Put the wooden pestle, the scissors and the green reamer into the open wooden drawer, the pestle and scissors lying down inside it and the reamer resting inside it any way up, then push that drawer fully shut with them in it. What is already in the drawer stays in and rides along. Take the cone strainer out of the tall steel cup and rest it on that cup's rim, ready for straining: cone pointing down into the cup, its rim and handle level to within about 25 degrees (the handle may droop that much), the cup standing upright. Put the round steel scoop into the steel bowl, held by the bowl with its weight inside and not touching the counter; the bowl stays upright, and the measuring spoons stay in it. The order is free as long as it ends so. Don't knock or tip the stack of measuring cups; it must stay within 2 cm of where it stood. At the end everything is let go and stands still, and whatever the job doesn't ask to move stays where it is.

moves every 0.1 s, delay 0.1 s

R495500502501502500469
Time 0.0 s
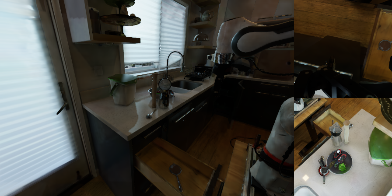C521 R597556408510598515445517418088e671486309

R491501504503504501469
R478502508507509502471
R467502513511513502481
R458504516513516502491
R455505518514518502500
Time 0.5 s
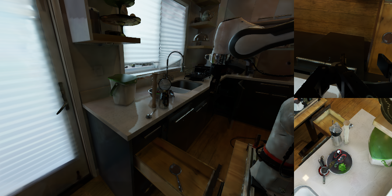C521 R589556410509597522437523426056e667484310

R455505521514520502500
R455503524515520503500
R455502526515520502500
R454501526515520502500
R453502526515520502500
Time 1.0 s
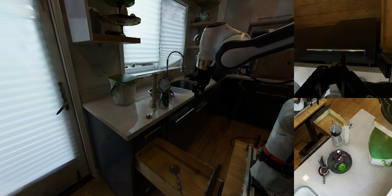C521 R574558414511593535422530445056e656479313

R452502526515520503500
R452502526515520503500
R451502526515520503500
R451502526515520503500
R450503526515520504500
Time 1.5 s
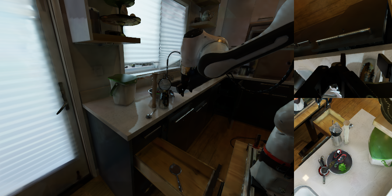C521 R557559421519585550411536473056e640474321

R451503527514520504500
R453503527513521503500
R454503528513521503500
R453503529513521504500
R453504531513521505500
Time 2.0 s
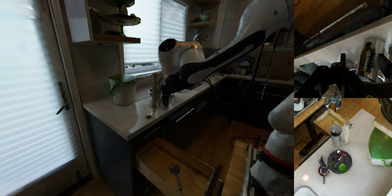C521 R541560429529574561406535502056e625473338

R453506532512522505500
R454508533512522505500
R454510532512522505500
R455511532512522505500
R457511532512523505500
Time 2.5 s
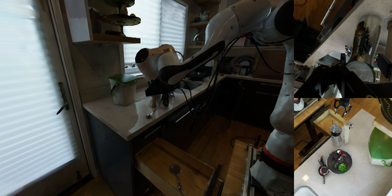C521 R526560440540563566408526531056e610480366

R459511534513523504500
R460510535513523504500
R464509533513522503500
R468509530511520503500
R474507525509518502500
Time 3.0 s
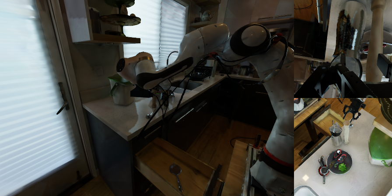C521 R513563452553554566418513555056e590499379

R483505517506513502500
R486503514505511502500
R489501512505510501500
R491499512505510501500
R492501510504509500500
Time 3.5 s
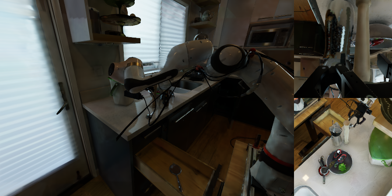C521 R506565458560550563426505567056e577515380

R493502508503507500500
R495501507502506499500
R496500507502505499500
R496499507502505499500
R497500506502505499500
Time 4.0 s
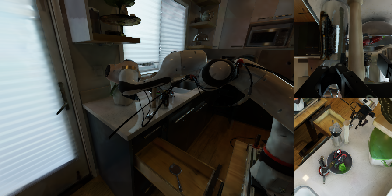C521 R503566461563548561430500572056e569527377

R499500503501504498500e479553481
R502501500500503498500
R503501498499503498500
R504500498
R505498498e497508497
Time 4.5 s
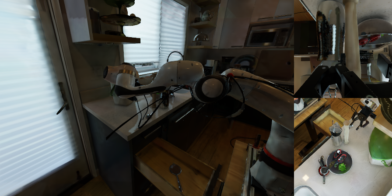C521 R501566462564547561432499573056e564539373

R504498499e499503499
R502498499
hold
R498500502
R499502504
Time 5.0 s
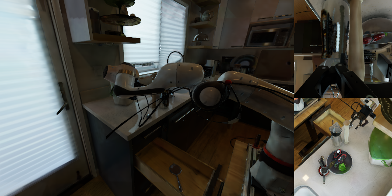C521 R503565461566547559433500574056e563543371

R499503505e502493503
R498502504e502493503
R498501502
hold
R499498500
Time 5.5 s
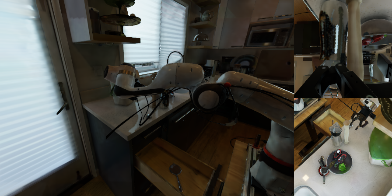C521 R502566462566547559433500574056e563543372

hold
Re502491501
Re502491501
Re501491501
Re501491500
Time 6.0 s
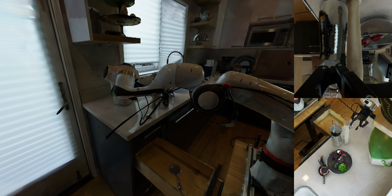C521 R502566462566547559433500574056e563543372

Re501491500
Re501491500
Re501492500
Re501493500
Re501495500
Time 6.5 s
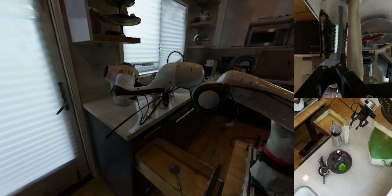C521 R502565462566547559433501574056e563543372

Re501495500
Re501496500
Re501496500
R502502502
R504503504
R508505508
R509506508e513455509
R512507510e517445511
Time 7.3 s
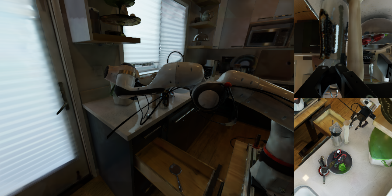C521 R503566463566547559433501574056e564541373

R514506508e519442510
R516503506
R513503503
R510504500
R507505500e511473504
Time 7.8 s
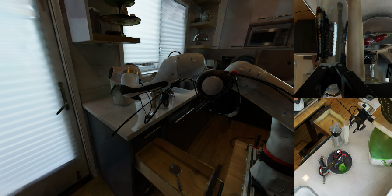C521 R508568468567546558434501575056e568530376

R506506500
R504505500
R502504500
R501504499
R499503498
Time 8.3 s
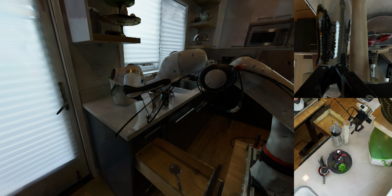C521 R511569469567545558434502575056e570525377

R497503498
R496502498500499503500
R496502498500499503500
R496502498
R496502498
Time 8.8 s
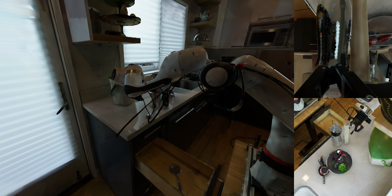C521 R511570469567546559433502574056e571523377

R497501498
R498500499
hold
hold
R503502505
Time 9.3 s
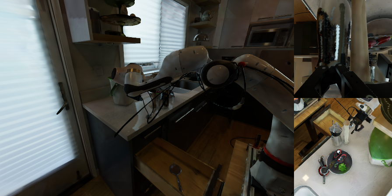C521 R511570468566548559433501574056e572522377

R506504508
R510505510
R511505511
R511504510
R509503508
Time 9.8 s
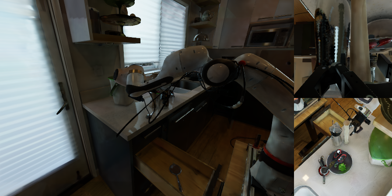C521 R513572471566548558433500574056e573520379

R506501505
R506501504
R505501505
R506502506
R505501505
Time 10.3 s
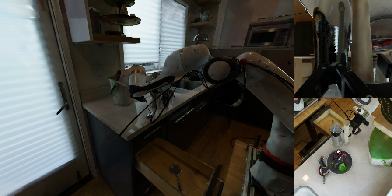C521 R516574473566548558433501574056e574518380

R504500504
R502499503
R501498502
R500498502
R500498502
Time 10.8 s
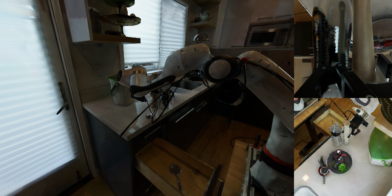C521 R517574474566548558433501574056e575517380

R500499502
R500499502
hold
hold
hold
hold
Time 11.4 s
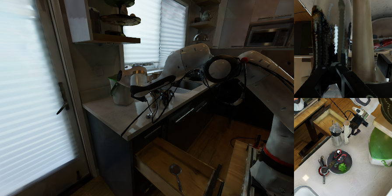C521 R517574475566547559433500574056e575517380

R500500500500500500460
R500500500500500500460
R500500500500500500460
R500500500500500500460
R500500500500500500465
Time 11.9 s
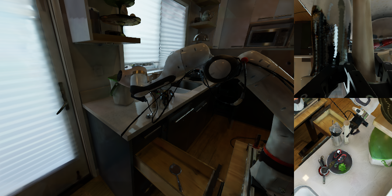C521 R517574475566547559433500574036e575517380

R500500500500500500465
R500500500500500500465
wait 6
R498497498
R496495497500499500490
R490487491500495500490
R485480486500492500490
R482471477499487500490
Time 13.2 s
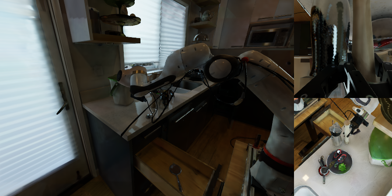C521 R515573474564548560432500573036e576516380

R482466471498483500490
R484464466496479500490
R488464464496477500490
R495470463493477499490
R502477462491478498490
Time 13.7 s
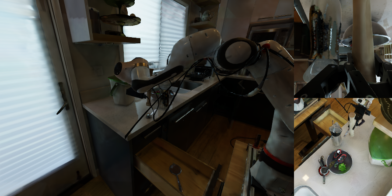C521 R505564463547552571417499556036e582502374

R512488463488480497490
R518497462484481497490
R525506461481483496490
R529510460479484495490
R530512460478484495490
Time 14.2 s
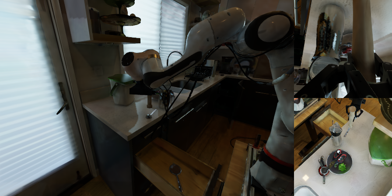C521 R506562449530563571406508533035e596487367

R529512459477484495490
R528512459477484495490
R527511460477484495490
R526510460477484495490
R525510460477484496490
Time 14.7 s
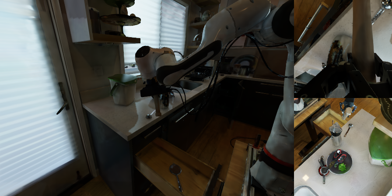C521 R516570433523580555403521510035e609479360

R523509461477484496490
R522509461477484497490
R520508461478484497490
R519508461478484498490
R517509462478484498490
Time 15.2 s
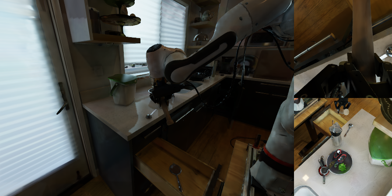C521 R525577417520592533405527485035e617475354

R516510463478484498490
R514513465478485498490
R513515466479485499490
R511517468479486499490
R510518470480486499490
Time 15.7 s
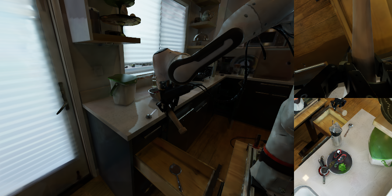C521 R534586402522597511411524461035e621473351

R508520472480487499490
R506522473480487499490
R503527475481488499490
R500531476481489499490
R497533477482489499490
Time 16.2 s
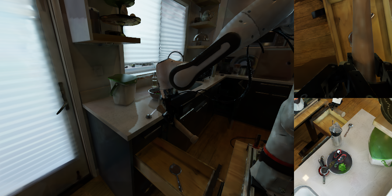C521 R541597390526596493420517443035e619474352

R494536479483490500490
R492538481484491500490
R491538482485492501490
R490540483486493501490
R489541485488494501490
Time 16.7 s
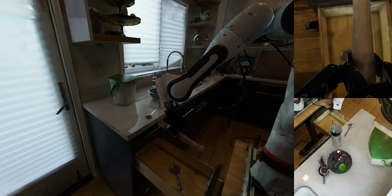C521 R545612382531593479427509432035e613477360

R488541486489495501490
R486542488491496501490
R485543489493497502490
R484544492495498502490
R485546494496498502490
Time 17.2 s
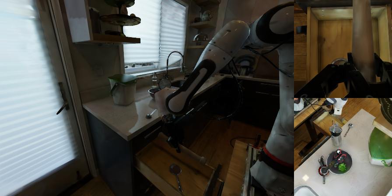C521 R546629376533590472431503428035e604483368

R486547497498498501490
R486549499
R486550500
R485551501e464535515
R484551502e464538514
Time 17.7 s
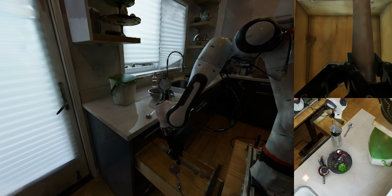C521 R547646372532590470432500426035e595492376

R483552503
R484552503
R485551504
R486539506
R486536507
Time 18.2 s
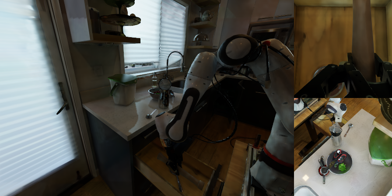C521 R546663370532590469432499426035e586502380

R486532508
R487530508
R488525508
R489523508
R489521508
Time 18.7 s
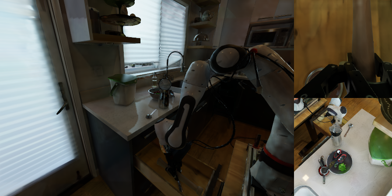C521 R546672369532589469432499427035e582510383

R490520509
R490519509
R490518509
R490515509
R490515509
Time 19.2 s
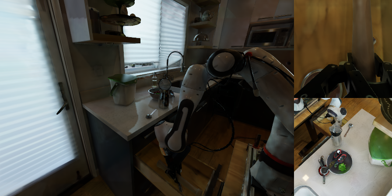C521 R546676369532589469432498427035e580513384

R491516509
R491514509
R491512509
R491510509
R491508510
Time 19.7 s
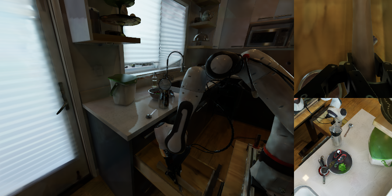C521 R546678369532589469432499427035e579515384

R492507508
R495505505
R498502502
hold
R502498500
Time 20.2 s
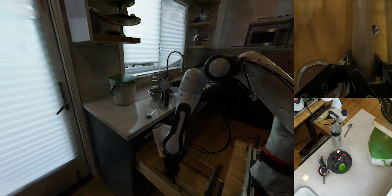C521 R543681371532590471432500427035e577517383

R503497500
R503497500
R502497500
R501498500
R501498500
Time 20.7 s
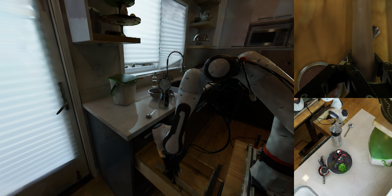C521 R543681371533590471432501427035e577518383

R501498500
R500498500
R500498500
R500498500
R500498500
R500498500
R501498500
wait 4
R501499499499500500521
R501499499499500500521
R501499499500500500521
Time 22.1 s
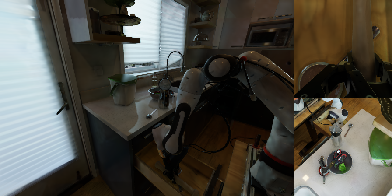C521 R543680371533590471432501427039e577517383

R500500499500500501513
R500501498500500501505
R499501498
R498502499
R498502499
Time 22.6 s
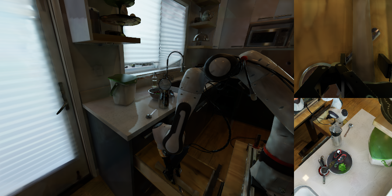C521 R544680371533590470432501427057e577517383

R498502500
R498502500
R498502500
R498502500
R498494501
R497486502
R495465507
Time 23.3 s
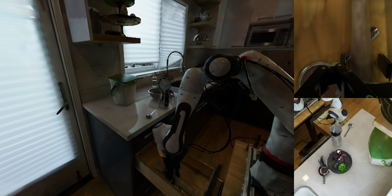C521 R543680371532590471432500427057e578516383

R495446510500499501500
R500429515501497503500
R506419518502496506500
R515416521504494510500
R523416522505493512500
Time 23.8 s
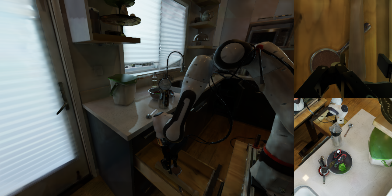C521 R539662377526593474434498425057e587503381

R527418522506492515500
R528420523507491518500
R527421525508491519500
R526422527508491519500
R522423530509491519500
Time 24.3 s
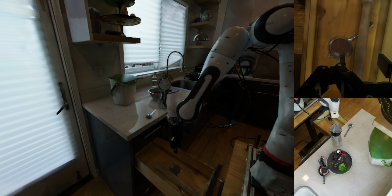C521 R546634387509598482443490419057e609481367

R519423532509491519500
R514425535509491519500
R511426536508491518500
R508427538507491517500
R505428539505491516500
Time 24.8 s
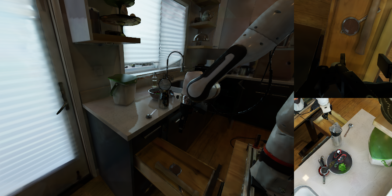C521 R552609402488599493454488412057e628472345

R501430540504491515500
R497431542503491515500
R491431545503492515500
R488432548502492515500
R487433549502492514500
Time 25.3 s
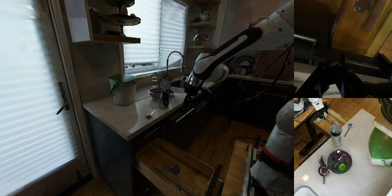C521 R555586420471596501463490408057e639471336

R486434551501491514500
R485434551501491514500
R485435553501491514500
R483439553502491514500
R482443554502491514500
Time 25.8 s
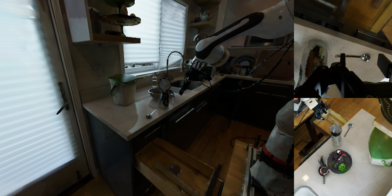C521 R554563438456590504472491405057e642471338

R480448553502490514500
R479451553502490514500
R477454552502490514500
R475457551502490514500
R474462548502490513500
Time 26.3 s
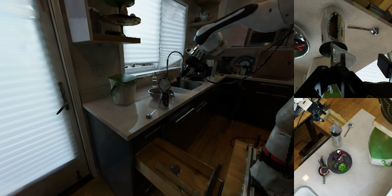C521 R552544456442581505480492402057e639471346

R473466545503490513500
R475472539502491511500
R476477533502492510500
R480483523501494507500
R484488515500494505500
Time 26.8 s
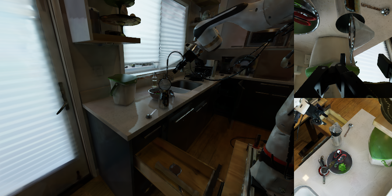C521 R547535470432573505487495401057e635472355

R487491509500495504500
R489492506500496503500
R490493504499496503500
R491493504499496503500
R492495504499497503500
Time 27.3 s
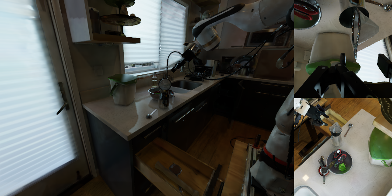C521 R545533472431572503489495401057e633472358

R494498504
R496500502
R497500500
R499499498
R500499498
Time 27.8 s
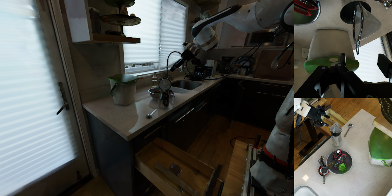C521 R543532473429571501492494401057e632473361

R501499498
R501500498
R501500498
R498503497501502500479
R495506497501504500479
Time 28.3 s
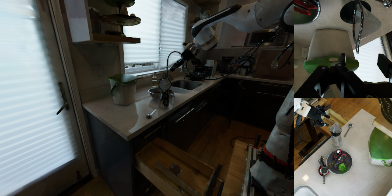C521 R543532473429570501492494401055e631473361

R488513497501505499482
R485518498501507499492
R485517498501507499500
R486517500501506500500
R488515502501505500500
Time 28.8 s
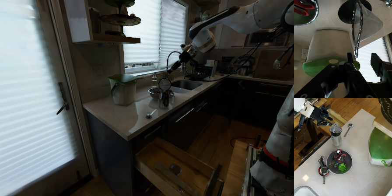C521 R538536472429571503490494401036e631473360

R490514504501504500500
R491513504501504499500
R493511504501504499500
R492510504501503499500
R492510504501503500500
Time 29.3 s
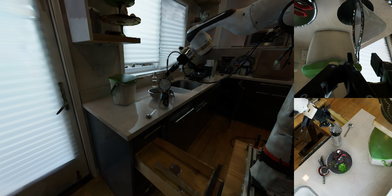C521 R535540472429571504488494401036e629473361

R491510504501503500500
R493509504502503500500
R494508504502503499500
R496506504502503499500
R497505504502503499500
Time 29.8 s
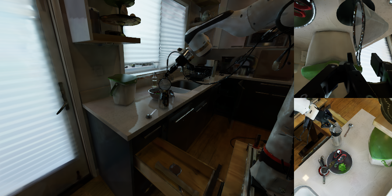C521 R533542472429570504488493401036e628474362

R498504504502503499500
R498504504502503499500
R498504503
R498504503
R499504502
R500503501
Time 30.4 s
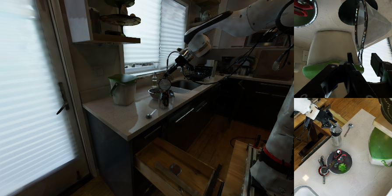C521 R532542473429571506487495401036e628474362

R502502501
R503501501
R503500500
hold
hold
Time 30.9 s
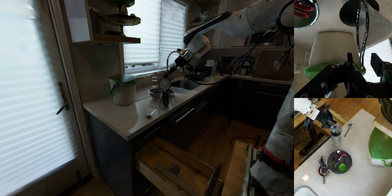C521 R532543473430571507485495401036e628474362

hold
hold
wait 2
R501499499500499500465
R501499499500499500465
R501499499500499500468
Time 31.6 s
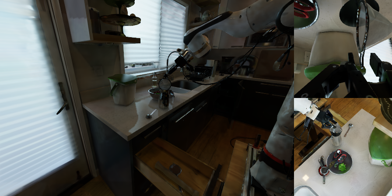C521 R533543473430571507485495401028e628474362

R500499499500499500478
R500499499500499500487
hold
hold
hold
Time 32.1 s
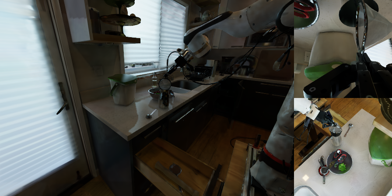C521 R533543473430571507485496401004e628474362

hold
hold
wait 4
R500492501
R500484501
R500463501
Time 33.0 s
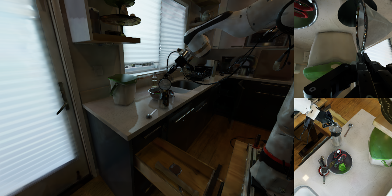C521 R533542473430571507486495401004e628474362

R500446501
R499431501
R499424502
R499424502
R498427504
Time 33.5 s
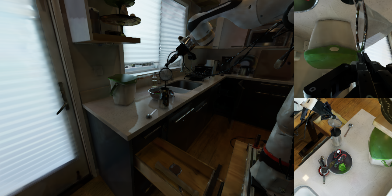C521 R533520472430571507488497401004e630473359

R497441505502504498497
R495453505505506496497
R492472503510508493497
R488484500514509491497
R485495499518511490497
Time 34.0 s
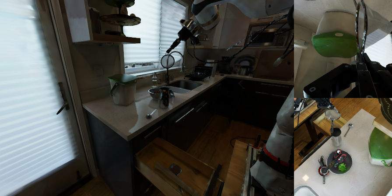C521 R534500472434574515484505401004e632472357

R485502498520511490497
R487510495521511491497
R490515494521511491497
R492520493522511491497
R492523493522511492497
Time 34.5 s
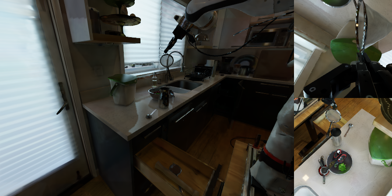C521 R530501472451577542475534409004e633471351

R493525492522510492497
R494526492522510492497
R494527492522509492497
R492527492522509492497
R491528491521508493497
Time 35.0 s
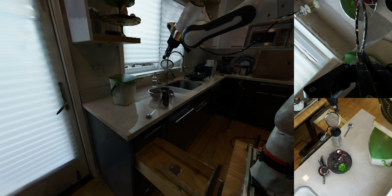C521 R529511471472568568473563427004e632471345

R489528490521508493497
R487530489521507493497
R487532490520507493497
R485535490519508493497
R484536491519508492497
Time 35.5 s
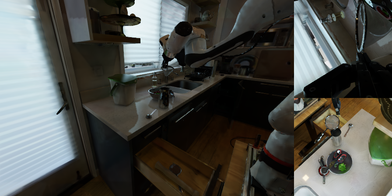C521 R528522468491547588478585453004e628472344

R482538490519508492497
R481538491517507493497
R482532493512504496497
R482530493509503497497
R484526494508503497497
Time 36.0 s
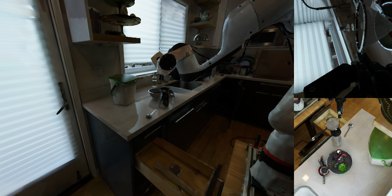C521 R526533466506523597486596478004e621473352

R484525493508503497497
R483524493506502498497
R483521494503501499497
R484519495502500500497
R485517496502500500497
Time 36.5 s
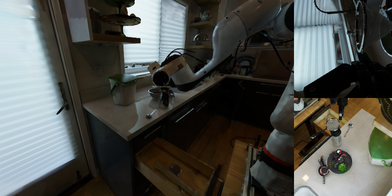C521 R524538464512512599491599490004e616476360

R485518495503500500497
R485519494503500499497
R485519494
R486517495
R487515496499500501497
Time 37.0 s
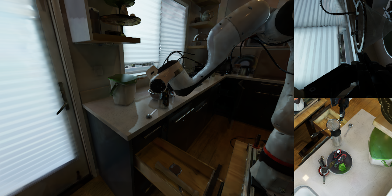C521 R524540464514505599494600496004e613478364

R488512496
R488512496
R488512496
R488512496498498501497
R490510496
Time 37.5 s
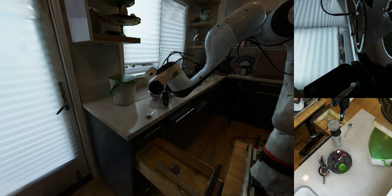C521 R522542464515505599494600496004e612479365

R494507498
R497504500
hold
hold
R501499500
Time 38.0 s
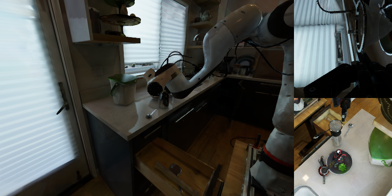C521 R520544463514506599493600494004e611480367

R501499500
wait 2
R501504500
R501508500
R501520499
R501529499
R501528499
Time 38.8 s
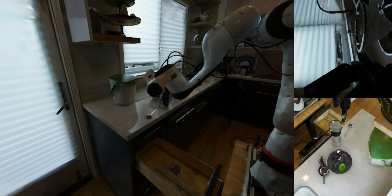C521 R520546463514506599493600495004e610480368

R502527499
R502523499
R502519499
R502516498
R502513498
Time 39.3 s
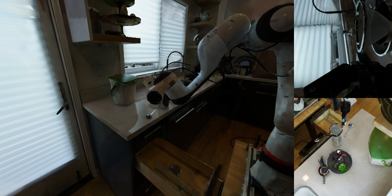C521 R520555463514507599493600494004e607483372

R502512498
R503511498
R503511498
R503510499
R503510499
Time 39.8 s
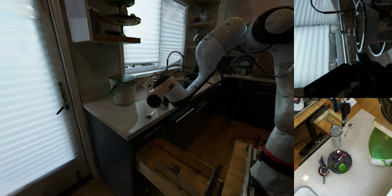C521 R520559463514507599493600494004e605485374

R503507498
R503505498
R502503498
R502502498
R502502498
R502502498
R502501498
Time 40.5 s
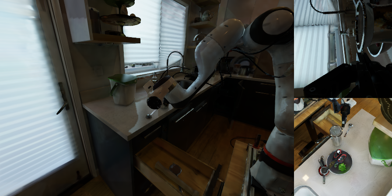C521 R520561463514506599493600495004e605485374

hold
hold
hold
hold
R500499500500500500540
R500499500500500500540
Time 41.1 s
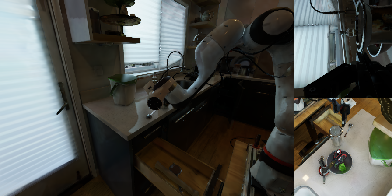C521 R520562463514506599494600495005e605485374

R500499500500500500540
R500499500500500500540
R500499500500500500540
R500499500500500500540
R500499500500500500532
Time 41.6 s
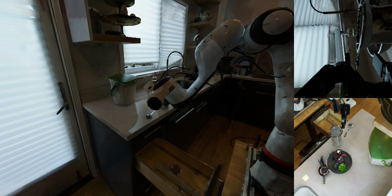C521 R520561463514506599494600495047e605485374

R500499500500500500523
R500499500500500500514
hold
hold
hold
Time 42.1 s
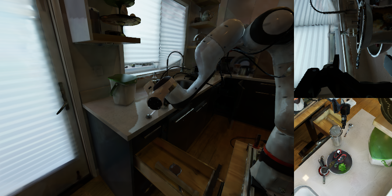C521 R520561463514506599493600495075e605485374

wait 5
R500500495
R499499490
R499496480498499500500
R499493472497499499500
R502486470493498496500
R504481472490496494500
R507475481484493491500
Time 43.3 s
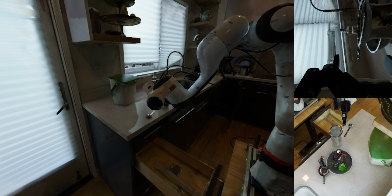C521 R519559456512508599495600492075e607483370

R510470489481491489500
R513468497479490488500
R514468501479489487500
R513474507479488488500
R512478513480488488500
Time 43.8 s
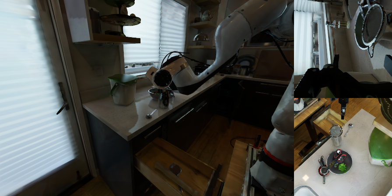C521 R520548453504530595510595470075e618475356

R510485522480489489500
R508489529480489489500
R504493537481489490500
R501495544481489491500
R499497547481489492500
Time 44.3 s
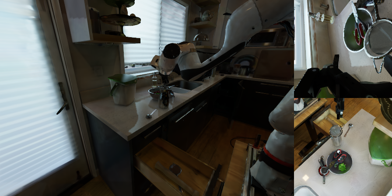C521 R526543462500552586528582450075e623473350

R496500550481489492500
R494505550481489492500
R492508551481488493500
R492512551481489494500
R493515551482489494500
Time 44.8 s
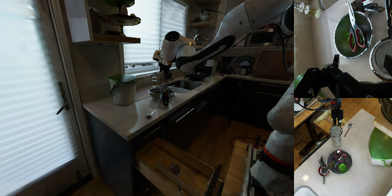C521 R530542478500569572543565438075e622474360

R495518549483490493500
R497522547483491493500
R497525545483492493500
R498528544484492494500
R499532543484492495500
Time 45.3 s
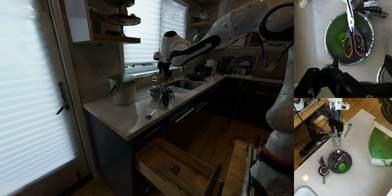C521 R533548492501581558556547432075e619480375

R500535543484493495500
R501537542484493495500
R500538541485493495500
R497529531489495498500
R497527529489495498500
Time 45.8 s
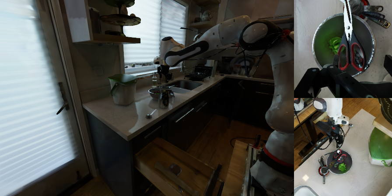C521 R536559505505589545565531431075e616490390

R498525525489496498500
R498524524490496498500
R496519519492497500500
R496519517493497500500
R497517515493497500500
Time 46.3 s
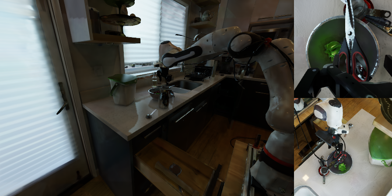C521 R537567512507593537569522431075e613498399

R497516514493497500500
R498515513494498500500
R498515513494498500500
R498514511495499500500
R498513510495499500500
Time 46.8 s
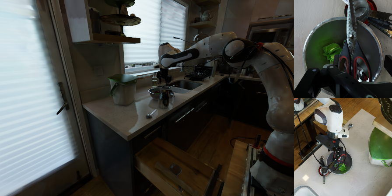C521 R538570515509594533572517432075e611504403

R498514510495498500500
R498513509495498500500
R498511508496499501500
R498509506496499501500
R498508505497500501500
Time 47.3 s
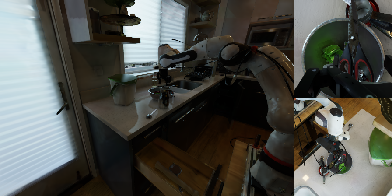C521 R538572517509595531573515433075e609508405

R499507504497500501500
R499508503497500501500
R499507503
R499505503
R499502502
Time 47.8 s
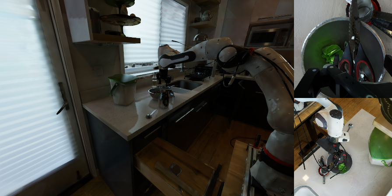C521 R538573518509595529572513432075e608511406

hold
hold
hold
hold
R502500499
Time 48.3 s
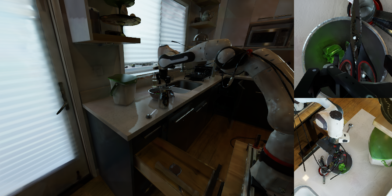C521 R537574519508596528573513432075e607512407

R502500499
R501500499
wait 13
R501504501
R501508502
R501520506
R500528510500500500500
R497525511
R495527514
R493525515
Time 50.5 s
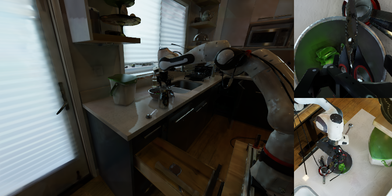C521 R539580518511596526573510432075e607513407

R492523515
R492519514
R492517514
R492514514
R493513514
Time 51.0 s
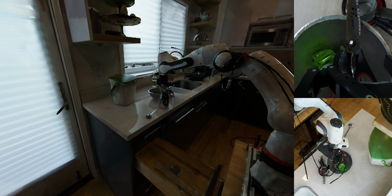C521 R539587520511596525573510432075e607516409

R493513514
R493512514
R493512514
R493512514
R493511513
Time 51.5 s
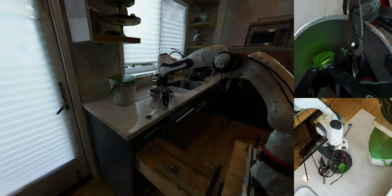C521 R539589521510596525573510432075e607517409

R494510512
R494508512
R494507512
R494507512
R494507512
R495507510
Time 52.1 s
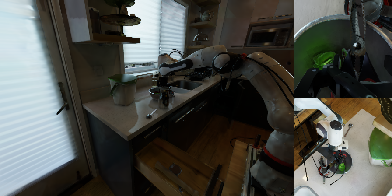C521 R539590521509596526573511432075e606518410

R496505508
R496501505
R497497502
R498496501
R500496499
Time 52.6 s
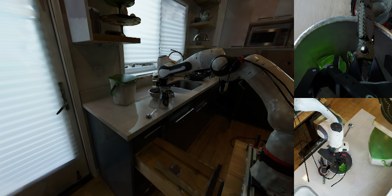C521 R538592524509596528573513433075e605521411

R501498499
R502500498
R502501498
R502501498
R502501498
R502500498
R502500498
R502500498
R502500498
R502500497
R501500498
R501500498
R501499498
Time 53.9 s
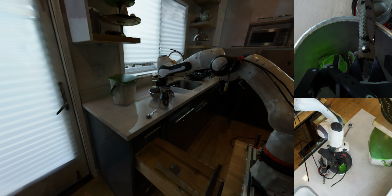C521 R537592524509596528573513433075e605521411

R501499498
R501498499499500500460
R501498499499500500460
R501498499499500500460
R501498499499500500460
R500499499499500500460
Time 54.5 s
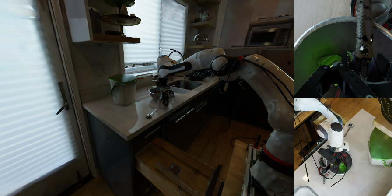C521 R538592524509596528573512432052e605521411

R499499499499500500460
R499499500499500500460
R498499500500500501460
R497499501
R497499501
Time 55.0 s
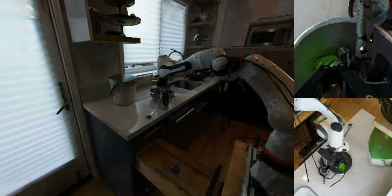C521 R539592524510596527572512432051e605521411

R497499501
R497499501
R497500500
R498500500
R498500501
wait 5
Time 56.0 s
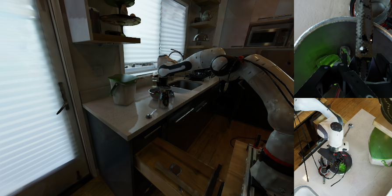C521 R538592524509596527572512432051e605521411

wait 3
R500494497
R500486495
R501467487500501500490
R504449479500503500490
R511437469499507500490
R520431460498512499490
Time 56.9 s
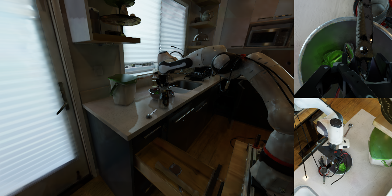C521 R536583523506596529572516432051e606517409

R528432454497517499490
R533435451496521499490
R535444450496522498490
R534452450496522498490
R531465449496521498490
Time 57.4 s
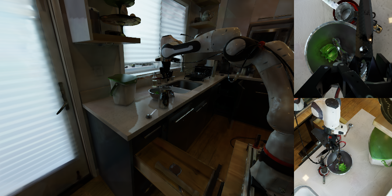C521 R542556510509596525557516419051e611500399

R528476448496520499490
R526483448497519499490
R524493446497518498490
R523501444497517498490
R522506443497517498490
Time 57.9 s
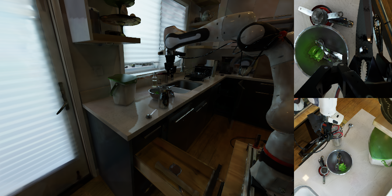C521 R548547494512597519538513408051e616489389

R521508443498517498490
R520508444499516499490
R519508446500516499490
R518507447501515500490
R517507448501515500490
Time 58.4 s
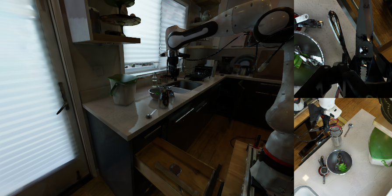C521 R552551474516598511520508402051e620480376

R517507449501515500490
R516508449501516500490
R516508450502516501490
R515508452502515501490
R514510453502514500490
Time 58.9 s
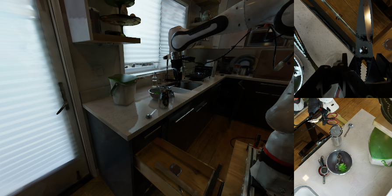C521 R555555455516598506503505400051e624475363

R513512454502514500490
R511513458502513500490
R510516459502513501490
R509518459502513501490
R508517463502512501490
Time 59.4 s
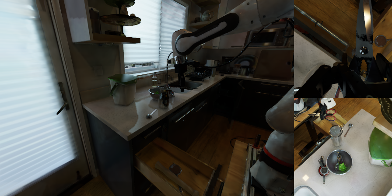C521 R558561439516599501486503401051e626472351

R506520464503512500490
R505523465503511500490
R504522469503510500490
R503526470502510501490
R502528471502510501490
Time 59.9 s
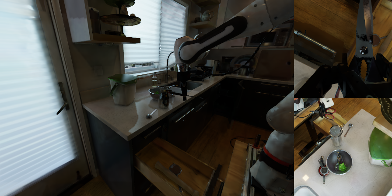C521 R560572425516599498472502404051e628472343

R502527474502509501490
R501529476502508500490
R500530477502508500490
R498534479502508500490
R497536480502507501490
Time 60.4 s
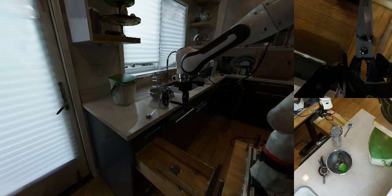C521 R561584417515599495463501407051e628472341

R495539481502507501490
R494541482501507501490
R492542482501506500490
R491543482500506500490
R491543482500506500490
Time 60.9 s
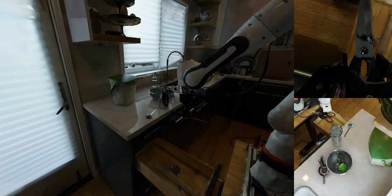C521 R562600409514599495455502411051e627472343

R491544483500506500490
R491544484501506500490
R491544484501505500490
R491545484501505500490
R491545484500505500490
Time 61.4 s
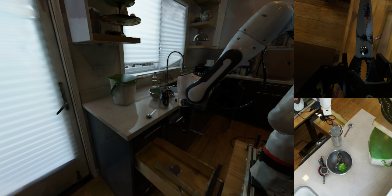C521 R561617402512599493447500415051e623473353

R490546484500504500490
R490546483500504500490
R490547484500503500490
R491548485500503500490
R492549486
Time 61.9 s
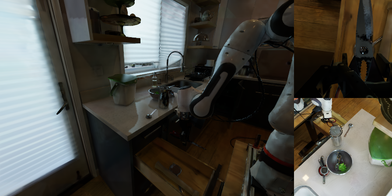C521 R560634396512599492442500418051e617478367

R492549486500502500490
R493550487
R492550488
R492551490
R492552491
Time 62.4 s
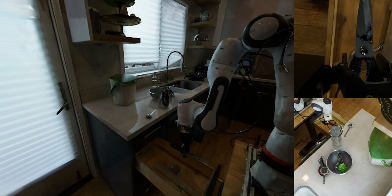C521 R561651390511599491440500420051e607487380

R493552492
R493551493
R493538497
R494535499
R495531501
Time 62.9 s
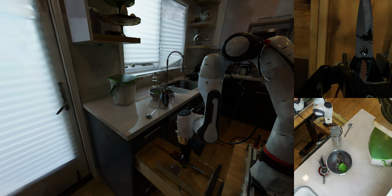C521 R561666385511599490439499420051e595498386

R496529501
R497524501
R497521501
R497519501
R497517502
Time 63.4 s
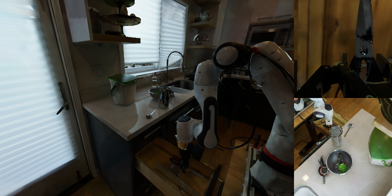C521 R561674384511599490439499421051e589505387

R497516502
R497516501
R497513502
R498513501
R498513502
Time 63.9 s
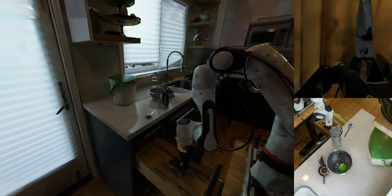C521 R561678384511599490439499421051e586509387

R498511502
R498509502
R497507502
R497505502
R498504502
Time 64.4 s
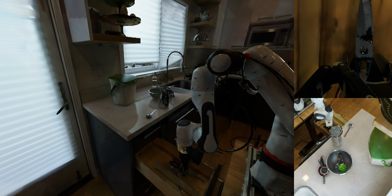C521 R561680384511599491440499420051e584510387

R499503501
R500502501
hold
hold
hold
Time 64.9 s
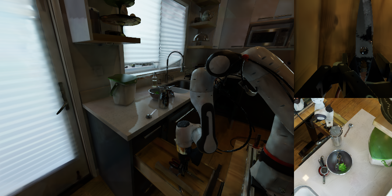C521 R560681384511599492440500420051e583512387

hold
R501499500500501500522
R501499500500501500522
R501499500500500500522
R500499499499500500514
R500499499499500500505
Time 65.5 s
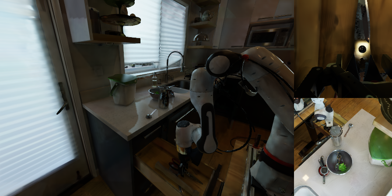C521 R560681385511599492440500420070e583512387

hold
hold
hold
hold
hold
hold
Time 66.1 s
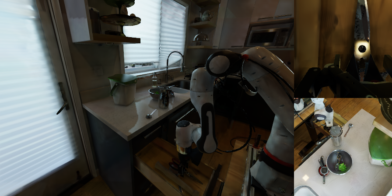C521 R560681385511599491439500420073e584512387

hold
R501492500
R501484501
R500462504
R500443506501500500500
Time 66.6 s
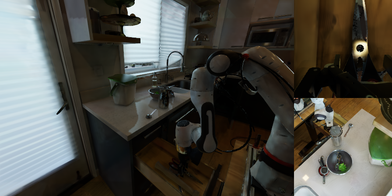C521 R559680384511599490440499420073e586510388

R501426512502500501500
R503417516504500501500
R505414522505499502500
R506415525505499503500
R507418527506499503500
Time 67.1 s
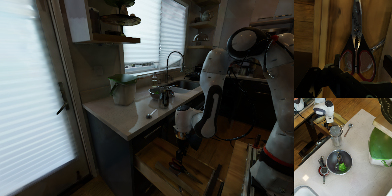C521 R556656390508599492441498420073e602492383

R507420529506499504500
R506422530506498504500
R504423532507498504500
R503424534507498504500
R501425536508498504500
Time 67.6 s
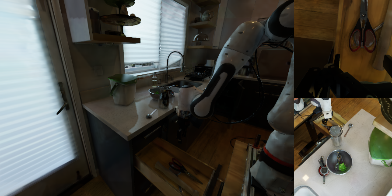C521 R556629403502600497442499419073e619477365

R499426538507498505500
R495427540507499505500
R492428544506499506500
R491430546505499506500
R489433549504499506500
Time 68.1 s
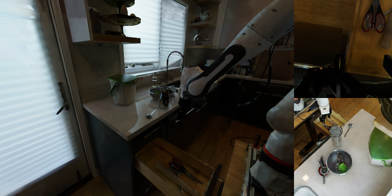C521 R556604418498600506444504418073e626472346

R488435551503499507500
R486436552502499507500
R486437553502499507500
R485438554502499507500
R484439555502499506500
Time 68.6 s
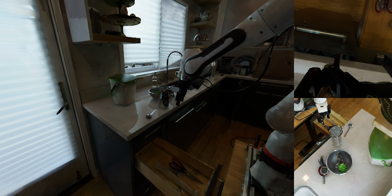C521 R555581437492599512444506417073e629471343

R483444555501498506500
R483449556501498506500
R483458554501498505500
R484465553501498504500
R484472551501498504500
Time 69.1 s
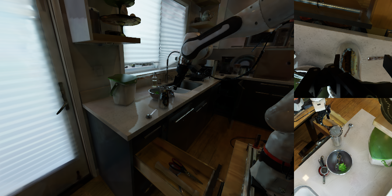C521 R552560455486598516445506417073e628472349

R483475551501498504500
R483480552502498504500
R482484554502498504500
R481490555502498505500
R480495556502498505500
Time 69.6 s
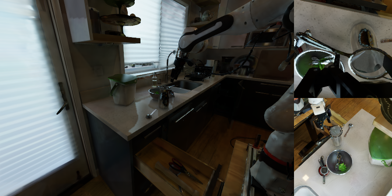C521 R549551472482597519446507416073e627474360

R480502556502499504500
R479506557502499504500
R477511556502499505500
R475514556503498505500
R474518555503498505500
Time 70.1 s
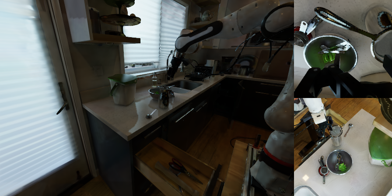C521 R545552488478595520447506416073e624478374

R473520554504499504500
R471523552504499504500
R470526551504499504500
R469530549504499504500
R469532548504499504500
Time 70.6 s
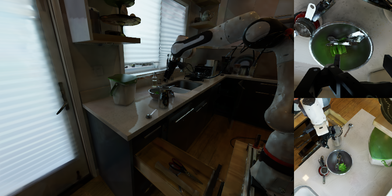C521 R540559503475594522448506415073e621487388

R469535547504499503500
R469534544504499503500
R473526536504499503500
R475523532504500502500
R478519529504500502500
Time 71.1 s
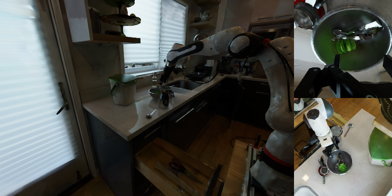C521 R534569515472593522448505415073e617498399

R479518526504500502500
R480517523504500501500
R482515519504500501500
R483513517503499501500
R484512516503499501500
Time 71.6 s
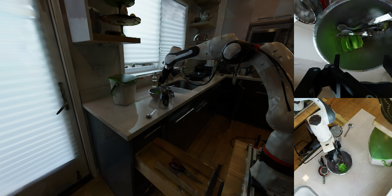C521 R531574521471593523448505415073e614504404

R485512515503499500500
R486514514
R486514512
R487513510
R488511508
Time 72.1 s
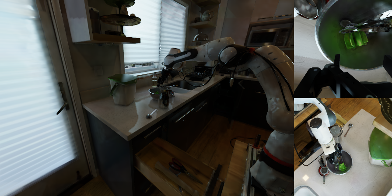C521 R529576524470592524448506415073e613508407

R490510506
R491509505
R491508503
R492508503
R492508502
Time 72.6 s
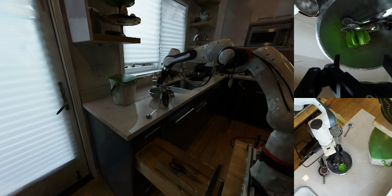C521 R528576526469592525448506415073e612510408

R492507501
R495505501
R498502501
hold
R502499501
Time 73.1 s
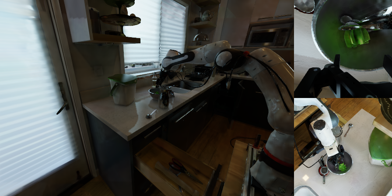C521 R526578526471592526449508414073e609512408

hold
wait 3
R500505499500499501500
R499509500
R496520501501495502500
R494530503501493502500
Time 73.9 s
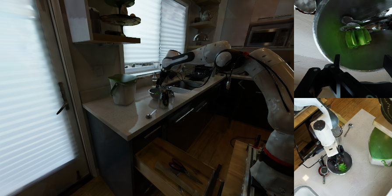C521 R526579526471592525449508414073e609513408

R491536505501492503500
R488536507502493504500
R488527507502494505500
R487520508502496505500
R488515508502497504500
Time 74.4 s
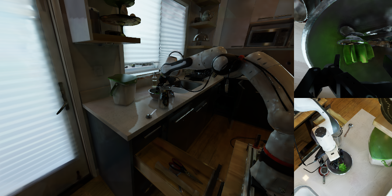C521 R525592526470593523456508410073e609519411

R488511508502498504500
R489510508502499504500
R489507507502499504500
R489506507502499504500
R489506507503499504500
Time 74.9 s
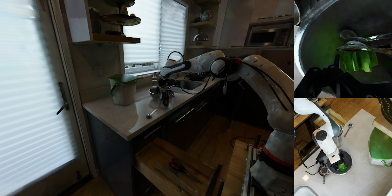C521 R524598527469593522458507410073e608523413

R489507506503500504500
R489506506502500503500
R490504505502500503500
R491502505502500503500
R493500505502500503500
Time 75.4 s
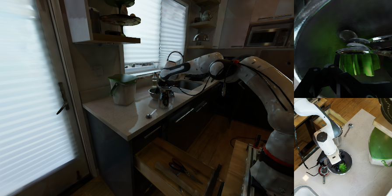C521 R523600528468592522458507410073e607525413

R493499504502500503500
R494499504502500502500
R494499504502500502500
R494499503
R495500502
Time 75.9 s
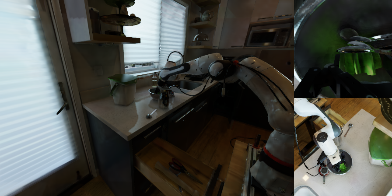C521 R522600529467592523458507410073e607526414

R497500501
hold
hold
hold
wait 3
R501500500500500500460
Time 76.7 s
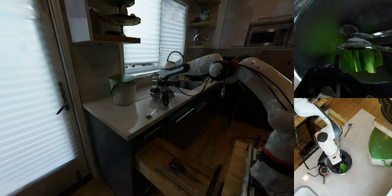C521 R521600529466591524457508410073e606527414

R501500500500500500460
R501500500500500500460
R501500500500500500460
R501500500500500500460
R501500500500500500460
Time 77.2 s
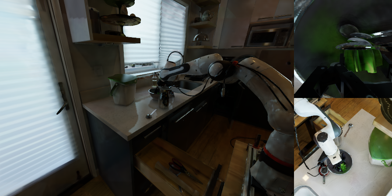C521 R521600529466591524458508410058e606527414

R501500500500500500460
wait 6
R500495499
R500490499501500501490
R500475499
R501461498502499501490
R504444494
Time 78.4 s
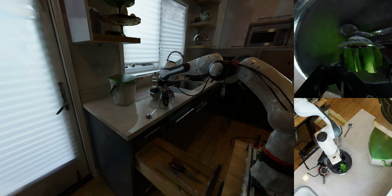C521 R520598530465590525457509410058e607525413

R508433489
R515429479
R520429470496500498490
R525434457495501497490
R528439447494501497490
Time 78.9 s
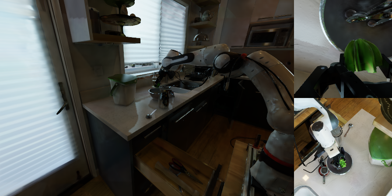C521 R522573530463588529458512410058e610514409

R530444438493502497490
R533447433493503497490
R533454433493504497490
R533460434493504498490
R532470436494505498490
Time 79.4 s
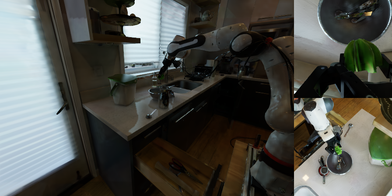C521 R529551515464589528458511410058e618495396

R531477438494505498490
R530482441494505498490
R529489440494506498490
R529495439494506498490
R528499440494506498490
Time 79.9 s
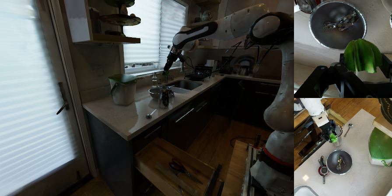C521 R537542498467591526457509410058e623482380

R527504440495507498490
R526508441495507499490
R525510443496508499490
R524511445496508499490
R523511447497508500490
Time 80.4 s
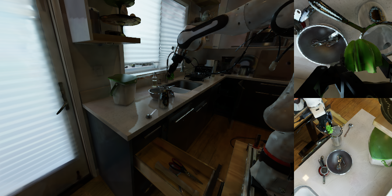C521 R544545480471593521454506412058e626475365

R521510450498508500490
R519513451498508501490
R516515451498508501490
R513515455499508501490
R510518456499507501490
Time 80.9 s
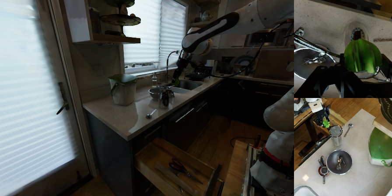C521 R550553464475595519450504414058e629472350

R508520457499507501490
R506519462499507502490
R504522464499507502490
R502525465499507502490
R501524469499507502490
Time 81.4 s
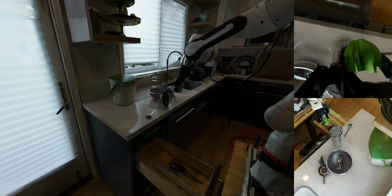C521 R552563450478596518446504416058e630471341

R498527471499506502490
R496529473499506502490
R494529475499506502490
R492531476499506502490
R490534478499506502490
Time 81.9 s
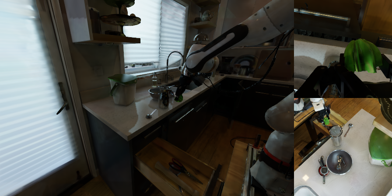C521 R552577440480596518444503417058e629471339

R488536480499506502490
R487538481498506502490
R486540482498506502490
R486540483498505502490
R486540484499505501490
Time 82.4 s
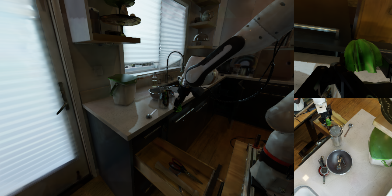C521 R550592432480597517441502419058e627472343

R486540484499505501490
R486540484498505501490
R487541484498505501490
R487542485498505501490
R487542486498506501490
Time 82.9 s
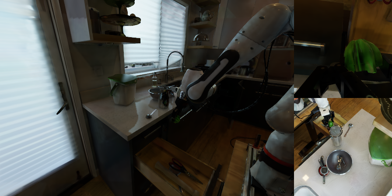C521 R546609425482597517440502420058e623473354

R487542487498506501490
R487543488497506502490
R487543489497506502490
R486544490497506501490
R484545492498506500490
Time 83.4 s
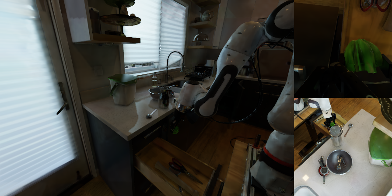C521 R544625417482597515439501421058e618478369

R483544495499506500490
R483545498500506500490
R483546500500505500490
R484547503501505500490
R484549505501504500490
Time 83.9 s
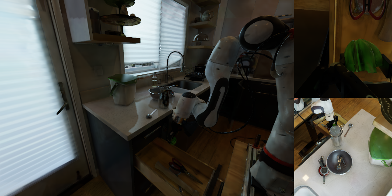C521 R540641410482598513437499422058e604487377

R484549507502504500490
R483549508502503500490
R483548509502503500490
R484547511502503500490
R487534514502503500490
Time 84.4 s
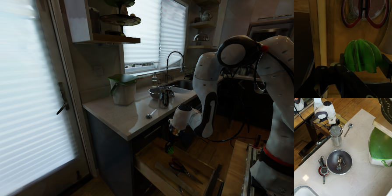C521 R536659407483598512437498422058e586500376

R488530516503504500490
R488525517503504501490
R489523516503504501490
R490518515503504500490
R491516515502504500490
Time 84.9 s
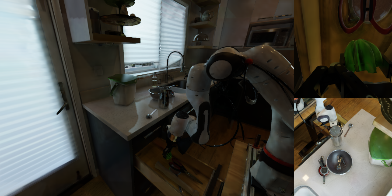C521 R534670408483598512437498422058e577510376

R491513515502504500490
R492511515502504501490
R492511514502504501490
R493511513502504501490
R494508513502504501490
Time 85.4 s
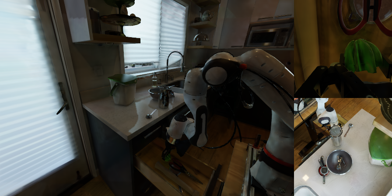C521 R533675408483598512437499422058e575515377

R494507513502504501490
R493507513503504500490
R494505513503504500490
R494503512503503500490
R495501512503503500490
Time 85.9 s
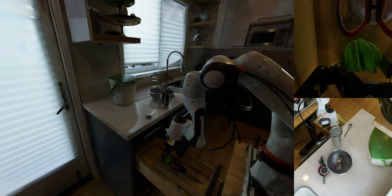C521 R532677409483598512437498423058e573518377

R496500513503503500490
R496499513502504500490
R496499513502504500490
R497499511502503500490
R499500507
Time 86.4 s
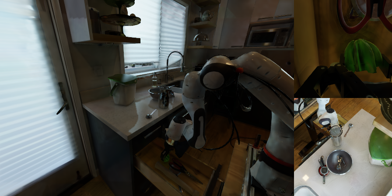C521 R531677410482598513435499424058e573519377

R500501503
hold
hold
hold
hold
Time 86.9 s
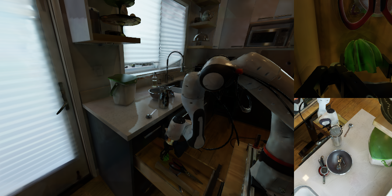C521 R531678412483597514434500425058e572519376

hold
hold
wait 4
R500499500500500500514
R500499500500500500512
R500499500500500500512
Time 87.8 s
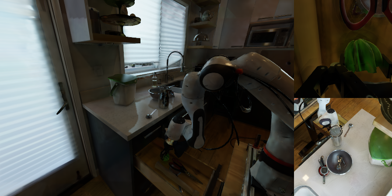C521 R531678412483597515434500425061e572519376

R500499500500500500506
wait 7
R502492498
R504485496
R510468490
R517453484
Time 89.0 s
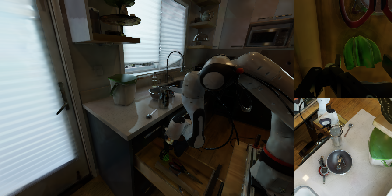C521 R531676412483597515434500425070e573517376

R523445476498500498500
R527443470497499496500
R529450463496499495500
R529458459495499495500
R529468456493499494500
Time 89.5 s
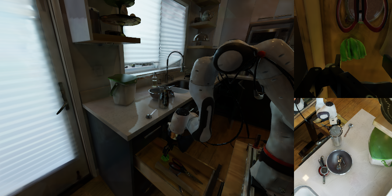C521 R536661404486598513433501426070e582502373

R528475454493499494500
R527478456493499494500
R526479458493499494500
R525480458493499494500
R524480458493499494500
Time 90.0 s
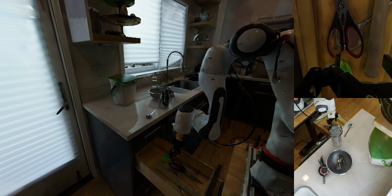C521 R545654387496600505433501426070e594491372

R524480459493499494500
R524480459494500494500
R523480460494500495500
R523481461494500495500
R523483462495499495500
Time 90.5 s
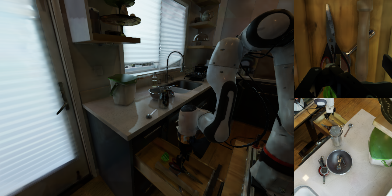C521 R553649370506600495432500427070e602485370

R523484464495499496500
R523487464496499496500
R523489465496500497500
R522492466497500497500
R522494467497500497500
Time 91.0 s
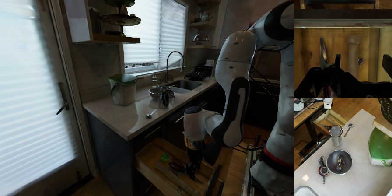C521 R562646354514598487432500427070e607481366

R520496470498499498500
R516498475498499499500
R512499480
R505498489
R502499490500501502500
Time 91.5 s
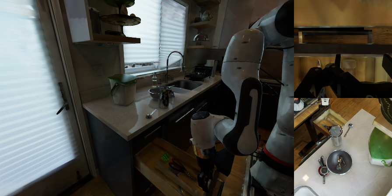C521 R572646342520597484433502426070e608480363

R499499491500501503500
R498499490500502503500
R496499490500502503500
R495500489500502504500
R493500491500502504500
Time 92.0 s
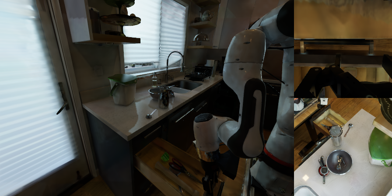C521 R576646339523596483433503426070e607480362

R493500490500502504500
R492500489499502504500
R492500490499502505500
R490500491499502505500
R489500493499502505500
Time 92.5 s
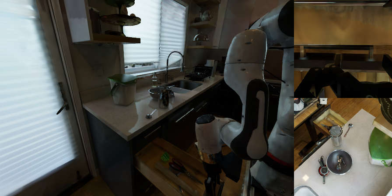C521 R578646337523596483433503425070e607480362

R488500494500503505500
R488500494500503505500
R488500494499502505500
R491500496499502503500
R494500497
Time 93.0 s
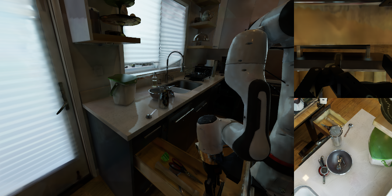C521 R576646336520596483433501426070e607480361

R496500498
R497500498
R498500499
hold
hold
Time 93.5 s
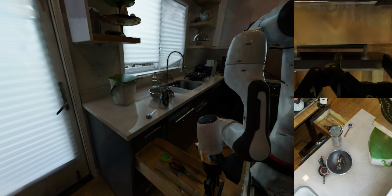C521 R575646335519597482432500427070e606480362

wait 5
R502503500
R502507499
R504517498
R505527496
R506534493
R507538491
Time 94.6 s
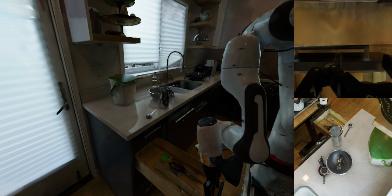C521 R576650335519597482431500428070e601483363

R501533498
R494528505501499501500
R484518516
R478511523502498502500
R470506531503499504500
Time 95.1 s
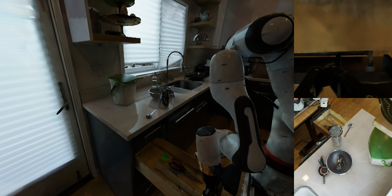C521 R576660334519596482431500428071e589491363

R464503538504498504500
R459502543505498505500
R458502545506498505500
R457502546507497506500
R458502546507497506500
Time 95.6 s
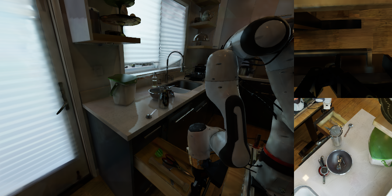C521 R564660343514598485430499429071e589492365

R459502545508497506500
R460501544509497507500
R460501544510497508500
R459501544511497509500
R458501544511497511500
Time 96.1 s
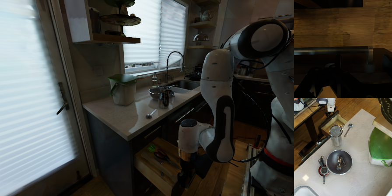C521 R550661357506600494430500428071e586493362

R458501543512498512500
R457501543512499512500
R457501543512499512500
R456500544512499513500
R456500544513499513500
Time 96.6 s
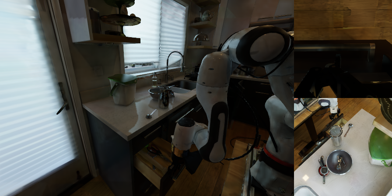C521 R537661369493600506431500427071e581497355

R455500545513499513500
R454499545513499513500
R454499545513499513500
R453498546514499513500
R453498547514499513500
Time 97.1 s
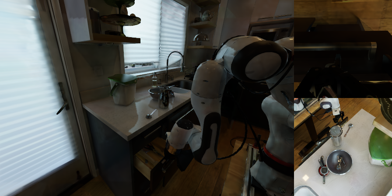C521 R524661382479596519431499428071e573504347

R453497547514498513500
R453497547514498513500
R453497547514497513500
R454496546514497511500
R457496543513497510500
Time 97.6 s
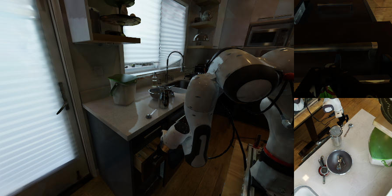C521 R511662394466589530430498429071e567515341

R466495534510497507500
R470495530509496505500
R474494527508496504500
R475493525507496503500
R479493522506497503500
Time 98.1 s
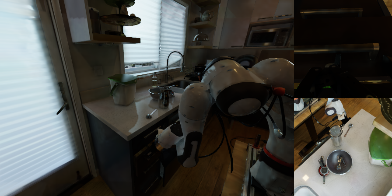C521 R501662403460584537430498429071e563523340

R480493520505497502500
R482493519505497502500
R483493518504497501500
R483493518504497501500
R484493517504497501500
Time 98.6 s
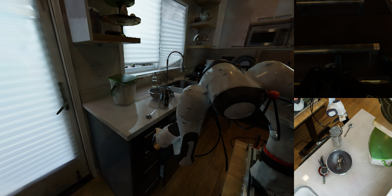C521 R497662407458582538430498429071e562526342

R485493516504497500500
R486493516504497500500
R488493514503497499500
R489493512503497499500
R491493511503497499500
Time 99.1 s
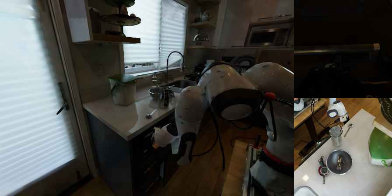C521 R495663409458582539430497429071e562526342

R491493511503497499500
R491493511503497499500
R491493511503497499500
R491493511503497499500
R491493511503497499500
R494491508503497499500
R497490505503497499500
R506485497503497499500
R515480489502498498500
R525471481500500497500
R532462476498502495500
R536450475494506492500
R540443476490509490500
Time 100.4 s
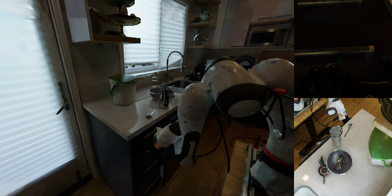C521 R499659404459583539428497431071e564520340

R541436477487513488500
R543431477484514487500
R542431478483516487500
R540432480483517488500
R536435485484518490500
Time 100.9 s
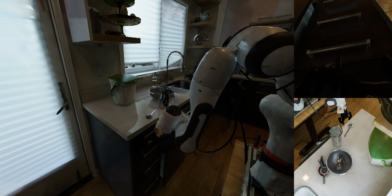C521 R509640399478592531416498446071e581496342

R532438489485519492500
R526442494486520494500
R521445499487521495500
R513447506488522496500
R506448512490523497500
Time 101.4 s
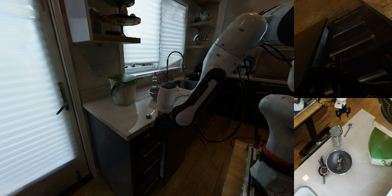C521 R517620398493598518405498470071e600481346

R501450517491524498500
R498452520491525499500
R496456524491525499500
R495459527491525499500
R492463530491524500500
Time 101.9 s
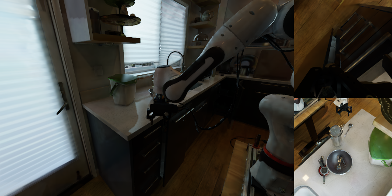C521 R516603405498600508400497502071e607478350

R490466531491524500500
R487472534491524500500
R484478536491524500500
R482485537492522500500
R482490535493519500500
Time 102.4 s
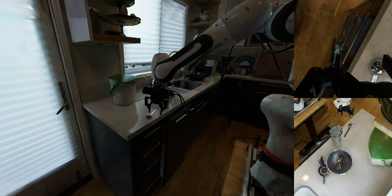C521 R512591416494600496406496534071e605479353

R483494530494516499500
R488497521496511498500
R489498517496509499500
R490497514497507499500
R492496513497507499500
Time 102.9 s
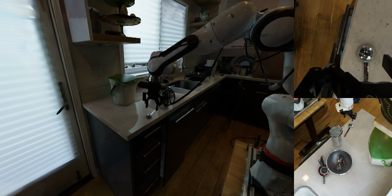C521 R507589425492599490414498551071e597483356

R493496512497506499500
R493496511497506500500
R495497509497504500500
R495497508497504499500
R495497508497504499500
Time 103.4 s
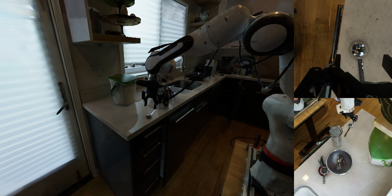C521 R504588429489599488418498557071e594486357

R495497507498504499500
R497498505
R498498502
hold
R499498500
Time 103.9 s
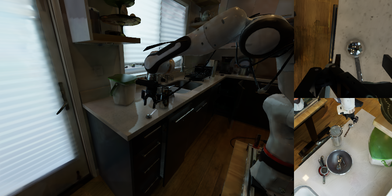C521 R503588431489599487420499560071e592487358

hold
hold
hold
hold
hold
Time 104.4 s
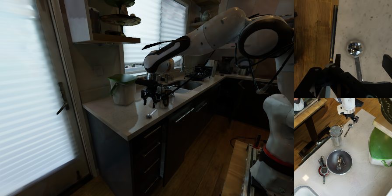C521 R503587431490599486420500560071e592488359

hold
hold
hold
R501505499500500500488
R501509499500500500488
R500521499500499500491
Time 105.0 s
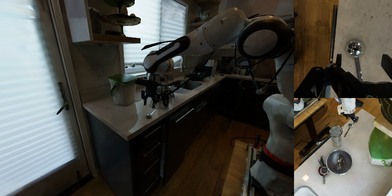C521 R503588431490599486420500560063e591488359

R500530499
R500527500
R500527502
R499524502502498503500
R499522502502498503500
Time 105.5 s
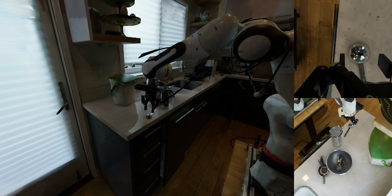C521 R503596430492598484421503561058e588491360

R500517502502498503500
R500515502502498503500
R500513501502498503500
R500512501502498503500
R500512501502498502500
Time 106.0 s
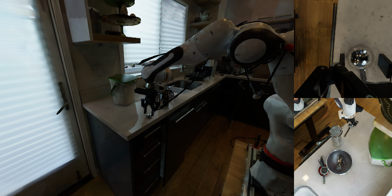C521 R502602429491598484421503561058e586492360

R500511502503498502500
R500510502503498502500
R500510502503498503500
R500508502502498503500
R501505502502498503500
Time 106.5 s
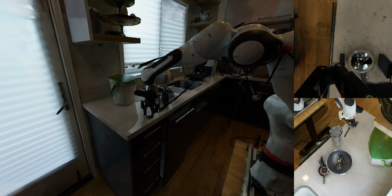C521 R502605429492598484421503561058e585493360

R501503503502498502500
R501502503503498502500
R501502503503498502500
R501502503503498502500
R502502501502498502500
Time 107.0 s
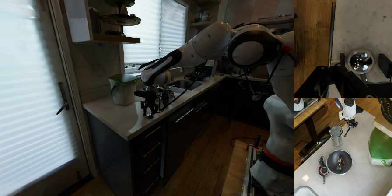C521 R502605429491598485421502561058e585494360

R502501500
R502499498
R501497498
R501497497
R501497497
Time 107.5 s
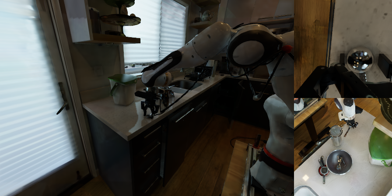C521 R502606430490599486420500560058e585493360

R500498498
R500498499
hold
hold
hold
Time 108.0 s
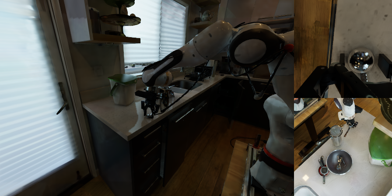C521 R502606430489598486420500560058e586493360

hold
R500501500500500500460
R500501500500500500460
R500501500500500500460
R500500500500500500460
R500500500500500500460
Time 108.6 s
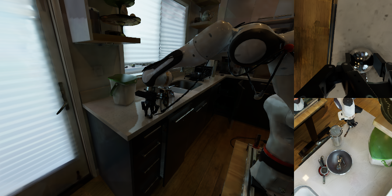C521 R502606430490598486420500560042e586493360

R500500500500500500460
R500500500500500500460
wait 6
R499493501
R498485502
R494471509501501500490
R492459515
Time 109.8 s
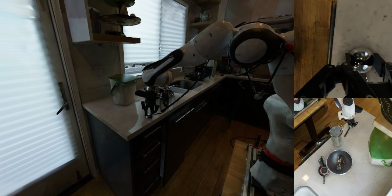C521 R502604430489598486420499560042e586492360

R490459526503503499490
R490464535504505498490
R490474542505507498490
R490482546505508497490
R488488549506508497490
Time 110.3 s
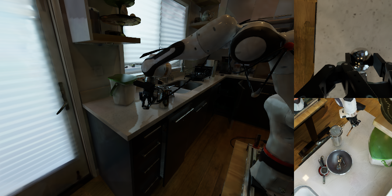C521 R496591439482598491422492562042e588492362

R486491550506508496490
R486492550506508496490
R486492550506508496490
R489492550506508496490
R492492549505508496490
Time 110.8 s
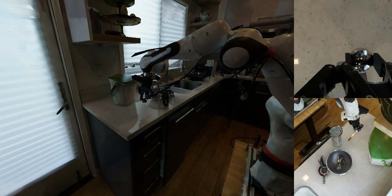C521 R492585455479598500428485568042e584497367

R496492549505507496490
R498492549505507497490
R502492548505507497490
R505492547504507497490
R508492546504506497490
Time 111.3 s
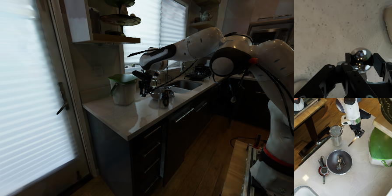C521 R491580473478597509434478572042e582503374

R510492546504506497490
R513493545503506497490
R514493544503506497490
R515496543503506497490
R516498542503506497490
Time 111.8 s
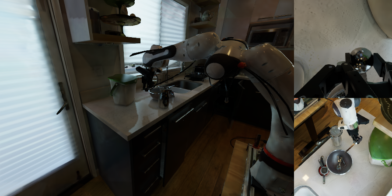C521 R497573491477596517440472575042e583507382

R518504539502505497490
R519509537502505497490
R521515535501504498490
R521520533501503498490
R521525532
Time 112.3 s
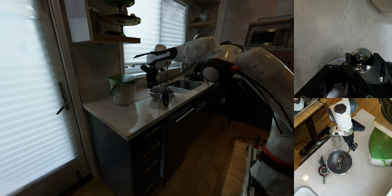C521 R506573504478595522444469577042e585511388

R519528531502501499490
R515532527
R510535523501500500490
R504528514
R500528510
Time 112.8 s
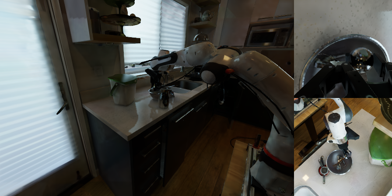C521 R515582514479595524446468578042e586515393

R497527507
R496527506
R496527505
R496524504
R495521503
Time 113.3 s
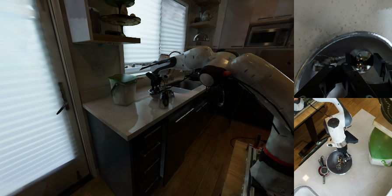C521 R515589516479595524447468578042e585518395

R495519503
R495518503
R496515503
R496515503
R496515502
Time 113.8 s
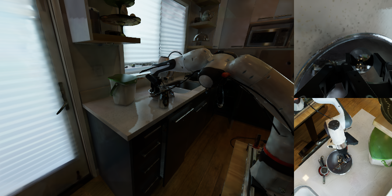C521 R515593517479595524447468578042e585520395

R495514502
R496512502
R496510502
R496509502
R496509502
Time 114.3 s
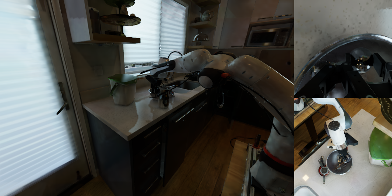C521 R515595517479595524447468578042e585521395

R496508502
R496507502
R497505502
R498503502
hold
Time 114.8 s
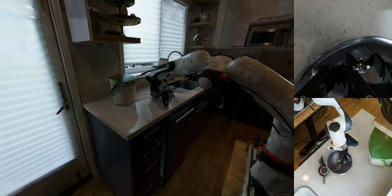C521 R514597517479595524446468578042e585522396

hold
R500499499
R501499498
R501499497
R501500497
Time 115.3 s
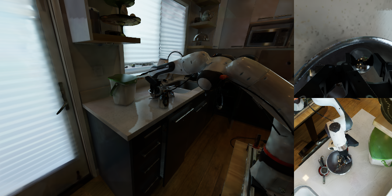C521 R514597518479595524446468577042e585523397

R501500497
R501500497
R501500497
R501500497
R501500498
R501499498
R501499499
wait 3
R501499499501501500514
R501499499501501500512
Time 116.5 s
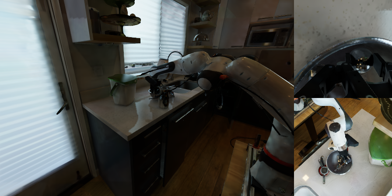C521 R514597518479595524445468578042e585523397

R501499499501501500512
R501499499501501500505
hold
hold
hold
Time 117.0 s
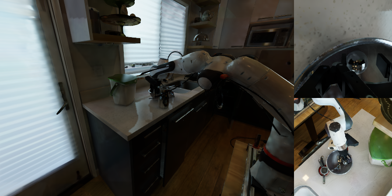C521 R514597517479595523446469578054e585522396

R501501502
R501501502
hold
hold
R501492500
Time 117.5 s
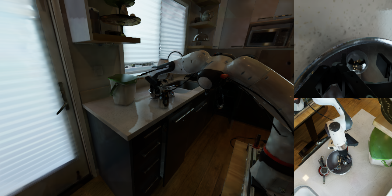C521 R514597517479595525446468578054e585522396

R501485500
R504466497
R507450493
R511437488
R515430483497500498500
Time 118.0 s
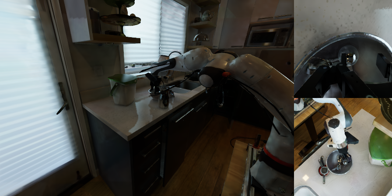C521 R514587518478594527447465577054e586518394

R516435481496500498500
R516442481496500498500
R514460485497500498500
R511475488498500498500
R508490491498500497500
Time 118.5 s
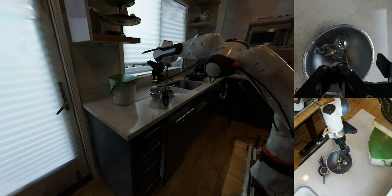C521 R518563514477594526447465577054e590507391

R505499493498500497500
R504502494498500497500
R504502496498500497500
R504501496498500497500
R504500497498500497500
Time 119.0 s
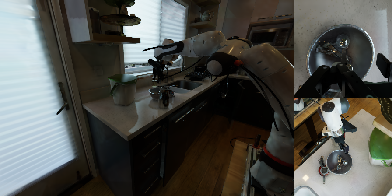C521 R519562513478594526447466578054e591505389

R502499498
R500497499
R499497501
R499498502
R500500503
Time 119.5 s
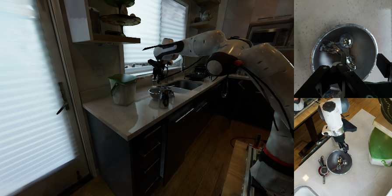C521 R520562511480595524446469578054e591505389

R500501503
R500502503
R499503503
R498503502
R498502502
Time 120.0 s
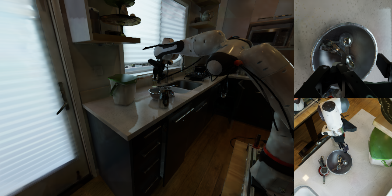C521 R520561512480595524446469578054e591506390

R498502501
hold
hold
hold
hold
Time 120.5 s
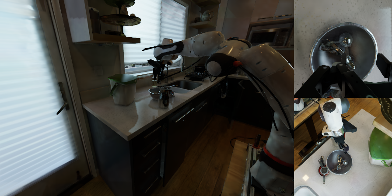C521 R520562512480595524446469578054e591506390

hold
hold
hold
hold
hold
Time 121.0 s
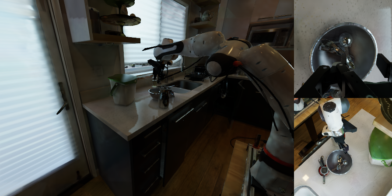C521 R520562512480595524446469578054e591506390

hold
hold
hold
hold
hold
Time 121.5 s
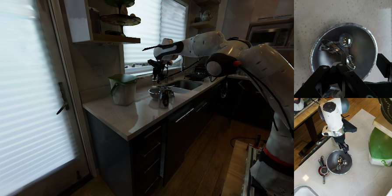C521 R520562512480595524446469578054e591506390

done
